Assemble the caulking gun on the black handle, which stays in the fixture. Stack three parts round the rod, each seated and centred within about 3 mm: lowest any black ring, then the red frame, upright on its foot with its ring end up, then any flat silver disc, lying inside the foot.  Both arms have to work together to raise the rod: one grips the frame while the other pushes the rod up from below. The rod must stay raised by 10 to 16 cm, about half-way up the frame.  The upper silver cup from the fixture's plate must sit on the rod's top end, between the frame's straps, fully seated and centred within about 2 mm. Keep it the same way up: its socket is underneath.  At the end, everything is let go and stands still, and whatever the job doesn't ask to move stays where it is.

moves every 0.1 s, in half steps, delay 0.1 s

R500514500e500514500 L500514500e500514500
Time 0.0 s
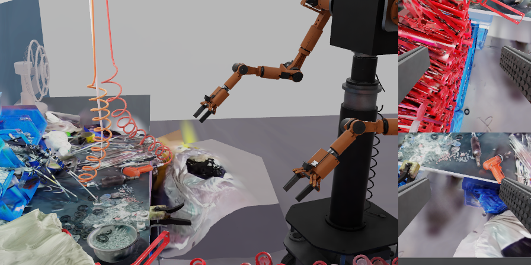C520 R496679786432569475466501594072e623635836 L576686605429566474467501594072e709637647 E500547

R501526498e500528500 L499530497e498528499
R501534498e498536499 L499536497e498536499
R499536497e498536499 L500536500e500536500
R499536497e498536499 L500536500e500536500
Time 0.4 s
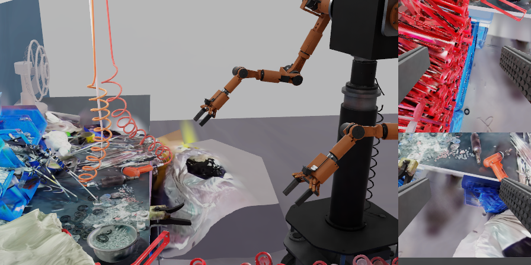C520 R496685786432569475466501594072e623639836 L576692605429566474467501594072e709642647 E500547

R501522498e500522500 L499524497e498524499
R501510498e500510500 L499512497e498510499
R499504497e498506499 L498506499e497506501
R501504498e498508499 L500506500e499508502
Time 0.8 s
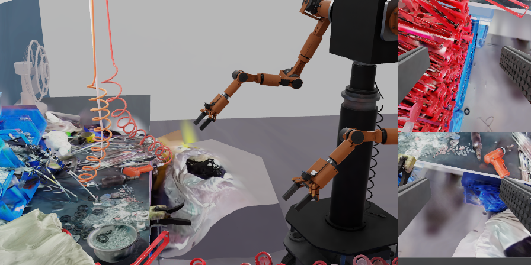C520 R496689786433570475466501594072e623643836 L576696605429566474467501594072e710645647 E500547

R500504500e499510502 L500506500e500510500
R501504498e497512501 L499506497e499512497
R499506497e498508499 L499508497e498508499
R499504497e498506499 L498504499e500506500
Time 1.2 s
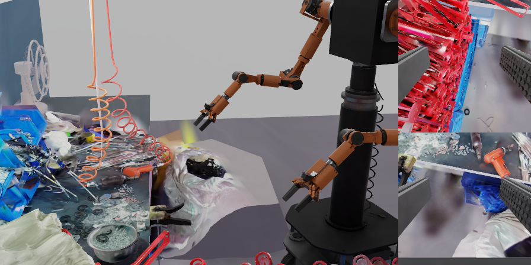C520 R496690786433569475466501594072e623644836 L576697605429566474467501594072e710646647 E500547

R501504498e498508499 L500506500e500508500
R501504498e500510500 L501506498e500510500
R500504500e498512499 L499506497e498512499
R498506499e498510499 L498508499e498510499
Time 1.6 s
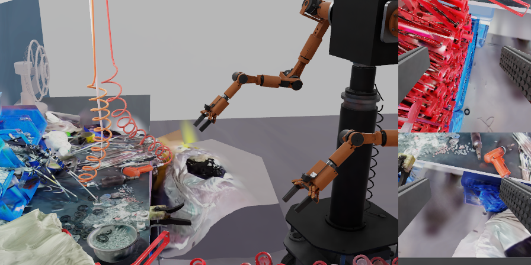C520 R496691786432569475466501594072e623645836 L576698605429566474467501594072e710647647 E500547

R499504497e498506499 L500506500e500508500
R501504498e497508501 L500506500e500508500
R501504498e497510501 L498506499e498510499
Re498510499 L499504497e498510499
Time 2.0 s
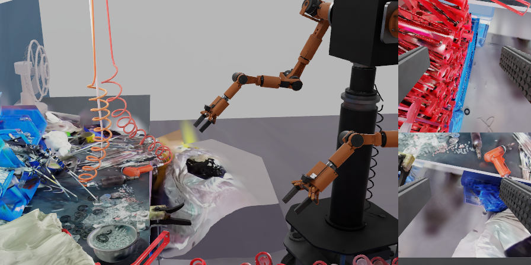C520 R496692786432569475466501594072e623645836 L576699605429566474467501594072e710648647 E500547

Re498506499 Le500506500
Re500502500 Le500502500
Re500502500 Le500502500
Re500502500 Le500502500
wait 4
R513514499502502494500 L507506515506496496500
R525526495502504488500 L512512532510492489500
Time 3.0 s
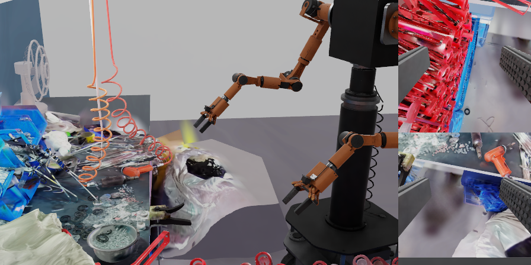C520 R497693787433571476467501594072e623646835 L577700605431567474465500594072e708649650 E500547

R553550490505506474500 L522522566520484480493
R577572488509508465500 L532532593530476471493
R587580485510510461493 L535536607534474466490
R591584485511510459493 L535534611534472466495
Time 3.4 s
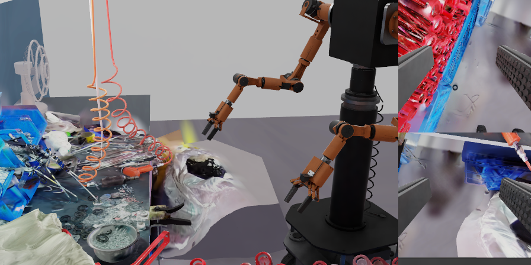C520 R514709784454587486474502597068e623646827 L585707626453586481447490584063e697648662 E500547

R590584482511510459491 L537536612536472466492e440490529
R589584484511510459500 L537536612537472465494e445490505
R589582484511508459495 L541536607533476463491
R587578483510510461500 L537534612534474466495
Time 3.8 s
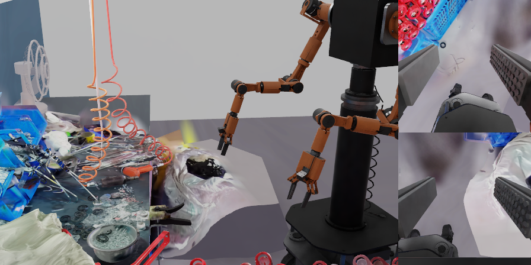C520 R531725782478597494481501598062e620644819 L593714646477597496430487570054e686646668 E500547

R573566487508508467500 L537536612536472466492e449484511
R560554488506506472500 L537534614537472465495e453486493
R537534492504504482500 L538534606534476466492
R522520493502502490500 L536532605533476468495
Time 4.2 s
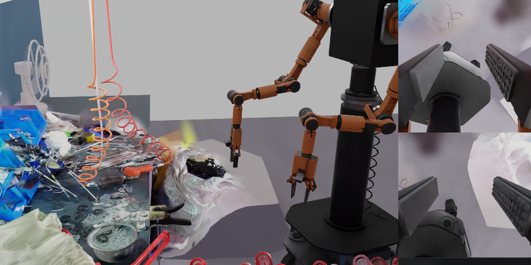C520 R545737780499600500486500599059e615642813 L601722670502598520414491550045e675642671 E500547

R510508497 L531526590529478473493e470490489
L522520574524482477500e480496473
L516516542514490486500
L507508526509494493500
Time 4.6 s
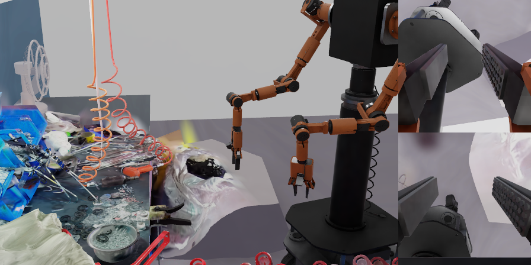C520 R546738779500600500487500599059e614641812 L607727686515591538407500537038e670640670 E500547

L502504511504496495500e499502480
Le501504481
hold
hold
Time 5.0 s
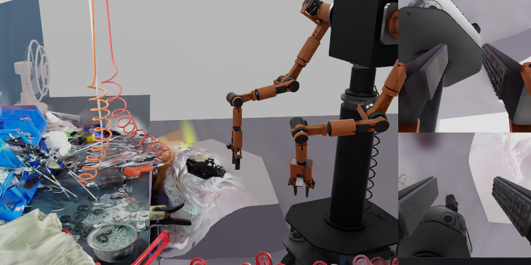C520 R546738779500600500487500599059e614641812 L607727688516591539406501535038e669640668 E500547

hold
B505501500
B510502500
B515502499
B518503499
B519504500
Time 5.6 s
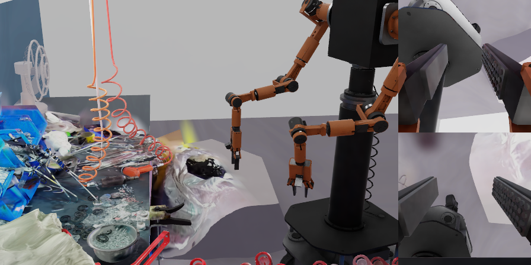C520 R543738778500600500487500599059e611641811 L604727686516591539406501535038e667640667 E500547

B520504500
B520505499
B520505499
B520505499
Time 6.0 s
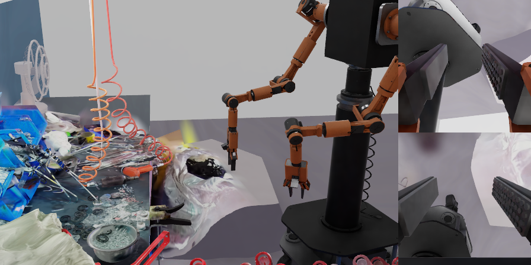C520 R539738775500600500487500599059e607641809 L600727684516591539406501535038e662640664 E500547

B520504500
B520504500
B520504500
B520504499
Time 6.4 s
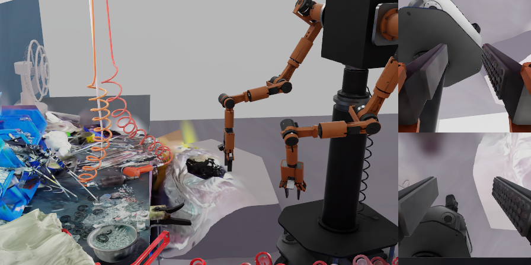C520 R535738773500600500487500599059e603641806 L596727682516591539406501535038e658640662 E500547

B520505499
B520505499
B520505500
B520504500
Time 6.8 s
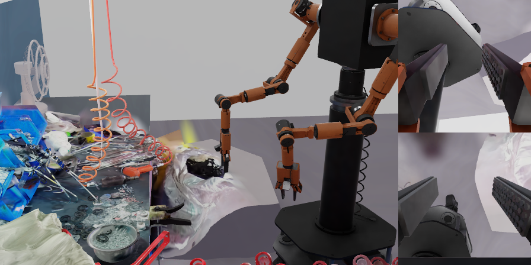C520 R530738770500600500487500599059e598641804 L591727679516591539406501535038e653640659 E500547

B520504499
B520504499
B520504499
B520505499
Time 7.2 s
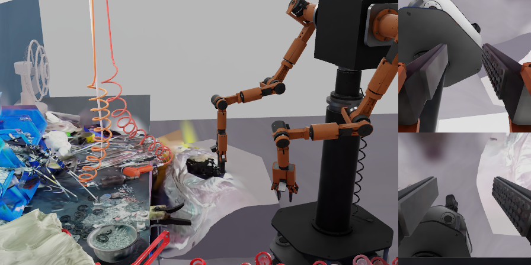C520 R525738768500600500487500599059e593641801 L587727676516591539406501535038e649640657 E500547

B520505499
B520505499
B520505500
B520504499
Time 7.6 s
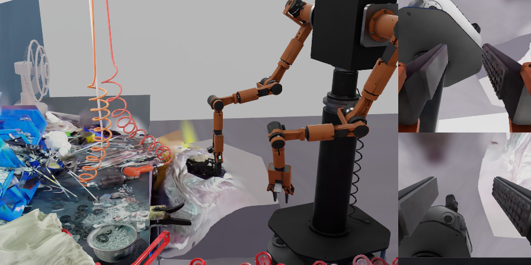C520 R521738766500600500487500599059e590641799 L583727674516591539407501536038e645640654 E500547

B520504499
B520504499
B520504499
B520505499
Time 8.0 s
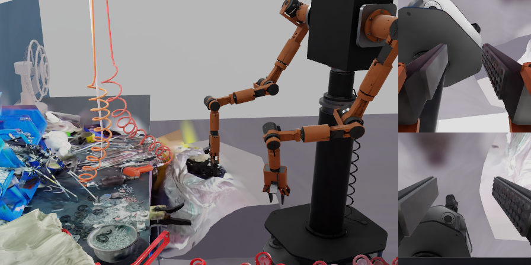C520 R516738763500600500487500599059e585641796 L578727671516591539407501536038e640640652 E500547

B520505499
B520505499
B520505499
B520504500
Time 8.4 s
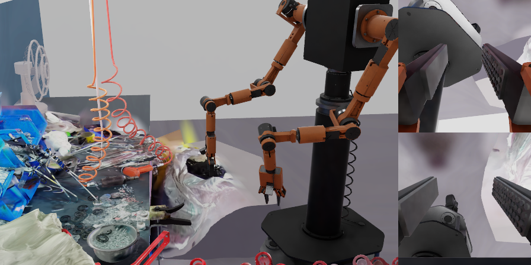C520 R513738761500600500488500599059e581641794 L574727669516591539407501536038e636640649 E500547

B520504500
B520504499
B520504499
B520505499
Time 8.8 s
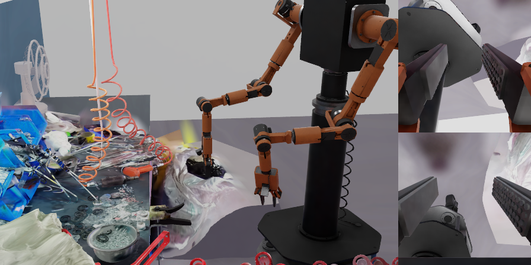C520 R508738759500600500488500599059e577641791 L569727667516591539407501536038e631640647 E500547

B520505499
B520505499
B520505499
B520504499
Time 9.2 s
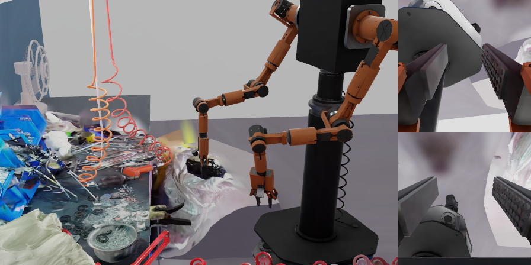C520 R504738756500600500488500599059e572641789 L565727664516591539407501536038e627640644 E500547

B520504499
B520504500
B520504500
B520505499
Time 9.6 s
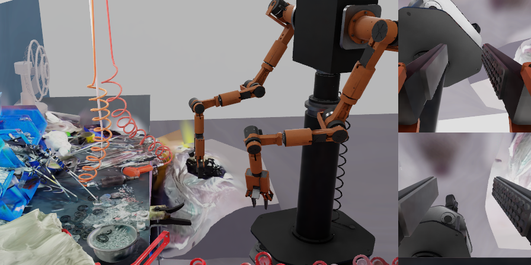C520 R499738754500600500488500599059e568641787 L560727662516591539407501536038e622640642 E500547

B520505499
B520505499
B520505499
B520504499
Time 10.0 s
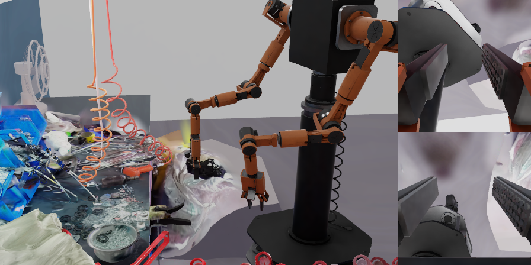C520 R495738751500600500488500599059e563641784 L556727659516591539407501536038e618640639 E500547

B520504499
B520504499
B520504499
B520505499
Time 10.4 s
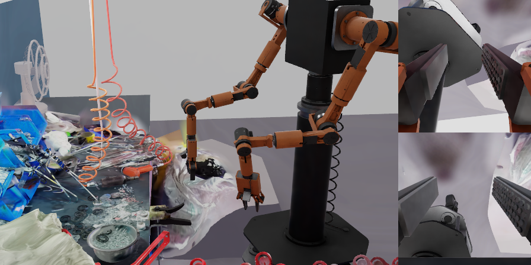C520 R491738749500600500488500599059e559641782 L551727657516591539407501536038e613640637 E500547

B520505499
B520505499
B521505500
B521504500
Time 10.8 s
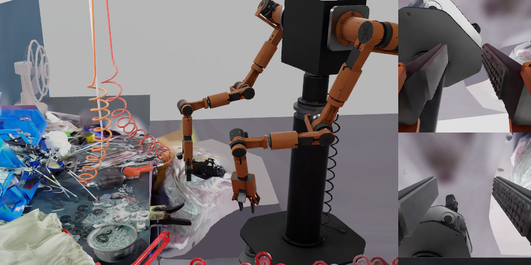C520 R486738747500600500488500599059e555641779 L547727654516591539407501536038e608640634 E500547

B520504499
B520504499
B520504499
B520505499
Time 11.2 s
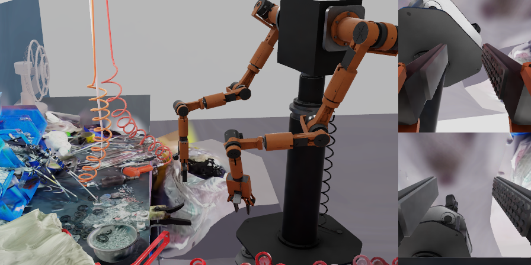C520 R481738744500600500488500599059e550641776 L541727652516591539407501537038e603640631 E500547

B520505499
B520505499
B520504500
B520504499
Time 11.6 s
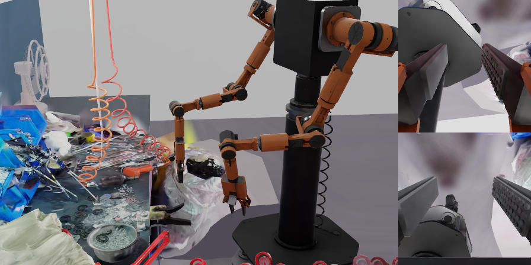C520 R477738742500600500488500599059e546641774 L537727650516591539407501537038e599640629 E500547

B520504499
B520505499
B520505499
B520505499
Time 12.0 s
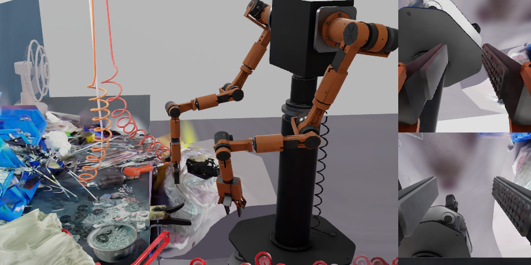C520 R473738740500600500489500599059e541641772 L533727647516591539407501537038e595640627 E500547

B520504499
B520504499
B520504500
B520505500
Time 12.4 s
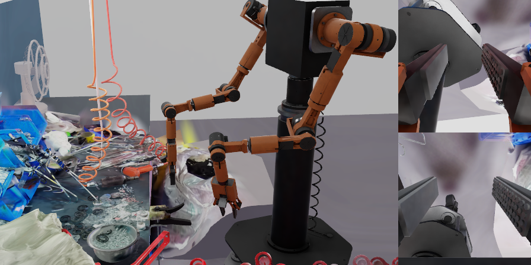C520 R468738737500600500489500599059e537641770 L528727645516591539407501537038e590640624 E500547

B520505499
B520505499
B520504499
B520504499
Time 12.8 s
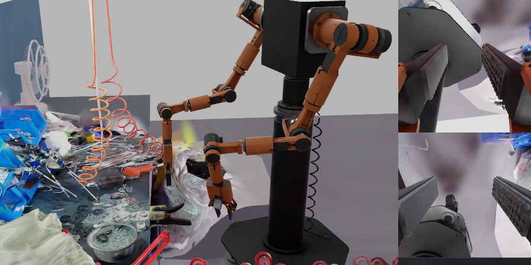C520 R463738735500600500489500599059e532641767 L523727642516591539407501537038e585640622 E500547

B520504499
B520505499
B520505499
B520505499
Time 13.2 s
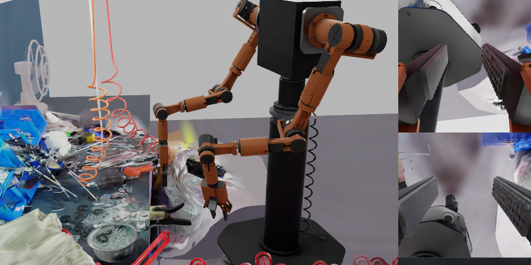C520 R459738733500600500489500599059e528641765 L519727640516591539407501537038e581640619 E500547

B520504499
B520504499
B520504499
B520505499
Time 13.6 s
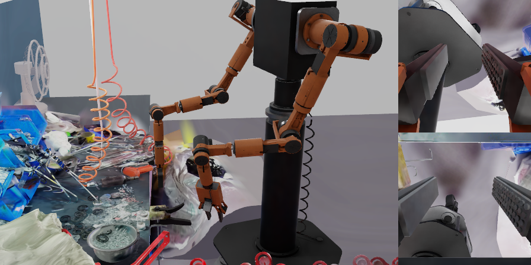C520 R455738730500600500489500599059e524641762 L515727638516591539407501537038e576640617 E500547

B520505500
B520505500
B520504499
B520504499
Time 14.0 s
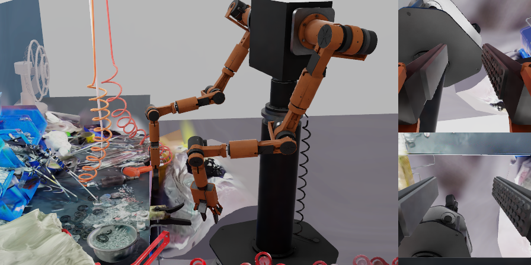C520 R451738728500600500489500599059e519641760 L510727635516591539407501537038e572640614 E500547

B520504499
B520505499
B520505499
B520505499
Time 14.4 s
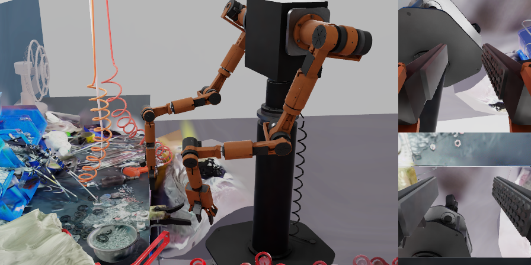C520 R446738726500600500489500599059e515641758 L506727633516591539407501537038e567640612 E500547

B520505499
B520504499
B520504500
B520504499
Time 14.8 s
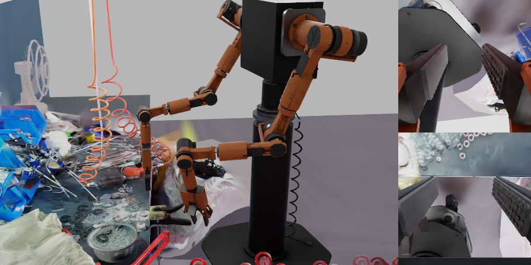C520 R442738723500600500489500599059e511641755 L501727630516591539407501537038e563640610 E500547

B520504499
B520505499
B520505499
B520505499
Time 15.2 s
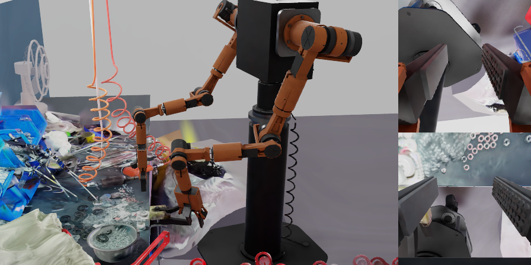C520 R437738721500600500489500599059e506641753 L496727628517591539407501538038e558640607 E500547

B520505499
B520504499
B520504500
B520504499
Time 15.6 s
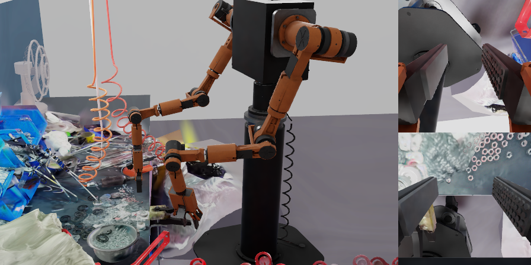C520 R433738719500600500490500599059e502641750 L492727626517591539407501538038e553640605 E500547

B520504499
B520505499
B520505499
B520505499
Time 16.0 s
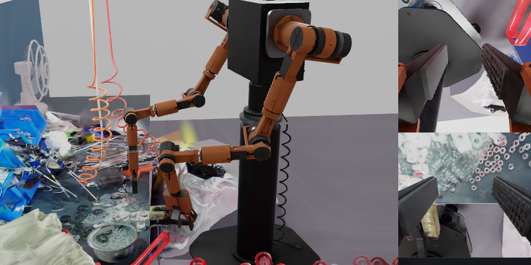C520 R428738716500600500490500599059e497641748 L487727623517591539407501538038e549640602 E500547

B520505499
B520504500
B520504500
B520504499
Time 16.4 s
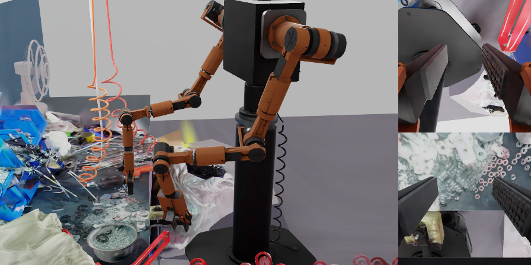C520 R423738714500600500490500599059e492641745 L482727621517591539407501538038e544640600 E500547

B520504499
B520505499
B520505499
B520505499
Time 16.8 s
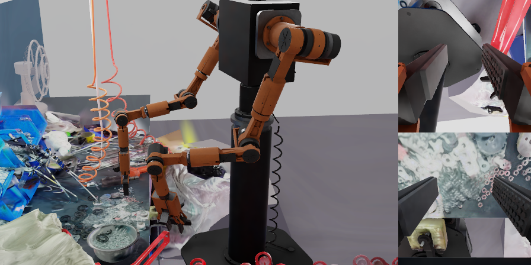C520 R419738712500600500490500599059e488641743 L478727618517591539408501538038e539640597 E500547

B520505499
B520504499
B520504500
B520504499
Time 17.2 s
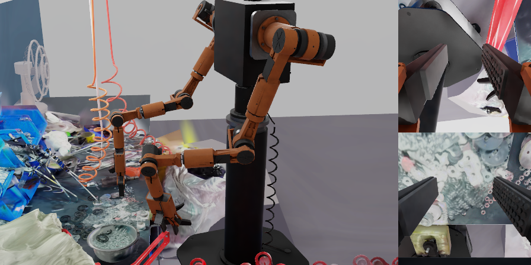C520 R414738709500600500490500599059e483641741 L473727616517591539408501538038e535640595 E500547

B520505499
B520505499
B520505499
B520505500
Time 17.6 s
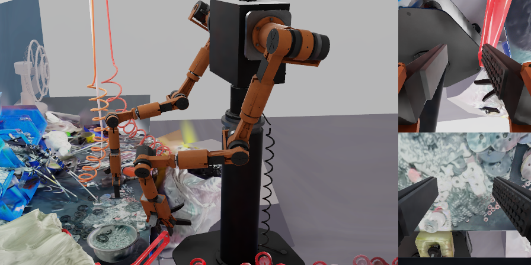C520 R410738707500600500490500600059e479641738 L468727614517591539408501538038e530640592 E500547

B520504499
B520504499
B520504499
B520504499
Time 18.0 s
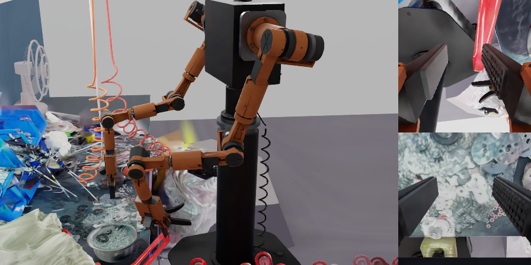C520 R406738705500600500490500600059e475641736 L464727612517591539408501538038e526640590 E500547

B520505499
B520505499
B520505500
B520505499
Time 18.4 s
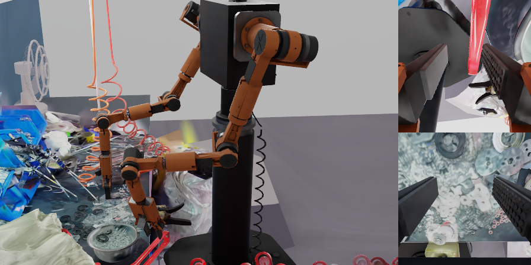C520 R401738702500600500490500600059e470641734 L459727609517591539408501538038e521640587 E500547

B520504499
B520504499
B520504499
B520505499
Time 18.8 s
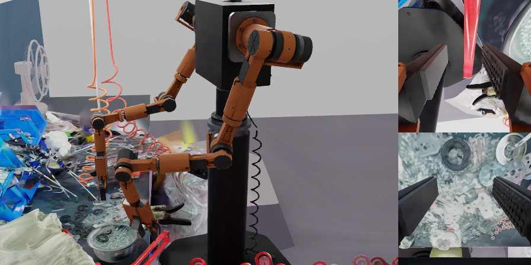C520 R397738701500600500490500600059e466641731 L455727607517591539408501539038e517640585 E500547

B520505499
B520505500
B520504500
B515503499
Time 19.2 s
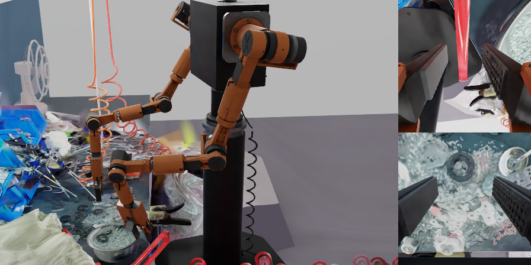C520 R392738698500600500491500600059e462641729 L451727605517591539408501539038e512640583 E500547

B511503499
B506502500
hold
hold
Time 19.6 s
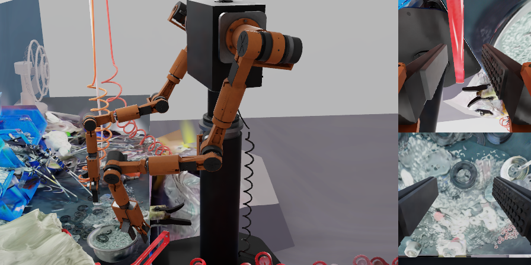C520 R390738697500600500491500600059e460641728 L448727604517591539408501539038e510640582 E500547

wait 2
R500510500
R500520500
R503540499
R505556497
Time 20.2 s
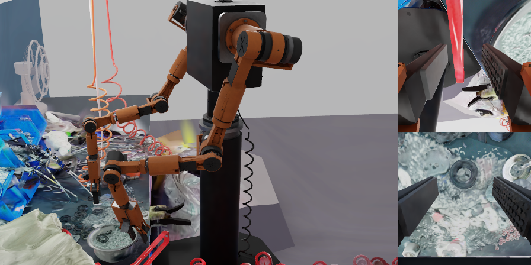C520 R391742697501600500491500600059e459641728 L448727604517591539408501539038e510640582 E500547

R503550499
R501540498
R498530499
R498522499
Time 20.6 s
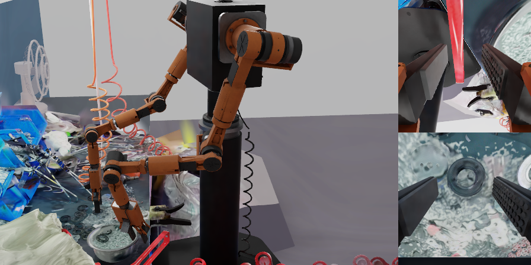C520 R392752696501600500491500600059e456640727 L448727604517591539408501539038e510640582 E500547

R498514499
R500510500
R500504500502500501495
R500500500502500501495
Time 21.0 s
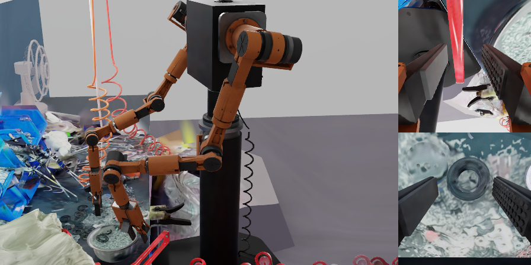C520 R392754696501600500491500600058e455640727 L448727604517591539408501539038e510640582 E500547

R500500500500500500491
R500500500500500500491
R500502500500500500491
R500502500500500500491
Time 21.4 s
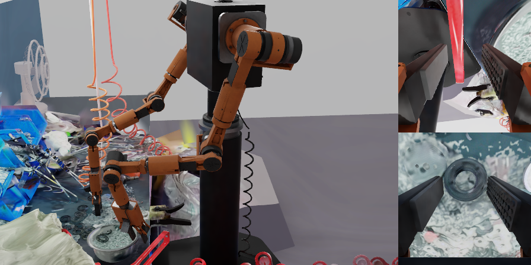C520 R392753696501600501491500600046e455639727 L448727604517591539408501539038e510640582 E500547

R500500500500500500491
R500500500500500500491
R500500500500500500495
R500500500500500500495
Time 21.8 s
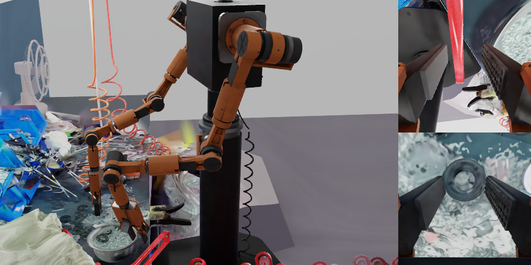C520 R391753696501600500491500600045e455639727 L448727604517591539408501539038e510640582 E500547

R500500500500500500495
R500502500500500500505
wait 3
R500490500
R502478501
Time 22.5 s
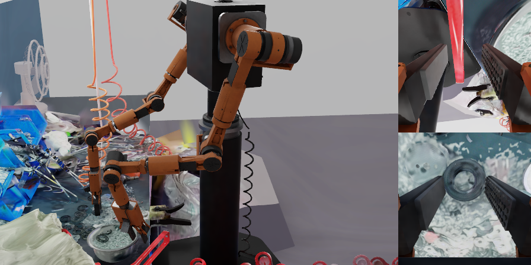C520 R391752696500600500491500600045e457640727 L448727604517591539408501539038e510640582 E500547

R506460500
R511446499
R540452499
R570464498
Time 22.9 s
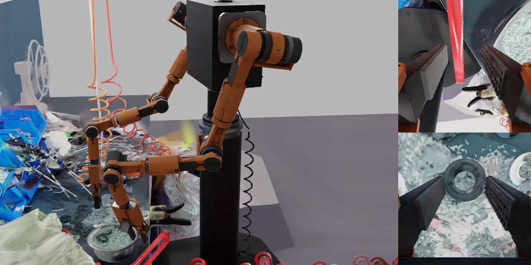C520 R393742696499600500491500600045e464643728 L448727604517591539408501539038e510640582 E500547

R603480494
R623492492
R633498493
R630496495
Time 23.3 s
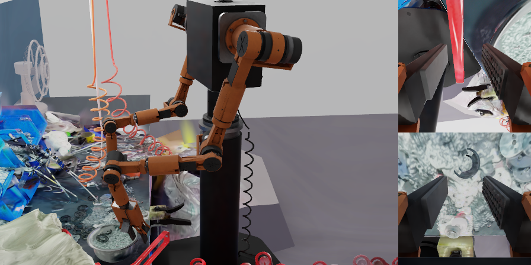C520 R417739695500600501491499600039e485647731 L448727603517591539408501539038e510640582 E500547

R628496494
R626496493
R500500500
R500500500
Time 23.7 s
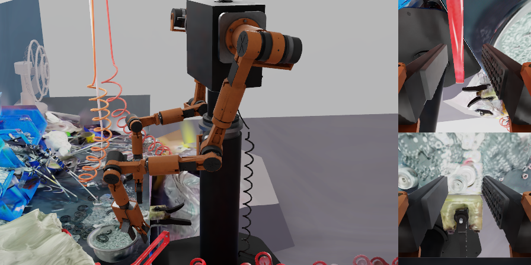C520 R437739694503600501491499600039e503647733 L448727604517591539408501539038e510640582 E500547

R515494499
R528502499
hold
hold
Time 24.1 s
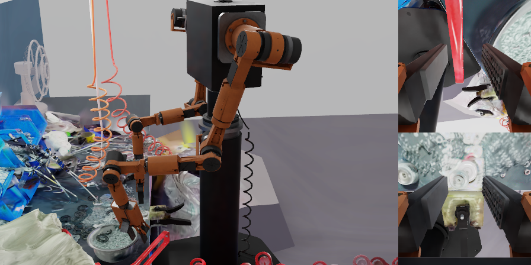C520 R439738694501600501491499600039e503647732 L448727604517591539408501539038e509640582 E500547

hold
R485502499
R472502501
R442504502499500502505
R419504503499500502505
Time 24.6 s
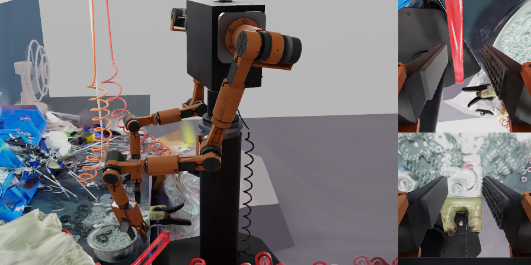C520 R432738694501600501491499600040e497647732 L448727604517591539408501539038e509640582 E500547

R406502503499500502511
R404502504500500500509
R419502503500502500510
R432502501499502502506
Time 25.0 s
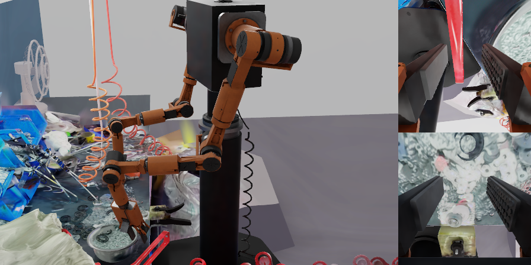C520 R412739695500600501492499600051e482647730 L448727604517591539408501539038e509640582 E500547

R456502500500500500506
R474500502
R487498500
hold
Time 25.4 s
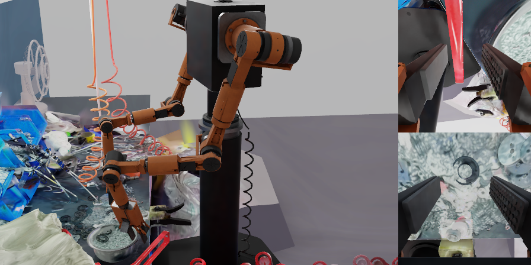C520 R407739695500600501492499600054e476646729 L448727604517591539408501539038e509640582 E500547

hold
hold
R498512499504500501500
R498522499508500502500
R497534497513500506500
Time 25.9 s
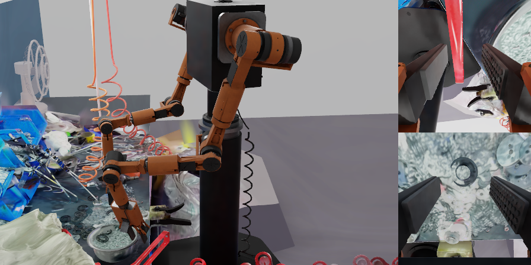C520 R407742696500600504492496600054e475646728 L448727604517591539408501539038e509640582 E500547

R495546496516498507500
R495542496513498504500
R495532496510500503500
R496526499
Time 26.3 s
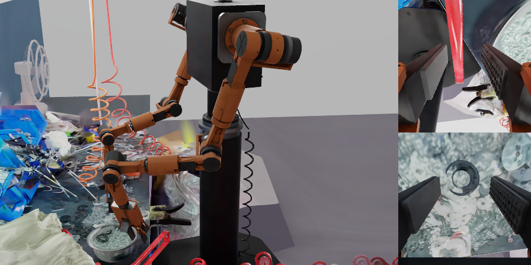C520 R406750696496599513492486599054e472644724 L448727604517591539408501539038e509640582 E500547

R497520501
R497514503
R499510502
R500504500
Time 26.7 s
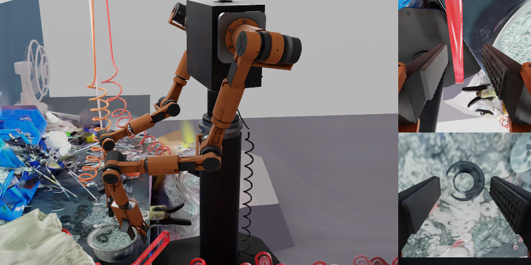C520 R406753696496599514492486599054e471644723 L448727604517591539408501539038e509640582 E500547

hold
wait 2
R498504499
R498506499
R500506500
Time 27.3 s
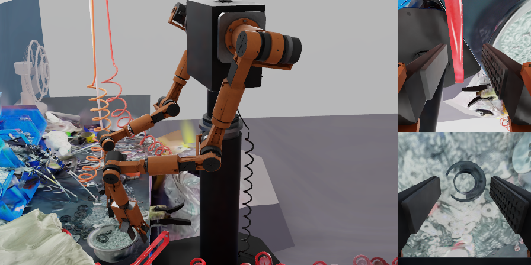C520 R406754695496599514492486599054e471644723 L448727604517591539408501539038e509640582 E500547

R500506500
R500504500500500500495
R500502500500500500495
R500500500500500500495
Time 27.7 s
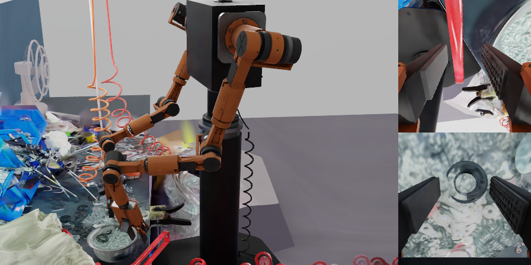C520 R406755695496599514492486599051e470644723 L448727604517591539408501539038e509640582 E500547

R500500500500500500491
R500500500500500500491
R500500500500500500491
R500500500500500500491
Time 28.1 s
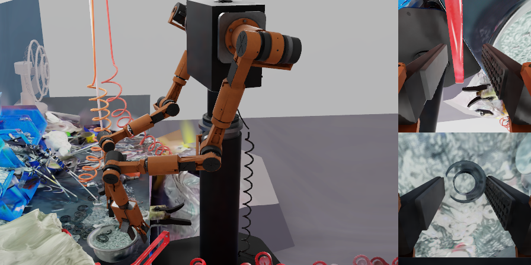C520 R406755695496599513492486599044e470644723 L448727604517591539408501539038e509640582 E500547

R500500500500500500495
R500500500500500500495
R500500500500500500495
R500500500500500500505
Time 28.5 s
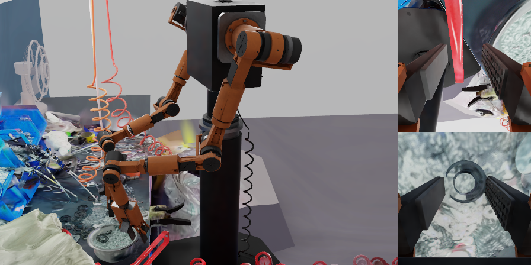C520 R406754695496599513492486599044e471644723 L448727604517591539408501539038e509640582 E500547

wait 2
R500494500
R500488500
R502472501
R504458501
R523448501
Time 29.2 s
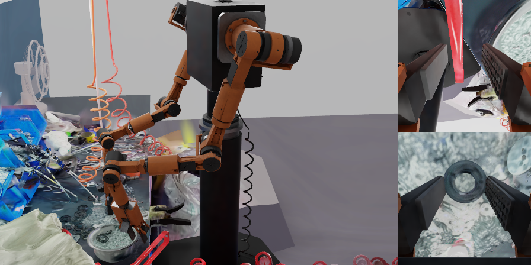C520 R406747696495599514492486599044e475645724 L448727604517591539408501539038e509640582 E500547

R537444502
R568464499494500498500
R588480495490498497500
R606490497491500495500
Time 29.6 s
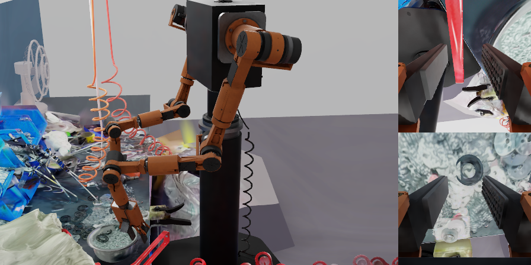C520 R418740696496599510492489599038e485647727 L448727604517591539408501539038e509640582 E500547

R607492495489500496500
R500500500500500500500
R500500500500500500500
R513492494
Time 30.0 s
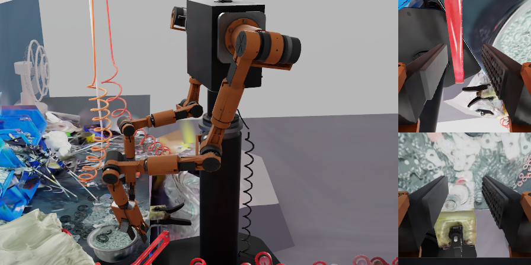C520 R425738695495600507492493599038e496647730 L448727604517591539408501539038e509640582 E500547

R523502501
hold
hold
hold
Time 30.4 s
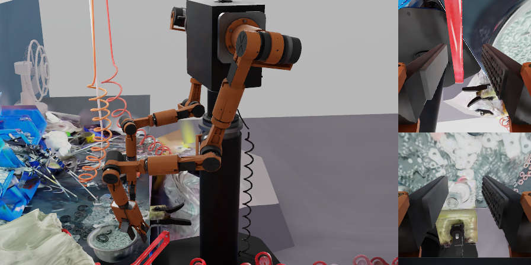C520 R430739695498600507492493599038e496648730 L448727604517591539408501539038e509640582 E500547

R491504501
R480506504498500499500
R456510511495500496510
R437516517493500496510
R429518517494500498516
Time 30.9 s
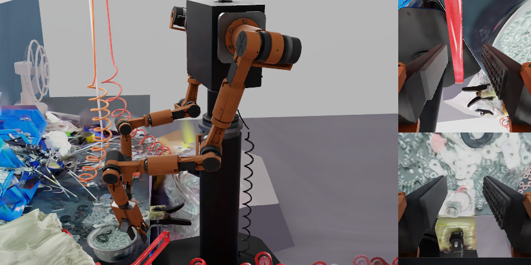C520 R421741697500600503491497600046e489647731 L448727604517591539408501539038e509640582 E500547

R432518514494500498510
R448516506496500499507
R461516502
R477512499
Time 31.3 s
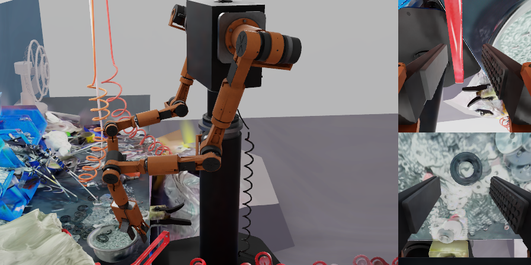C520 R411745698500600501491499600054e479647732 L448727604517591539408501539038e509640582 E500547

R485506499
R494504500
hold
hold
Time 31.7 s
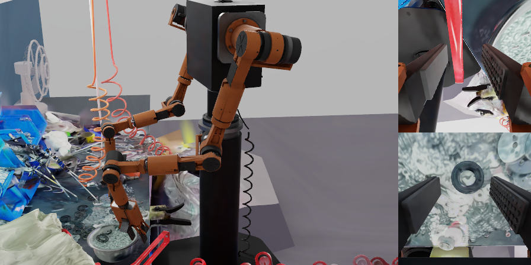C520 R409746698500600500491500600054e476646731 L448727604517591539408501539038e509640582 E500547

hold
R500510500506500502500
R499522502511500506500
R499530504511500506500
R499532502511500506500
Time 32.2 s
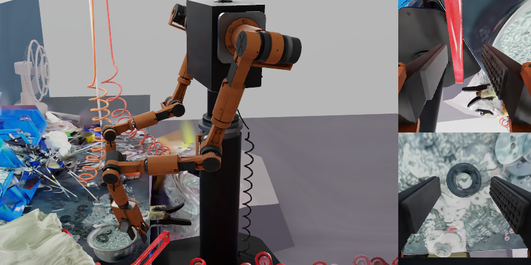C520 R409751699497600507492492599054e476646729 L448727604517591539408501539038e509640582 E500547

R499524502505500504500
R500516500
R500508500
hold
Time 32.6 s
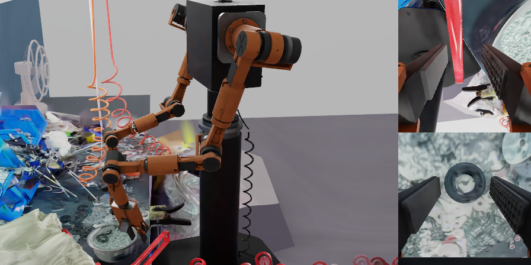C520 R409754699496600509491491599054e476646728 L448727604517591539408501539038e509640582 E500547

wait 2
R500502500
R500506500
R498506499500500500496
R499506502
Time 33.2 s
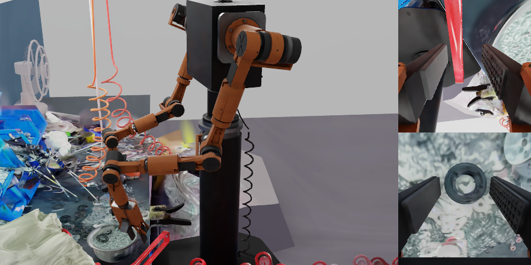C520 R409754699496600508491491599053e475646728 L448727604517591539408501539038e509640582 E500547

R499506502
R500506500
hold
hold
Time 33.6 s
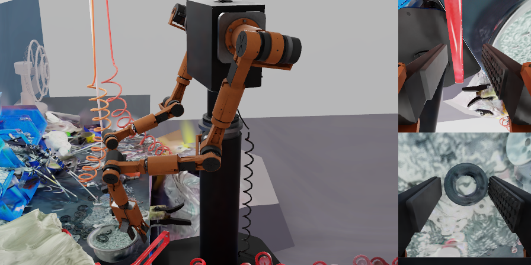C520 R409755699496600508491491599051e475646728 L448727604517591539408501539038e509640582 E500547

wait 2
R500500500500500500494
R500500500500500500494
R500500500500500500489
R500500500500500500490
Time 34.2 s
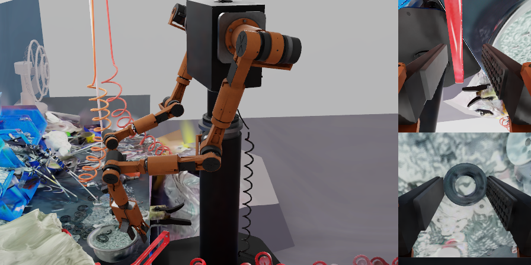C520 R409755699496600508491491599044e475646728 L448727604517591539408501539038e509640582 E500547

R500500500500500500491
R500500500500500500492
R500500500500500500494
R500500500500500500504
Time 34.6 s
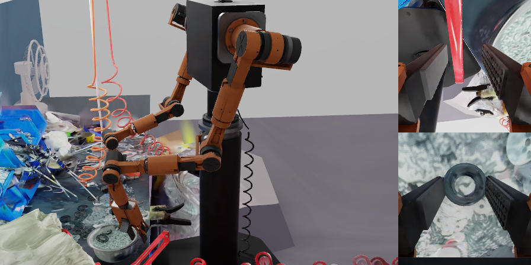C520 R409755699496600508491491599043e475646728 L448727604517591539408501539038e509640582 E500547

R500496500
R500494500
R500492500
R502490501
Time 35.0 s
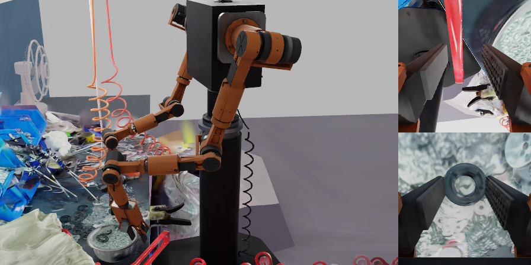C520 R408754698495600508491491599043e475646728 L448727604517591539408501539038e509640582 E500547

R500494500
hold
hold
hold
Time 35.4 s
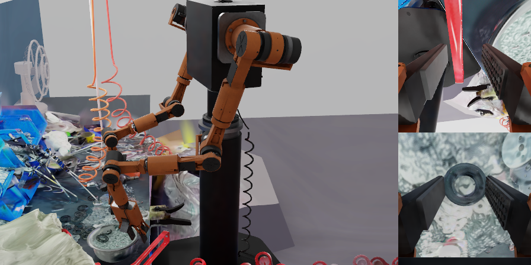C520 R408753699495600508491491599043e476646728 L448727604517591539408501539038e509640582 E500547

R504496499500500500506
R508490501
R520480498
R530472497
R554474495499500497500
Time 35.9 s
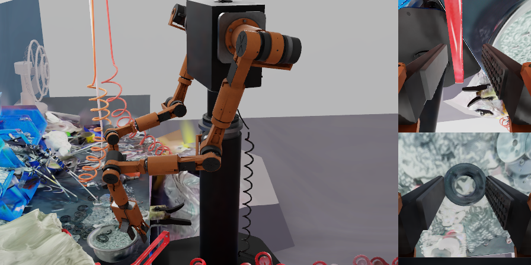C520 R411749699495600508492491599043e481647730 L448727604517591539408501539038e509640582 E500547

R572478492495500496500
R582480489493500496500
R583480489495500496500
R583480489495498496500
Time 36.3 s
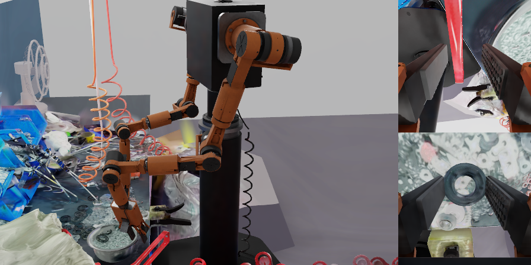C520 R426744697497600505491495600043e494648732 L448727604517591539408501539038e509640582 E500547

R583480489495498496500
R578480492495500496500
R576482491495500496500
R563490493
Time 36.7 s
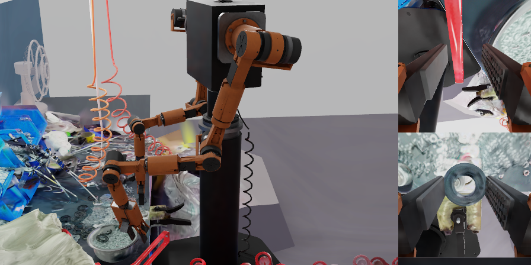C520 R443739695500600501491499600043e507647734 L448727604517591539408501539038e509640582 E500547

R550496495
R532498498
R521498499e510500516
R509498499e499502515
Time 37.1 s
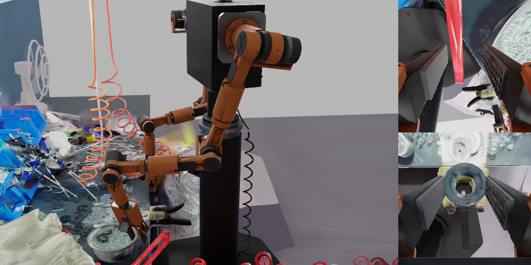C520 R451738693501600500490500600043e514646735 L448727604517591539408501539038e509640582 E500547

hold
hold
hold
R508512502
R515524505
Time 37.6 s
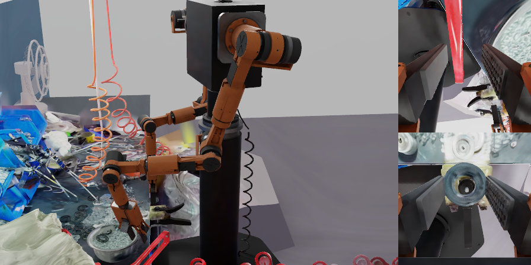C520 R452740694501600500491500600043e515646737 L448727604517591539408501539038e509640582 E500547

R519532506
R521536507
R511530504
R504524501
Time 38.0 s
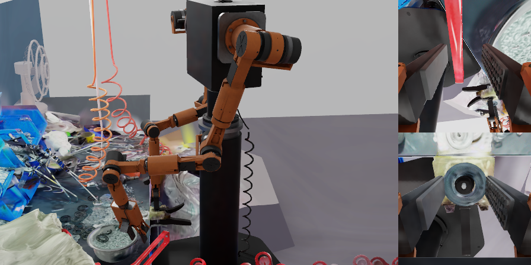C520 R456746695501600501491500600043e516645738 L448727604517591539408501539038e509640582 E500547

R500516500
R500512500
R498506499500500500514
R500502500500500500513
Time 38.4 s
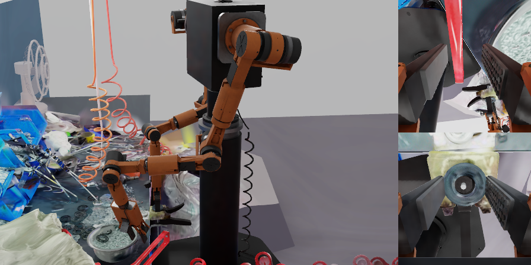C520 R456748695501600500491500600046e516646738 L448727604517591539408501539038e509640582 E500547

R500500500500500500510
hold
hold
hold
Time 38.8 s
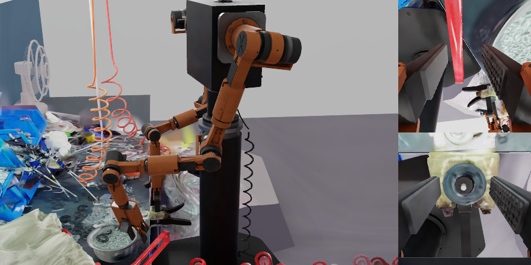C520 R455748695501600500491500600054e516646738 L448727604517591539408501539038e510641581 E500547

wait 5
R498492499 L504508501
R500482500 L506516500502500501500
R495468503500506500500 L513534500506500500500e509508461
R492460506499510497500 L521548501507500498500e506508449
R479472514496532486500 L518548495505500497500
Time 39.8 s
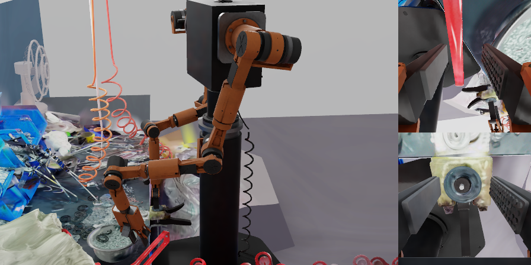C520 R454742696501600500494500600054e515646737 L450734603517589541408500539038e510641578 E500547

R468488519494554479500 L511544497
R460492521494558479500 L504534501
R463494522495558477500 L500530500e488496471
R467496517495548482500 L498522499e488496467
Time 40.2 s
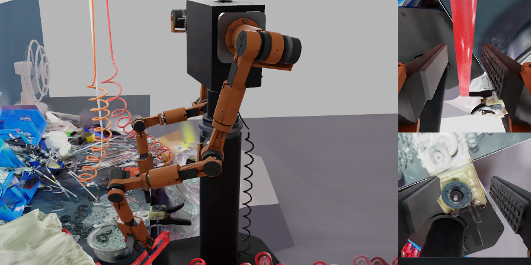C520 R447740701516598493536501593054e507647734 L452742605518588543408499539038e510641573 E500547

R471496512494538485500e454506504 L501518496
R482498509497526491500e468504508 L501512498
R486500510500514494500 L500508500
R495500503499506497500 L498504499501500498461e492498485
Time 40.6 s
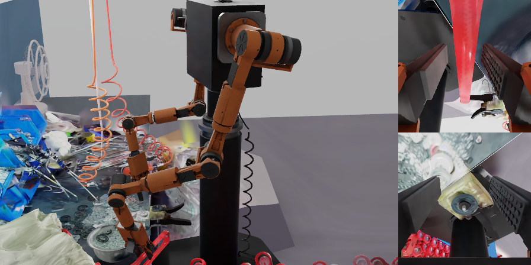C520 R444740703522597487555499584054e500647733 L452745603518589543408500539038e508641570 E500547

L498502499501500498461e494498485
L499500497500500500474
L500500500499500502480
L500500500500500500480
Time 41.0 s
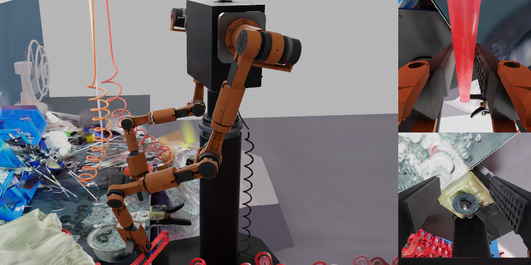C520 R443740702522597486555500583054e499647733 L451744604518588543408499539020e507640568 E500547

L502500501500500500480
hold
hold
hold
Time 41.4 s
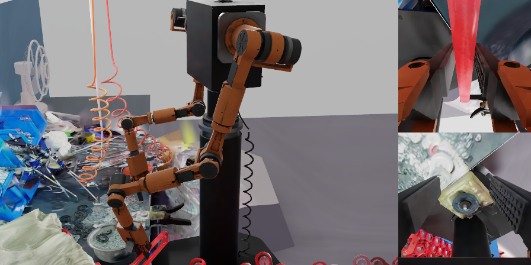C520 R443740702522597486555500583054e499647733 L451744604518588543408499539020e508641568 E500547

hold
L500488500
L500476500
L500444500492502504490
L501418498485506506490
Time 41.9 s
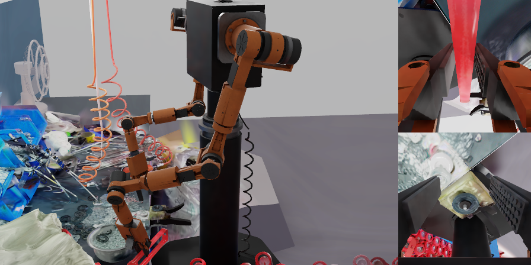C520 R443740702522597486555500583054e499647733 L451738603517590540408500539020e510642569 E500547

L504408508477526512490e523512495
L504404514472542516490e503504490
L505420531475560519490
L504436546479570518490
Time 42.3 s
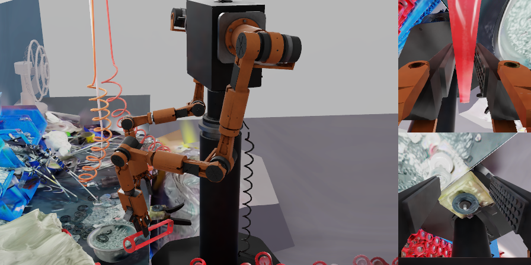C520 R443740702522597486555500583054e499647733 L452719606515597519424500564020e513643570 E500547

L502450559483574520490
L499458569484574522490
L501468574489574520490
L502476578494576519490
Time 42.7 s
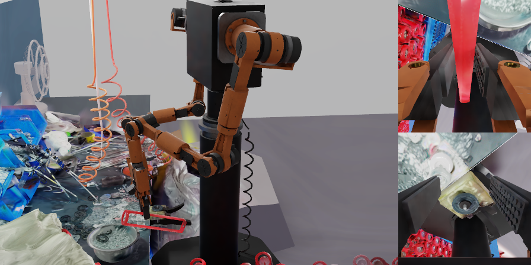C520 R443740702522597486555500583054e499647733 L453709623505600501477500597020e508641574 E500547

L502480578498576518490
L502480578500576519490e512504540
L500472576504570527490e569526560
L506466578510566533490
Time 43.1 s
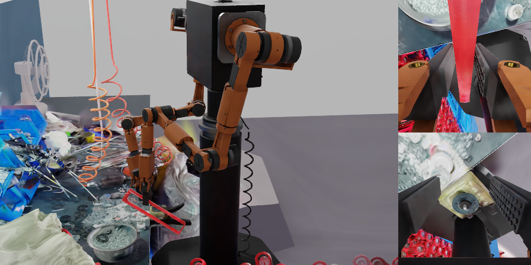C520 R443740702522597486555500583054e499647733 L452705637490599502528500596020e511642579 E500547

L507466576516564535490
L505468575520564534490e594526509
L506474571526564530490
L506476571529564526490
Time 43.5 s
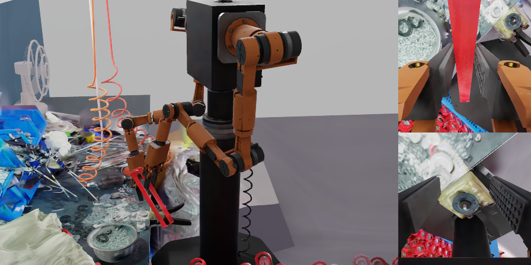C520 R443740702522597486555500583054e499647733 L453698654473592528571500570020e527647581 E500547

L505480569532566523490e515508442
L506486571536566520490e498502447
L504490579543560516490
L504492585549558512490
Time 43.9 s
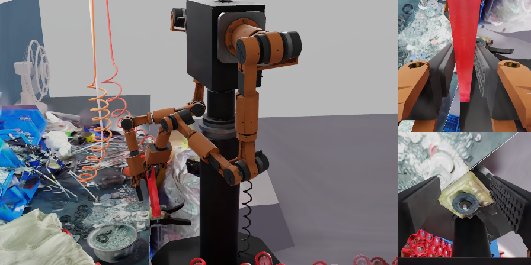C520 R443740702522597486555500583054e499647733 L455694671482575563596501526020e527648571 E500547

L502506583548540507490e471492493
L499518580547522503490e495500534
L504518564536508499490
L500514540520498498490
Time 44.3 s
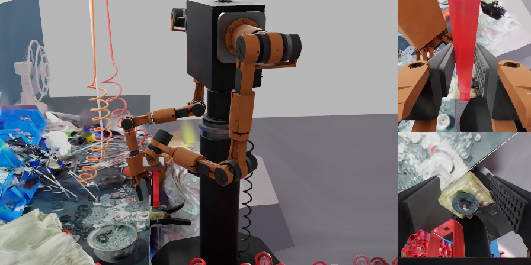C520 R443740702522597486555500583054e499647733 L456698686496551586600501504020e522647569 E500547

L501510523509498499490
L500506513e511504525
L501502504e510502520
L501498504
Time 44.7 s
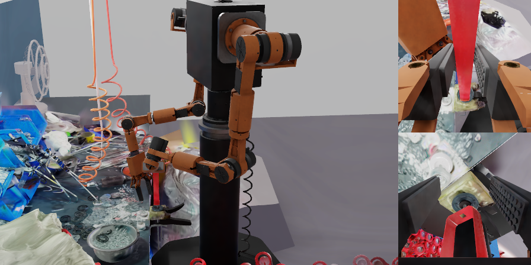C520 R443740702522597486555500583054e499647733 L455700689495548588600501505020e522647573 E500547

hold
hold
hold
L502504501
L501510503
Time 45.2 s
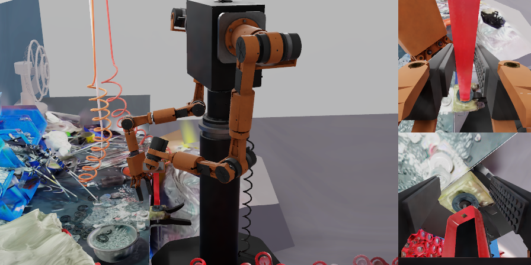C520 R443740702522597486555500583054e499647733 L456700689495548588600501505020e522647573 E500547

L499512502
L500512500
L500508500
hold
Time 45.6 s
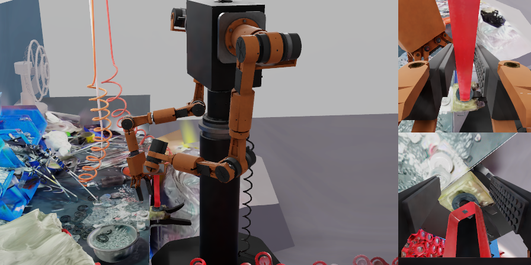C520 R443740702522597486555500583054e499647733 L456703689495548588600501505020e522647574 E500547

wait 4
L497500501
hold
hold
L498502499
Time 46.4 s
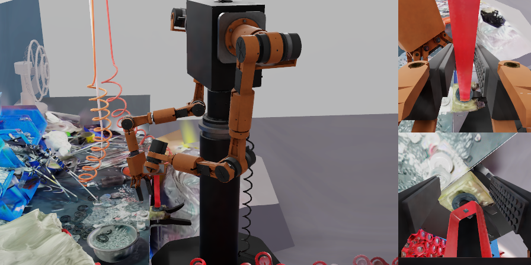C520 R443740702522597486555500583054e499647733 L456703690495548588600500505020e522647574 E500547

hold
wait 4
L498500499
hold
L498500499
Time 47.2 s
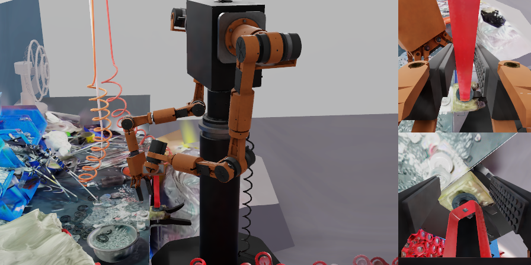C520 R443740702522597486555500583054e499647733 L456703690495548588600500505020e522647574 E500547

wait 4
L500502500
hold
L500506500
L500510500
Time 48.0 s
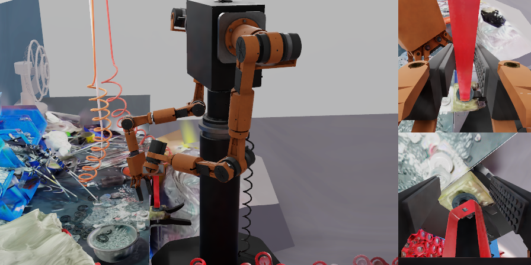C520 R443740702522597486555500583054e499647733 L455703690495548588600501505020e522647574 E500547

L500510500
L498508499
L500506500
L500504500
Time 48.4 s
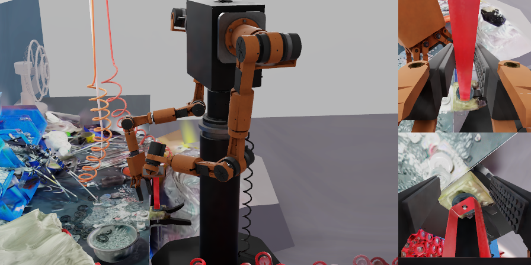C520 R443740702522597486555500583054e499647733 L455705690495548588600500505020e521646575 E500547

hold
hold
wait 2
R501500509499512497500
R503498518497522497500
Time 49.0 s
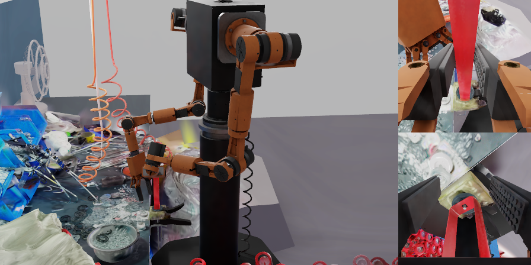C520 R443740703522596485558500581054e500647733 L455705690495548588600500505020e521646575 E500547

R510498535494544494495
R516496549490566491495
R527506553486576491495
R534514549484578491493
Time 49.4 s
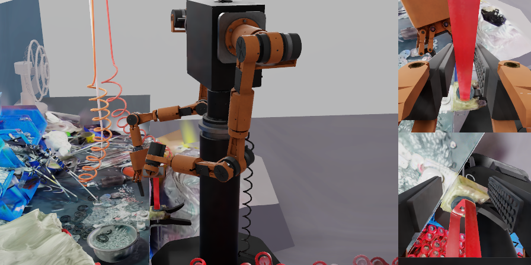C520 R446739712516594469587501549050e508646735 L455705689495548588600500505020e521646575 E500547

R551530538482578492495
R556542527480578498493
R558558510480574498493e582472495
R547566497480568498495e559476494
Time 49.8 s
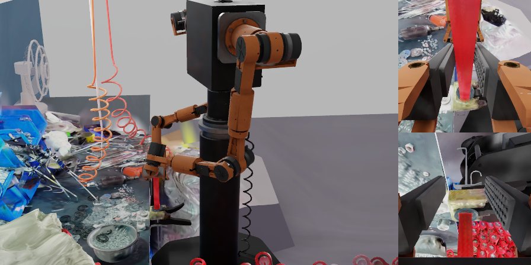C520 R457750718493587451599500487039e522642733 L455705689495548588600500505020e521646575 E500547

R528580478488538498493
R509590459496510499493
R490590446499500502493
R485592443500500500493
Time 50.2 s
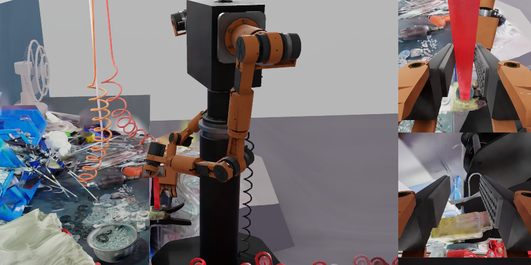C520 R460766709488585448597499477031e522642733 L455705690496548588600500505020e521646575 E500547

R484578453500502500493e441520515
R483562463500500500494e445518520
R492542479
R490524486
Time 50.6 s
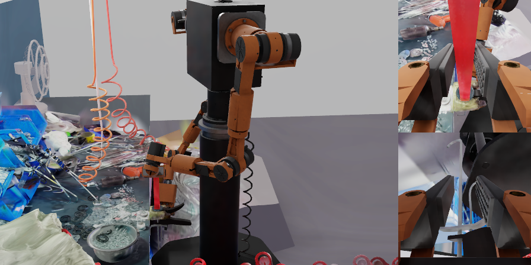C520 R458780700489585448597499477025e511645734 L455705690496548588600500505020e521646575 E500547

R496512494
hold
hold
hold
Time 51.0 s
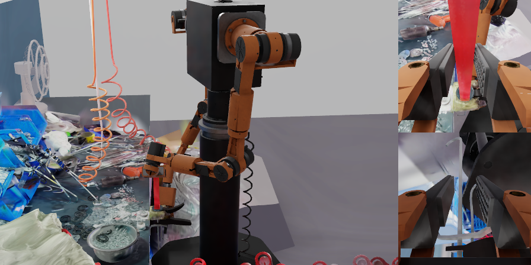C520 R458781700489585448597498477025e507646735 L455705690496548588600500505020e521646575 E500547

hold
R491510495
R484520491
R485534481
R488546473
R490534480500502500495
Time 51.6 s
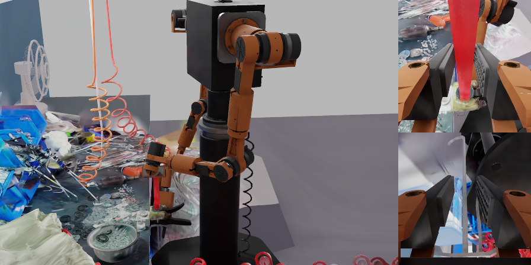C520 R456788696489585448598499478025e500647737 L455705690496548588600500505020e521646575 E500547

R490518491500504500495
R495508496500502500491
R498502499500500500491
R500502500500500500491
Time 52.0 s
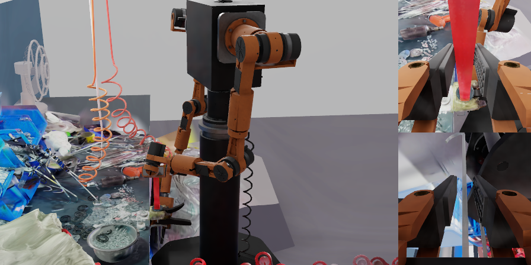C520 R455790694489585448597499477013e493647740 L455705690496548588600500505020e521646575 E500547

R500500500500500500494
R498500499500500500495
R500500500500500500495
R500500500500500500495
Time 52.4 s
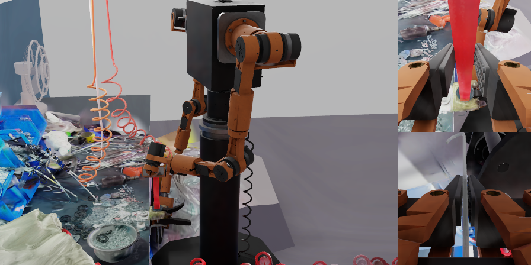C520 R455791694489585448597499477004e493647740 L455705690496548588600500505020e521646575 E500547

R500500500500500500495
R500500500500500500496
R500488500493500502505
R500474500486500504500
R501462503480502504500
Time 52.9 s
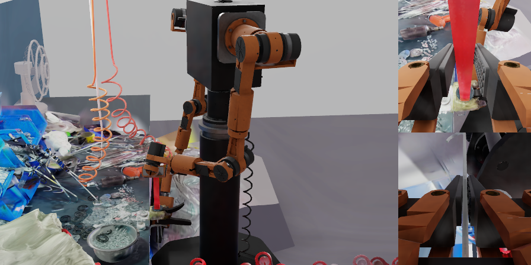C520 R455788694487582444598500478004e494647741 L455705690496548588600500505020e521646575 E500547

R501454503475502505500
R501456503475500505500
R501462503477500505500
R501474504484502503500
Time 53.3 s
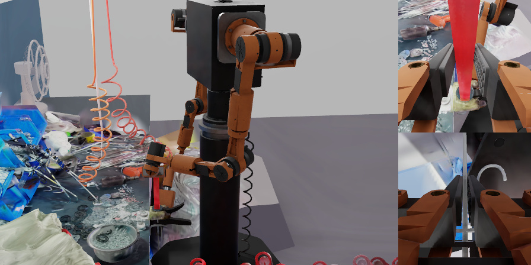C520 R455779694484570431597500478004e495647745 L455705690496548588600500505020e521646575 E500547

R498484506491502501500
R499492502497500501514
R499498502500500500511
R500500500500500500508
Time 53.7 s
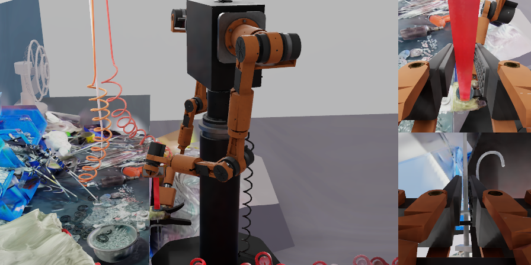C520 R455776695483567428597499476014e495647748 L455705690496548588600500505020e521646575 E500547

hold
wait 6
R502490513
R507478525
R515452551
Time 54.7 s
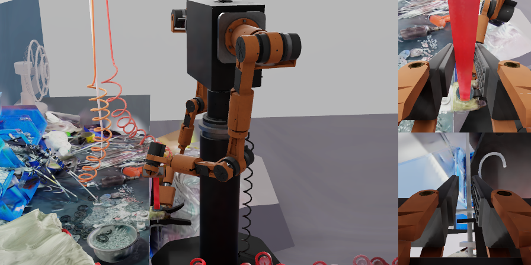C520 R455774697483567428597499476014e500647747 L455705690496548588600500505020e521646575 E500547

R521432572
R521424578
R514420580
R486420575522498497512
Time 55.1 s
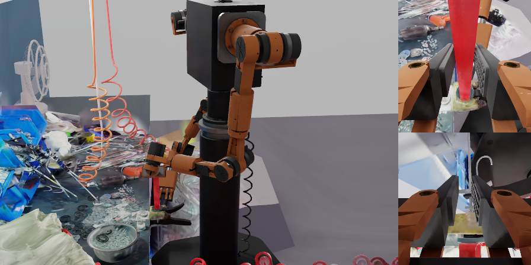C520 R456756717483571431597499475016e516644744 L455705690496548588600500505020e521646575 E500547

R463422568544498489512
R447434546547490492517
R435450538545482498511
R443470526532462506507
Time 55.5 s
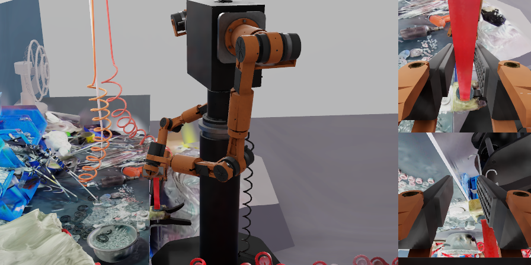C520 R445744727492589455599502486032e520643744 L455705690496548588600500505020e521646575 E500547

R455484515520444511500
R459494516517440512500
R456496511517438512500
R456498511517438512500
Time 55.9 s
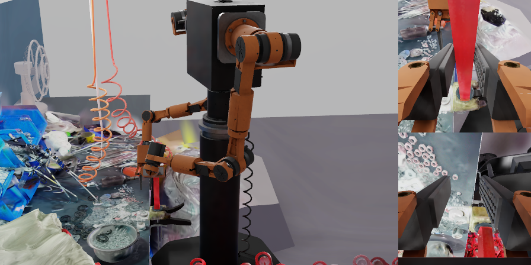C520 R436742729502594466594509531033e509646750 L455705690496548588600500505020e521646575 E500547

R453498510517440512500
R453498510517440512500
R451498509517438512500
R450500511517440512500
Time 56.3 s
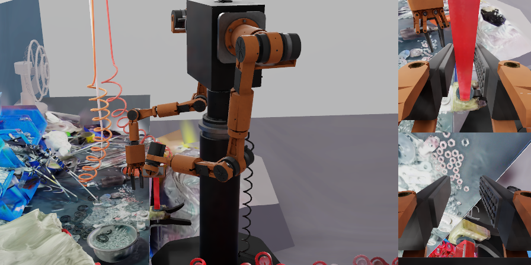C520 R427742731506598480569510572033e498648755 L455705690496548588600500505020e521646575 E500547

R450500511517440512500
R455500511517440512500
R455500509517440512500
R455504509517444512500
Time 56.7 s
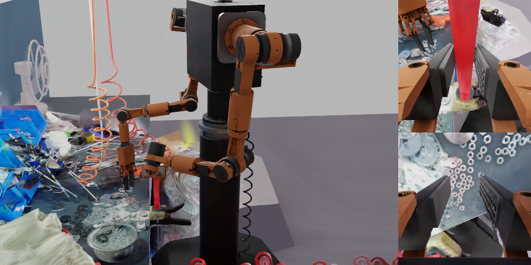C520 R419742732505600493534505594033e489648757 L455705690496548588600500505020e521646575 E500547

R457506509515448511500
R458518512508470507517
R460528514501494503517
R471520512500500500516
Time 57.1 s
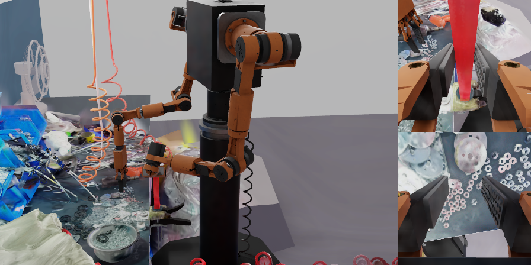C520 R410746735501600500512500599046e483648759 L455705690496548588600500505020e521646575 E500547

R483512507500500500508
R493506502500500500505
hold
hold
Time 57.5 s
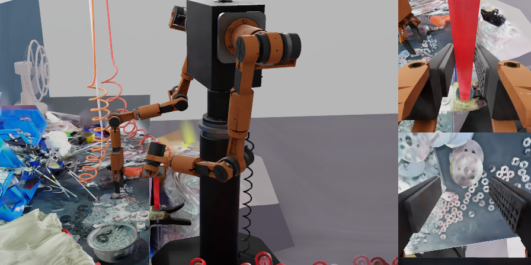C520 R408747736501600500512500599053e479647758 L455705690496548588600500505020e521646575 E500547

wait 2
R496506501
R493512502504500499500
R489518503
R485522501504498499500
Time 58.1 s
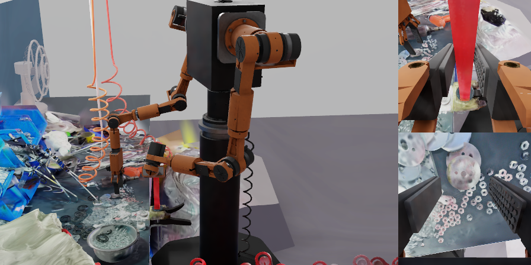C520 R407750737501600502512498599053e478647757 L455705690496548588600500505020e521646575 E500547

R492522499
R496518499
R500514500
R500510500
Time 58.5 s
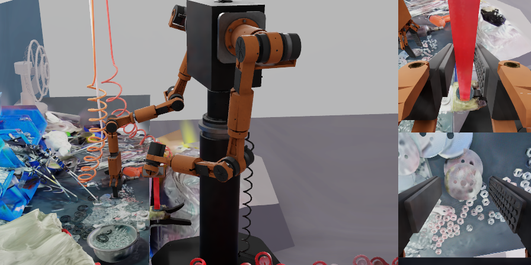C520 R406754737501600504511496599053e475647756 L455705690496548588600500505020e521646575 E500547

R499504497
hold
hold
hold
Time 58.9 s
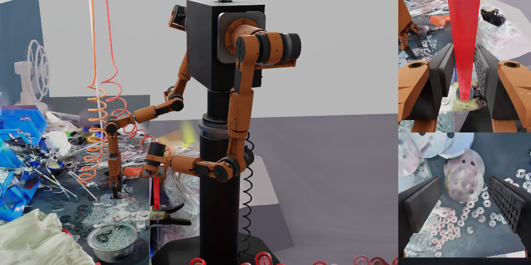C520 R406754737501600504511496599053e475647756 L455705690496548588600500505020e521646575 E500547

hold
R503500499
R503502499
R501502498500500500495
R503500499500500500495
R500500500500500500495
R500500500500500500491
R500500500500500500491
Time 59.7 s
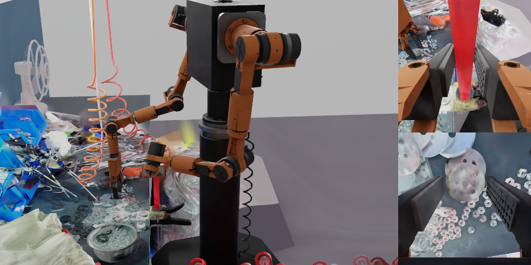C520 R406754737501600504511496599046e475647756 L455705690496548588600500505020e521646575 E500547

R500500500500500500491
R500500500500500500491
R500500500500500500495
R500500500500500500495
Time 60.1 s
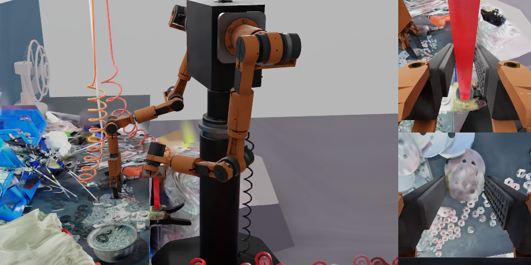C520 R406754737501600504511496599042e475647756 L455705690496548588600500505020e521646575 E500547

R500500500500500500495
R500500500500500500505
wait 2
R500496500
R500492500
R500492500
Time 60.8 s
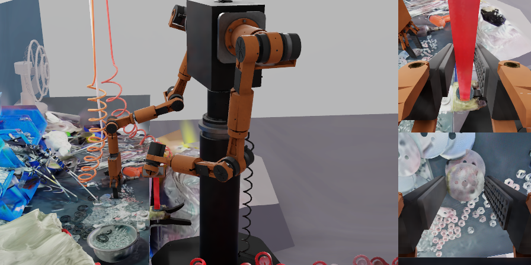C520 R405753736501600504511496599042e475647756 L455705690496548588600500505020e521646575 E500547

R500492500
R500494500
hold
hold
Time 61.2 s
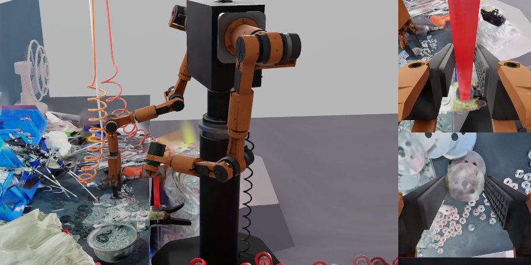C520 R405752736501600504510496599042e476647756 L455705690496548588600500505020e522647574 E500547

hold
R500492500 L506500500501500504490
R500484500 L511500499501500509490
R503466497 L523502501501502517490
R506452494 L533502502499500523490
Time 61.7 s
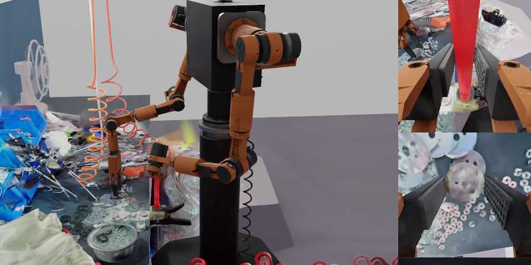C520 R406747735501600503511496599042e478647755 L459705690492547588600509505020e528648574 E500547

R526456473500526500500 L537504502498500527490
R544462453500554500500 L539504502498500527490e577512508
R558470439501560498500 L539506502498500525490e579510515
R558472437501560498500 L537508503498500525490
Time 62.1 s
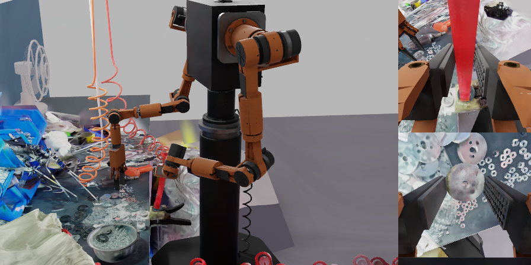C520 R413739728502600504542496590042e484648749 L466706690484546587596526504020e539650573 E500547

R562472432501560498500 L531508502500500521490
R561472434501560498500 L527508500501500517490
R561472434498560499500 L516506501499500510490e539500517
R561472434498560499500 L510502501500500506490e532498525
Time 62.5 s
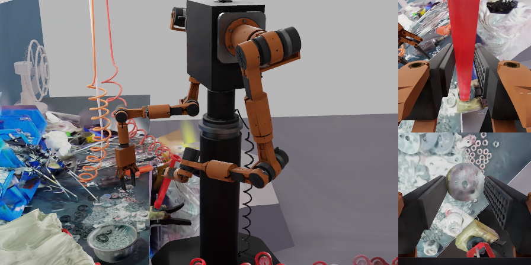C520 R425733714504600502579496561042e496647735 L471707690478544587592538504020e549650574 E500547

R561474434501562498500 L505498504
R561474434501562498500
R561478442499550497500e552484462
R561484448499542497500e549488484
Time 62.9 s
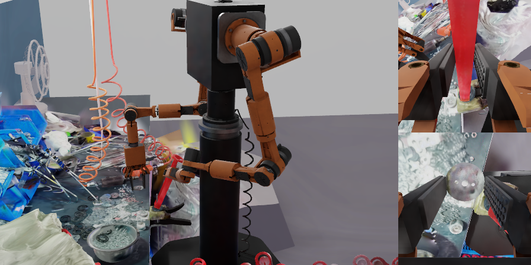C520 R440727700506600500598494516042e509644722 L471707690477543587592539504020e552650576 E500547

R562496463500522500500
R564502470 Le508500513
R557508481e538498527 Le510498514
R551510485e528504538
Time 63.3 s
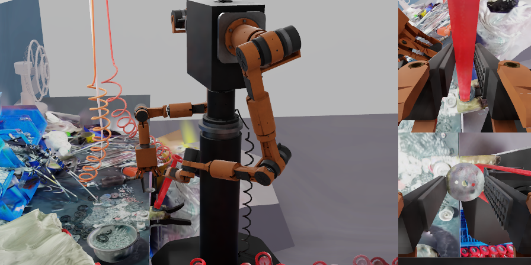C520 R453728693506600500599494511042e518642722 L471707690477543587592539504020e552650577 E500547

R532512498
R517512499
R508510501e493508527
R504506501e488512532
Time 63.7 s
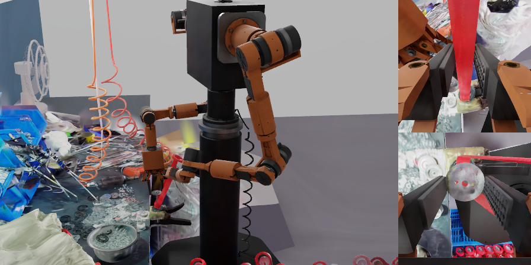C520 R456730693505600500599495510042e520642726 L471707690477543587592539504020e553650577 E500547

R501504504
hold
hold
hold
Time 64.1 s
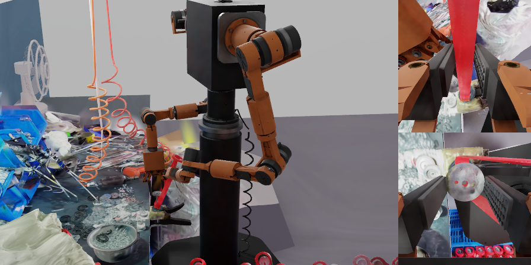C520 R456730694505600500599495511042e519644730 L471707690477543587592539504020e553650578 E500547

hold
R498502499
R498504499
R498506499e485508520
R500506500e484510524
R497504503
hold
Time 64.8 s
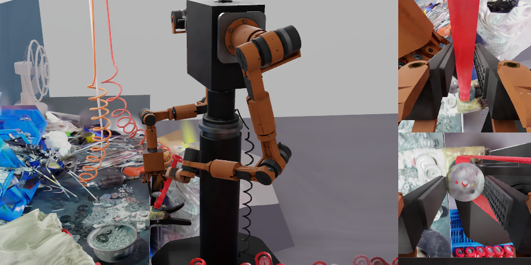C520 R455731693505600500599495511042e517645733 L471707690477543587592539504020e553650578 E500547

hold
hold
hold
R502500501
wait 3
Re491504514
Re491504514
hold
hold
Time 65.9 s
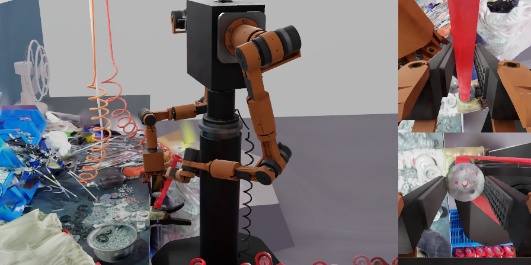C520 R455731694505600500599495511042e517645734 L471707690477543587592539504020e553650578 E500547

hold
hold
R501502498
hold
hold
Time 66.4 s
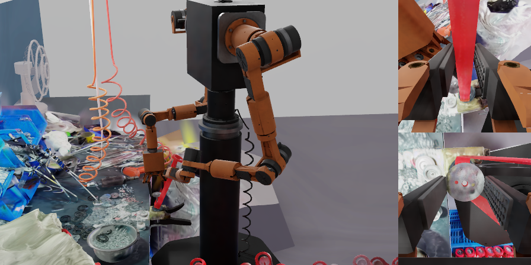C520 R456731693505600500599495511042e516645735 L471707690477543587592539504020e553650578 E500547

R501500498
hold
Re493504508
Re493504508
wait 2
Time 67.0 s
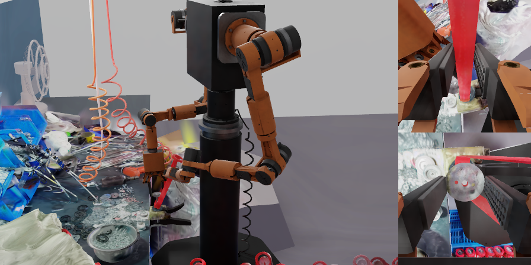C520 R456731693505600500599495511042e516645735 L471707690477543587592539504020e553650578 E500547

hold
R500504500
R500508500
R500508500
R502508501
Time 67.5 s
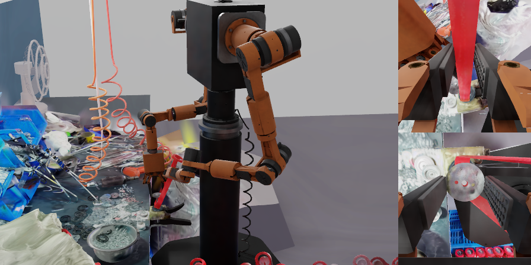C520 R456732693506600500599494511042e516645735 L471707690477543587592539504020e553650578 E500547

R502504501
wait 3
R500502500
hold
R500508500
R500514500
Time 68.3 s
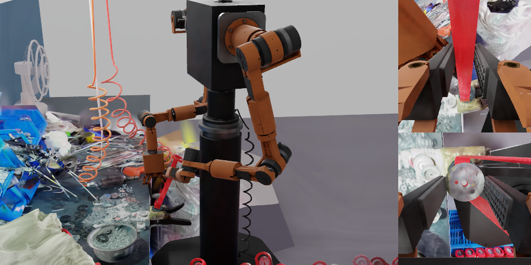C520 R456733693506600500599494511042e516646736 L471707690477543587592539504020e553650578 E500547

R498514499
R500512500
R500508500
Re493504508
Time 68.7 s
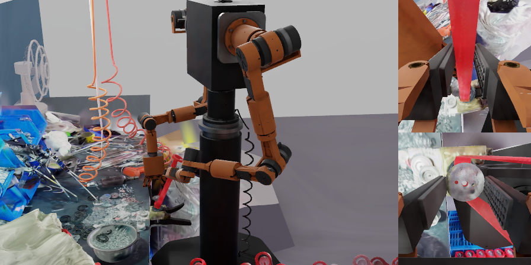C520 R456736693506600500599494511042e515646736 L471707690477543587592539504020e553650578 E500547

Re493504508
hold
hold
hold
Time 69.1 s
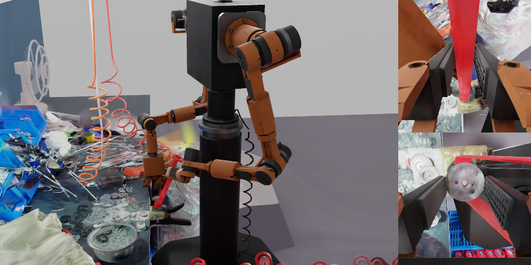C520 R456736693505600500599495511042e515646737 L471707690477543587592539504020e553650578 E500547

R499500502
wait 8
R499500502
R499506502
R499512502
R501518503
R502522501
R500524500
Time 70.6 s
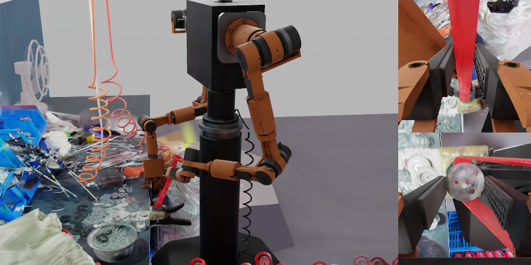C520 R456739694506600500599495511042e514646737 L471707690477543587592539504020e553650578 E500547

R499524502
R499518502
R500512500
R500506500
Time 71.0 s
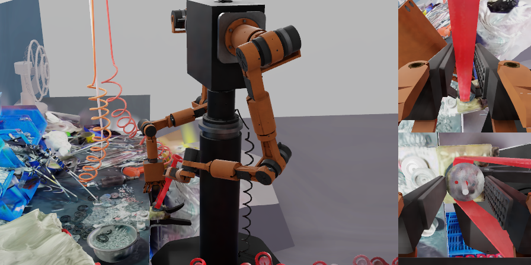C520 R456743694506600500599494511042e514646737 L471707690477543587592539504020e553650578 E500547

hold
hold
hold
R500500500500500500514
R500500500500500500506
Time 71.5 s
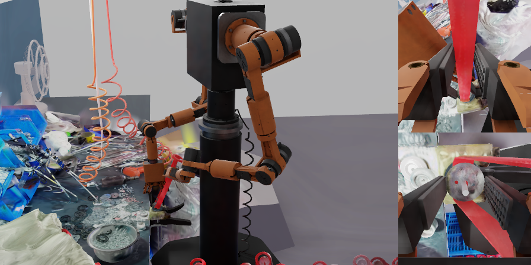C520 R456743694506600500599494511044e513646737 L471707690477543587592539504020e553650578 E500547

hold
hold
hold
hold
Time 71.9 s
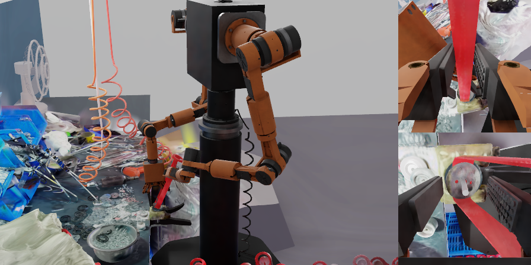C520 R456743694506600500599494511049e513646737 L471707690477543587592539504020e553650578 E500547

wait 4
R500490500
R500480500
R497458501
R494442500
R458464501
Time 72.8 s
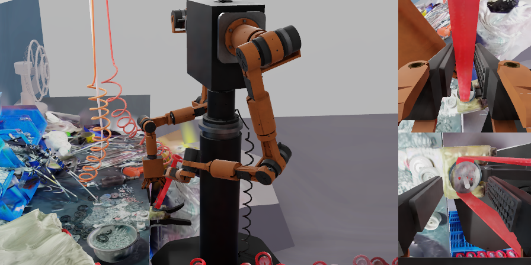C520 R455735694505600500599495511049e512647738 L471707690477543587592539504020e553650578 E500547

R423488504
R429498532489506503500
R452502556478512503500
R489508591469522505500
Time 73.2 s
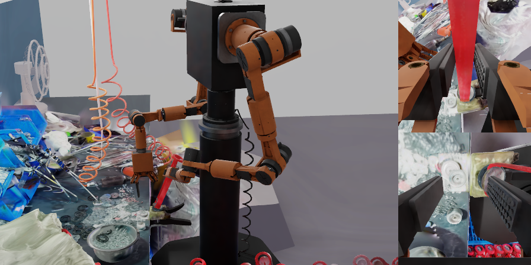C520 R442734701503599487600497506049e511646746 L471707690477543587592539505020e553650578 E500547

R513510607460526506500
R543534592461526504495
R560554566461528504495
R570572531463528505491 L494500498499500497490
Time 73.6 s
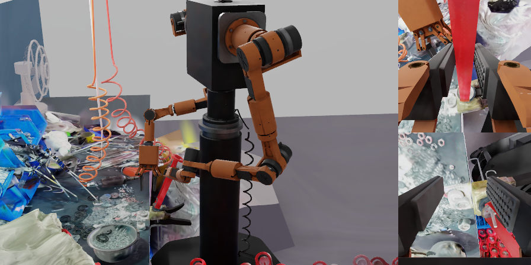C520 R450742717494591459599501488044e524642759 L471707690477543587592539505020e552650578 E500547

R568586512465530503491e556476497 L490498499500500494490
R546594482479518501491e509502467 L477494499501500484490
R519596462494508500491 L467492498502500475490
R493594443498502499491 L461490498502500475490
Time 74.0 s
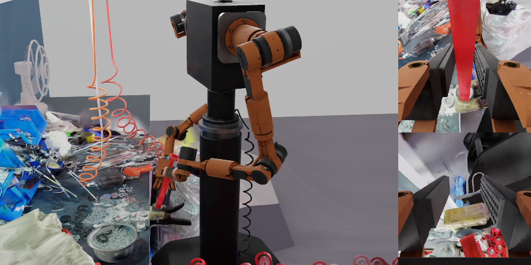C520 R459760715488585449597500477032e527640758 L467706690482545587596529505020e547650579 E500547

R487598437500500500491 L461492498502500475490
R483582444500500500495 L460494500502500475490
R486566453 L460496500501500477490e420490487
R487544470 L466496500501500479490e427490478
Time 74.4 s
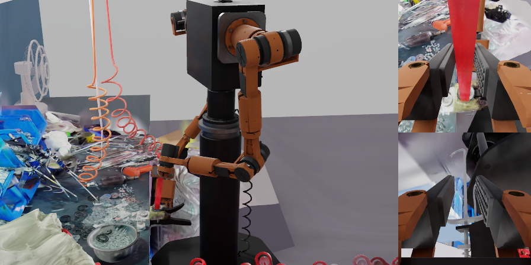C520 R457779703489585449597499478024e514645749 L458705690491547588600508506020e533648580 E500547

R490526480 L473498498501500484490
R495512490 L482500498501500490490
R499502497 L487500500500500494490
L494500500e481496487
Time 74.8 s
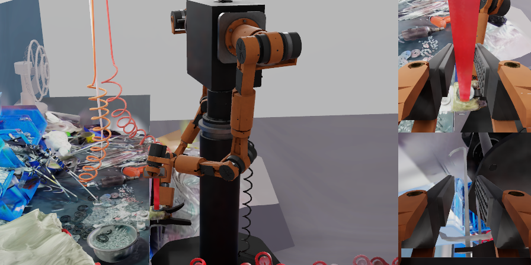C520 R456781701489585449597499477024e509647747 L455705689495547588600501505020e525647578 E500547

Le487498487
hold
hold
hold
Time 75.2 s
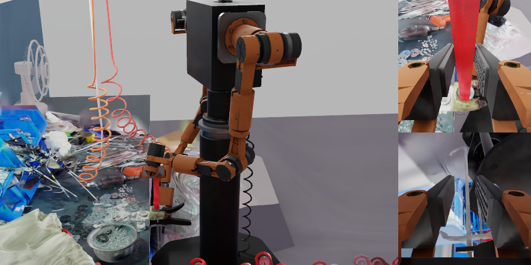C520 R456781701489585449597499477024e508647747 L455705690495547588600500505020e523647577 E500547

R502512492
R504524487
R497534478
R492544472
R490532478500502500495
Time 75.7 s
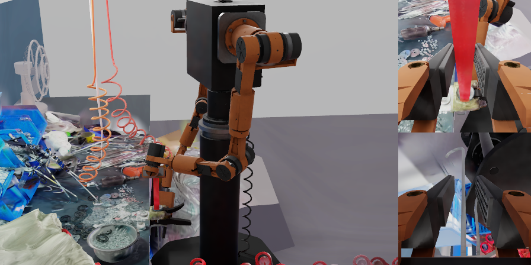C520 R457789697489585449598500478024e502648744 L455705690495547588600500505020e523647577 E500547

R490516486500502500495
R496508494500502500491
R498502499500502500491
R499500502500500500492
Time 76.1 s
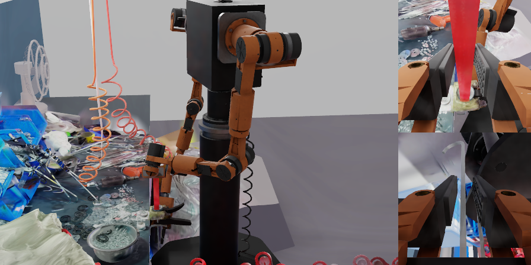C520 R456791694488585448597499477012e495648742 L455705690495547588600500505020e523647577 E500547

R500500500500500500494
R500500500500500500495
R500500500500500500495
R499500502500500500495
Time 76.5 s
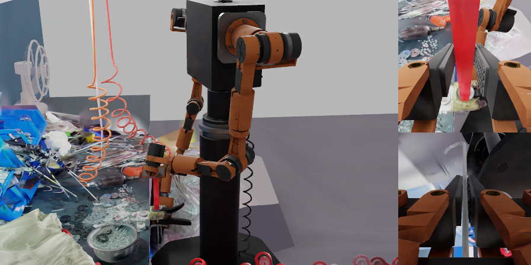C520 R455790694488585449597500477004e495648742 L455705690495547588600500505020e523647577 E500547

R500502500500500500495
hold
R500486500493500502505
R499472502484500503500
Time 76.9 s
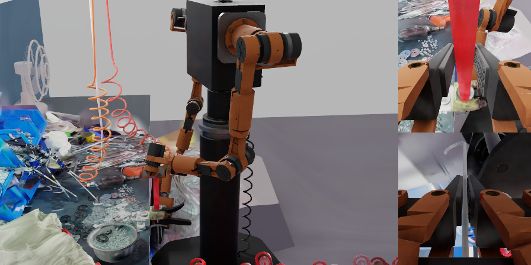C520 R455790694488584447597500477004e495648743 L455705690495547588600500505020e523647577 E500547

R502462501478500503500
R501456503475500505500
R501458504477502505500
R501462504479502506500
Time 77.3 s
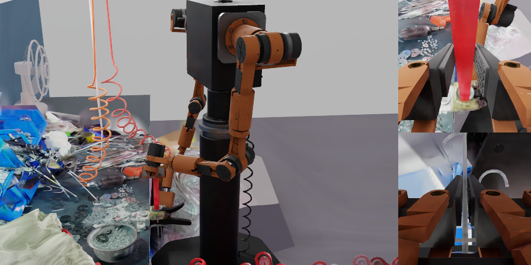C520 R455780694485572432597500478005e497648748 L455705689495547588600500505020e523647577 E500547

R501474503486500504500
R499484504491500503500
R499494502496500501514
R497500503500502500511
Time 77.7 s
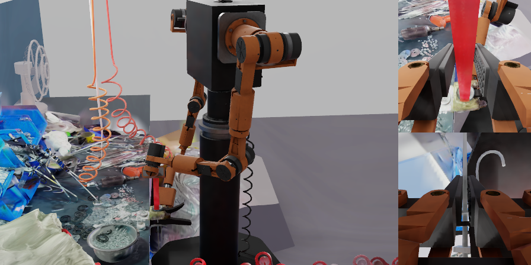C520 R455776694484567428597499477006e496648750 L455705689495547588600500505020e523647577 E500547

R499500502499500502508
hold
hold
hold
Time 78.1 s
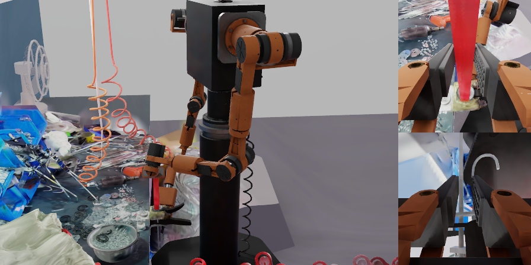C520 R456777694484567428597499477014e497648750 L455705689495547588600500505020e523647577 E500547

R498520499511500497500
R498536499520500496500
R501534496520498496500
R503532497516500495500
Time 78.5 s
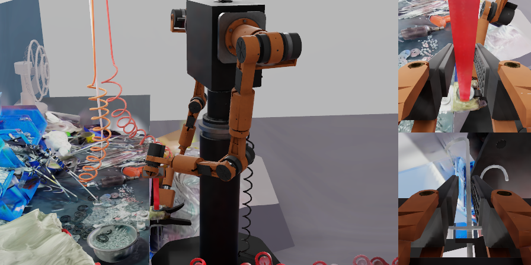C520 R455782695485575436597499477014e497648748 L455705689495547588600500505020e523647577 E500547

R501518498509500499495
R501504498502500501495
R503500499500498500493
R500500500500500500495
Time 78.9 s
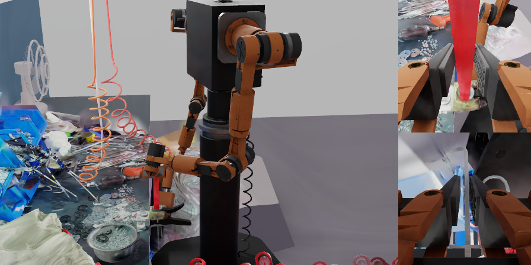C520 R455784695486578439597500477007e497648746 L455705689495547588600500505020e523647577 E500547

R500500500500500500495
R500500500500500500495
R500500500500500500496
hold
R500480500489500503505
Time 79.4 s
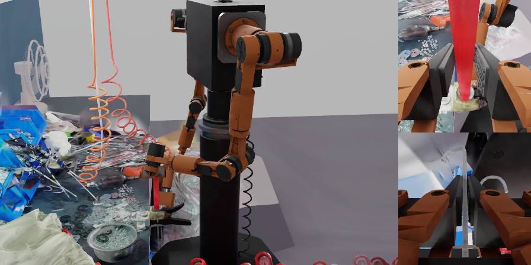C520 R455784695486578439597500477004e497648747 L455705689495547588600500505020e523647577 E500547

R502462501477500505500
R500462500480500504500
R502472501484500503500
R502486501491500501514
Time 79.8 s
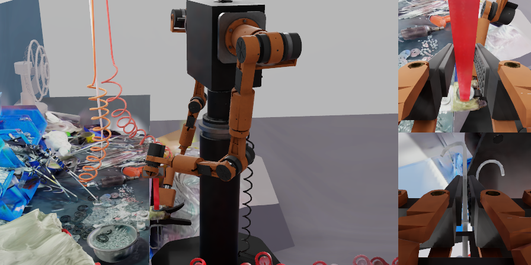C520 R455777695483568429597500477004e497648750 L455705689495547588600500505020e523647577 E500547

R499496502498500499511
R500500500500500500508
hold
hold
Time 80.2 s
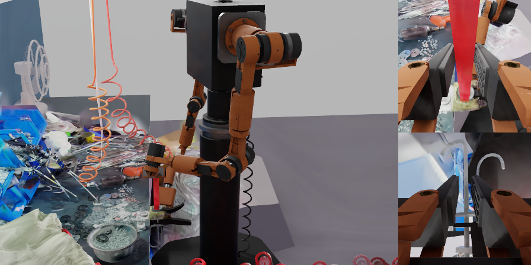C520 R456777695483568428597499477014e496648751 L455705689495547588600500505020e523647577 E500547

hold
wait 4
R502490513
R505478525
R515456549
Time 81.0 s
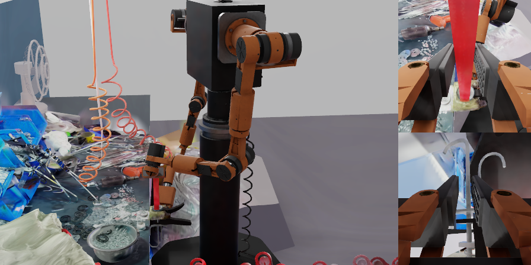C520 R455773699483568428597500476014e504647753 L455705689495547588600500505020e523647577 E500547

R521436570
R521426578 Le493498489
R510424577 Le492498487
R491436558524468504507 L503500499499500502490
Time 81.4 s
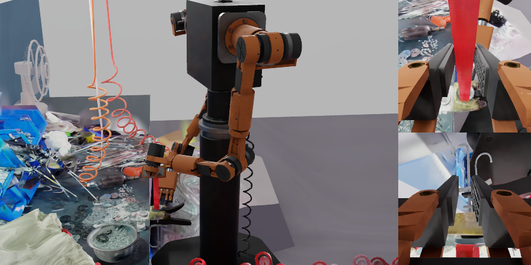C520 R457759712483567428597499476014e516644760 L455705689495547588600500505020e523647576 E500547

R476448541547438505507 L506500500501500504490
R456452526554428509511 L520500502499500515490
R447456521556426510507 L533498502499500523490
R448464500548424513508 L535502501498500527490
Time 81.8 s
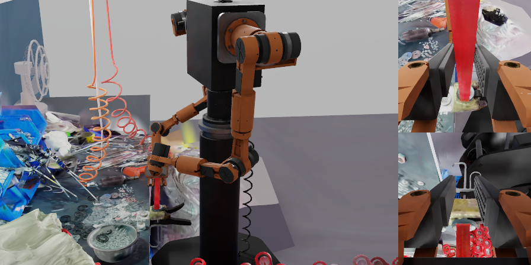C520 R451749719509589456597502525024e513643768 L459705690491547588599510505020e528648574 E500547

R450470486541422517505 L539504502499500523490
R461482464531420522500 L533504502500502521490
R468490448522416524500 L527502502500500515490e551506512
R476496438517416524500 L518502502501500511490e544504520
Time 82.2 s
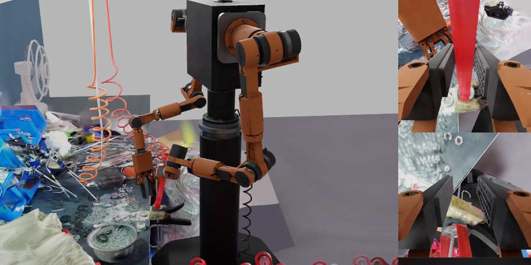C520 R442745711511599489557503582027e496648763 L466706690484546587596526504020e540650574 E500547

R478500432517416524500e461512452 L510500503500500506490
R484502432517424518507e462510442 L506498502
R491502432518432514507 L503498503
R499504445518448508512
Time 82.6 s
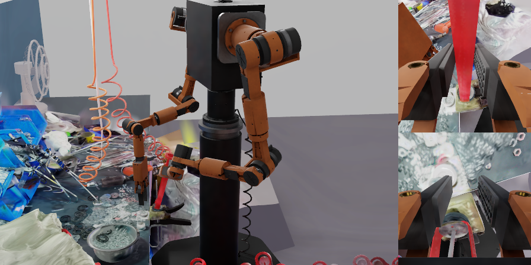C520 R439745698500600505506495600033e488649753 L466706690483546587596528504020e544650576 E500547

R505506453516462503509
R504504470510476501508
R502500480506486502500 Le506500508
R501500490504494501500 Le508500509
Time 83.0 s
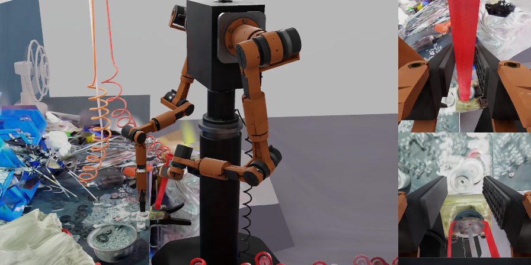C520 R440746692497599512490488599041e484650746 L466706690483546587596528504020e544650576 E500547

hold
hold
hold
hold
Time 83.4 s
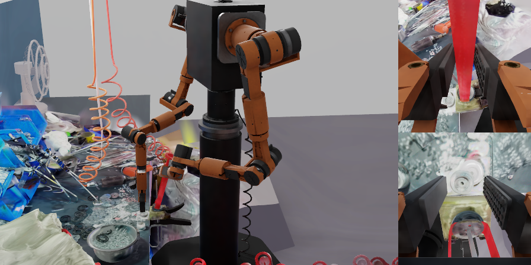C520 R440746692497599512490487599041e484650745 L467706690483546587596528504020e544650577 E500547

R500506500
R500512500504500501500
R503520499508500501500
R504526495510500501500
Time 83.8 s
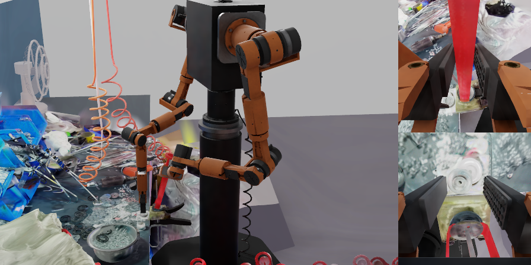C520 R441748692497599516490484598041e483650743 L466706690483546587596528504020e544650577 E500547

R502524494
R501520496
R501514498
R500510500
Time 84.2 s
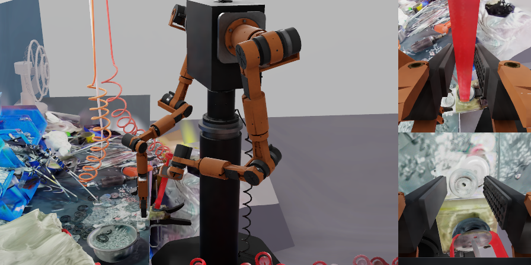C520 R441753692497598519490481598041e483649740 L466706690483546587596528504020e544650577 E500547

R500504500500500500495
R500500500500500500495
R500500500500500500495
R500502500500500500493
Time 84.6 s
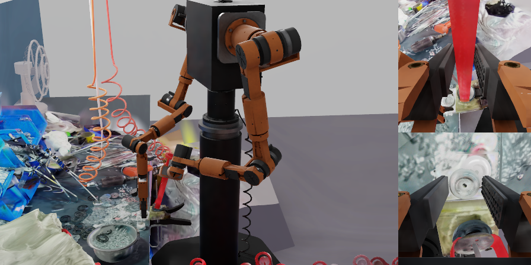C520 R441753692497598519490481598037e482649740 L466706690483546587596528504020e544650577 E500547

R500500500500500500495
R500500500500500500493
R500500500500500500493
R500500500500500500495
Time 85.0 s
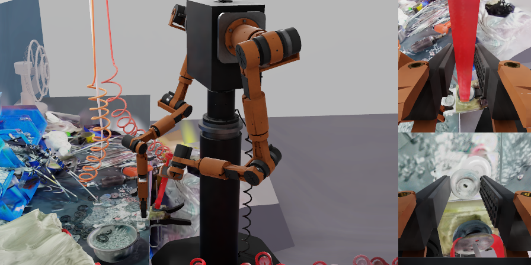C520 R441753692497598519490481598033e482649739 L466706690483546587596528504020e544650577 E500547

R500500500500500500495
R500500500500500500507
hold
hold
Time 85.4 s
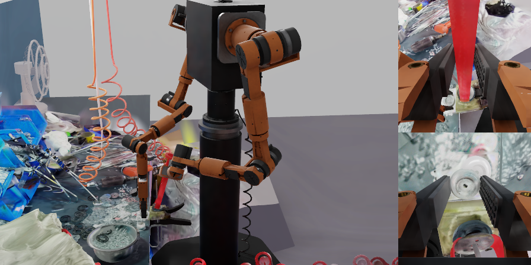C520 R441753692497598519490481598033e482649739 L466706690483546587596528504020e544650577 E500547

hold
R500496500
R500490500
R500488500
R500488500
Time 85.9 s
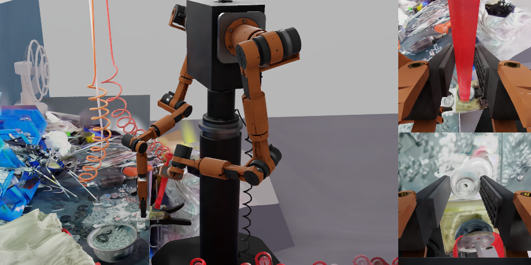C520 R441751691496598518489482598033e482649740 L466706690483546587596528504020e544650577 E500547

R500494500
hold
hold
hold
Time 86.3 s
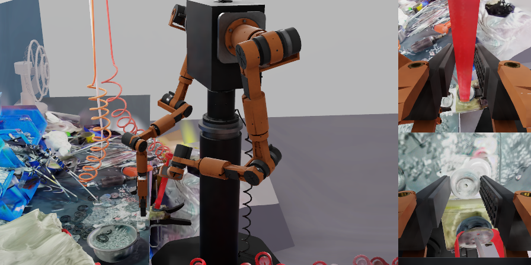C520 R441750691496598518489482598033e483649740 L466706690483546587596528504020e544650577 E500547

R500492500
R500484500
R502462501499500497500
R504444501495500496500
R509414505487500487500
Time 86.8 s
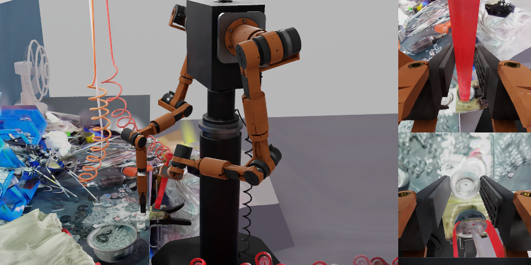C520 R441740691499599515489485598033e482649744 L466706690483546587596528504020e544650577 E500547

R513390511481500479500
R513388513481502479500
R517396512483500482500
R517426507490500491500
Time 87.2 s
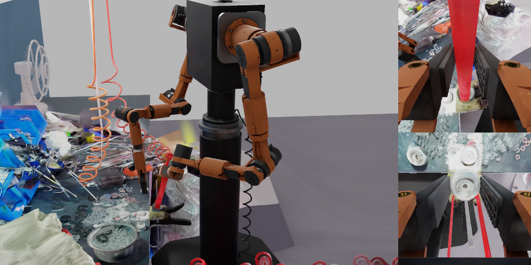C520 R444719692512599503488499599033e481649749 L466706690483546587596528504020e544650577 E500547

R515452505
R514472502
R508484501
R504494501
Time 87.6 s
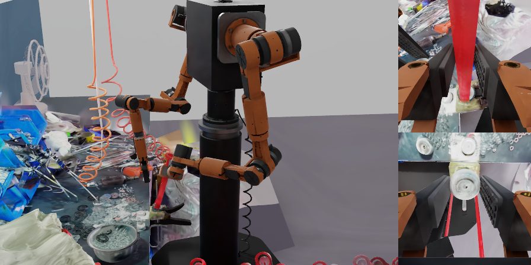C520 R446713694513599502488499599033e481649751 L466706690483546587596528504020e544650577 E500547

hold
hold
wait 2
R506498500
R515494500
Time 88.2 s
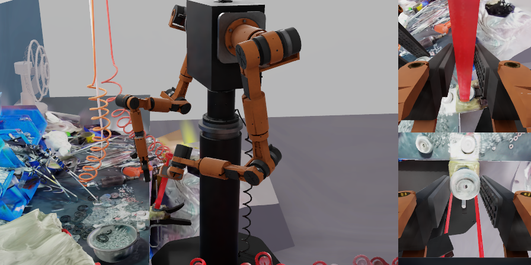C520 R447712694513599502488499599033e482649751 L466706690483546587596528504020e544650577 E500547

R524494504
R530496504
R532498504
R534500505
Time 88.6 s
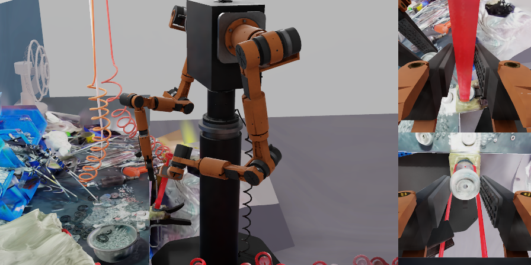C520 R453711694513599502488500599033e485649752 L466706690483546587596528504020e544650577 E500547

R520502502
R506504502
R500510500
R500516500
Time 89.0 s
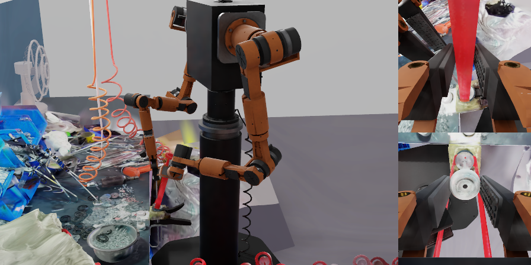C520 R456712694514599502488500599033e488649753 L466706690483546587596528504020e544650577 E500547

R500516500
R500516500
R500514500
R502510501
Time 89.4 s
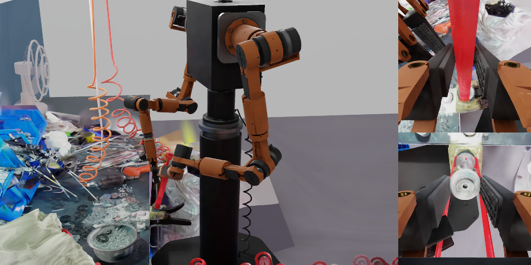C520 R456715694513599502488500599033e488649753 L466706690483546587596528504020e544650577 E500547

R500504500
hold
hold
hold
hold
R497502501
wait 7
R498500499
hold
hold
hold
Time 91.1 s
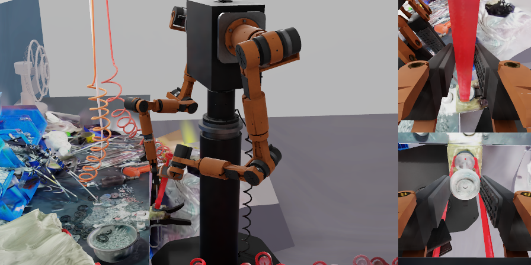C520 R455716695514599502488499599033e488649753 L466706690483546587596528504020e544650577 E500547

hold
hold
hold
R498500499
hold
R497500501
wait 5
R498500499500500500514
R498500499500500500513
R500500500500500500509
hold
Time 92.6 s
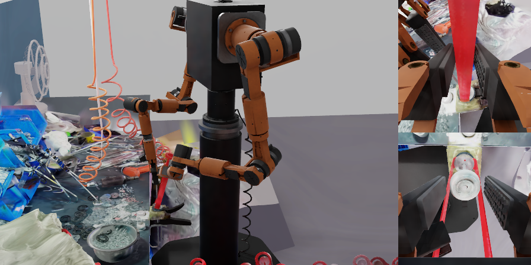C520 R455716695513599502488499599044e487649753 L466706690483546587596528504020e544650577 E500547

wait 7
R490496499
R478492497
R461482498
R449476500
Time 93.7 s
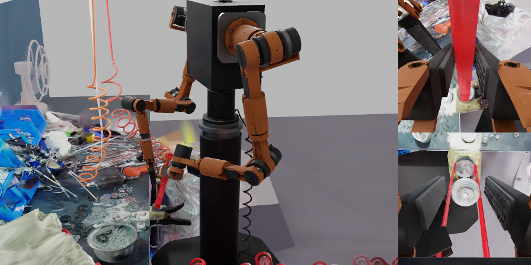C520 R450714694513599502488500599044e484649752 L466706690483546587596528504020e543650577 E500547

R440470504 L486498498501500490490
R437466507 L472496497502500480490
R452476505 L461494498502500475490
R472486503 L460496500502500475490
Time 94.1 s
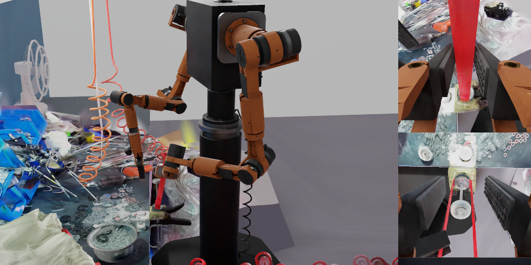C520 R438708695513599502488500599044e476648750 L462705690488547588599516505020e537649578 E500547

R489494503 L465496499500500479490
L469498498502500482490
L479500500502500488490e452490487
L485498499501500492490e464492480
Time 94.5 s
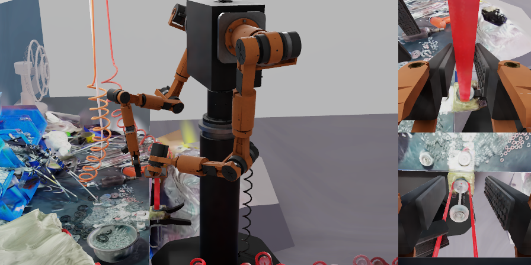C520 R437707695513599502488500599044e473648750 L456705690495547588600502505020e526647579 E500547

L494498500
hold
hold
hold
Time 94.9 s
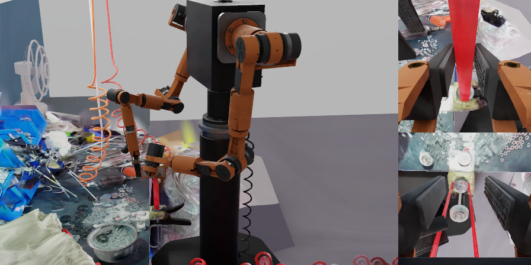C520 R437707695513599502488500599044e473648750 L455705689496547588600500505020e523647577 E500547

L500502500499500502516
L500502500499500502516
L500500500500500500514
L500500500500500500505
hold
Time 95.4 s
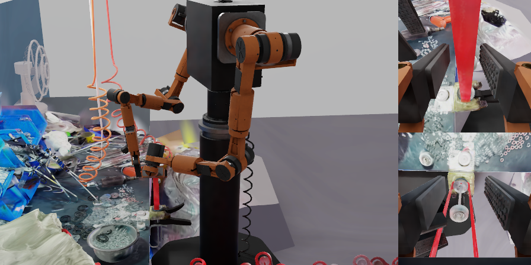C520 R437707695513599502488500599044e473648750 L455705690495547588600501505034e523647577 E500547

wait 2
L501496492
L501492484
L502488473
L502484469
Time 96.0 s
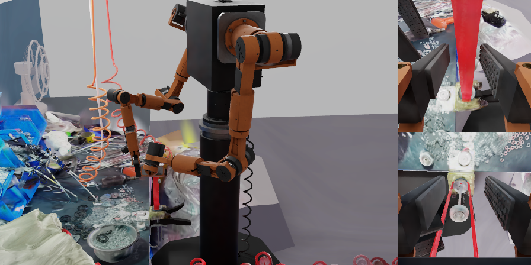C520 R437707695513599502488500599044e473648750 L455702687495547588600501505034e524647574 E500547

L503480457500500500507
L505474447500500500507
L504476449500500500511
L502478454500500500508
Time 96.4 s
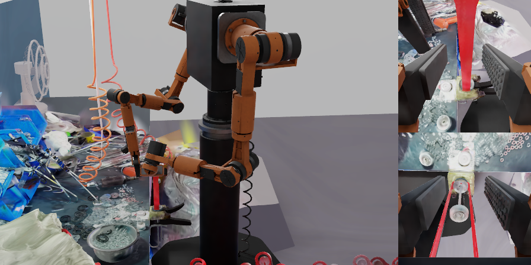C520 R437707695513599502488500599044e473648750 L455698677495547588600502505041e526648567 E500547

L502486467500500500508
L502492480
L501496490
hold
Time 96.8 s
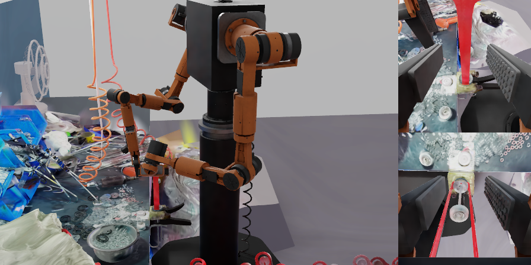C520 R437707695513599502488500599044e473648750 L456695673495547588600501505048e528648563 E500547

hold
hold
hold
hold
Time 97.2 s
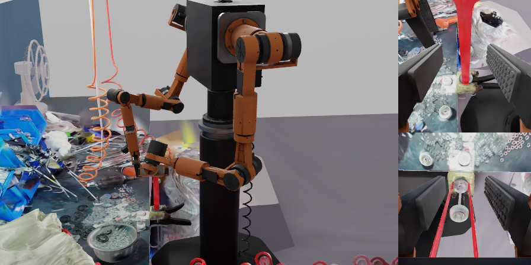C520 R437707695513599502488500599044e473648750 L456695672495547588600501505048e528648563 E500547

hold
hold
hold
hold
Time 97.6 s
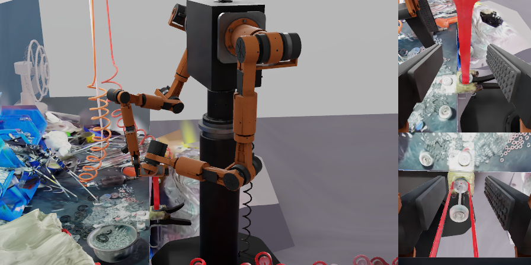C520 R437707695513599502488500599044e473648750 L456695672495547588600501505048e528648563 E500547

hold
hold
hold
hold
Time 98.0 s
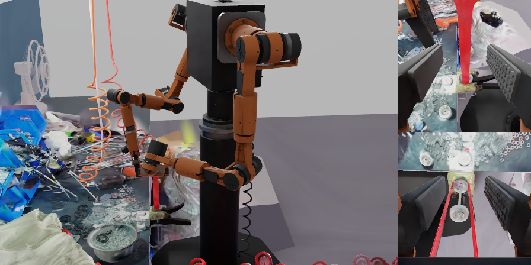C520 R437707695513599502488500599044e473648750 L456695672495547588600501505048e528648563 E500547

done
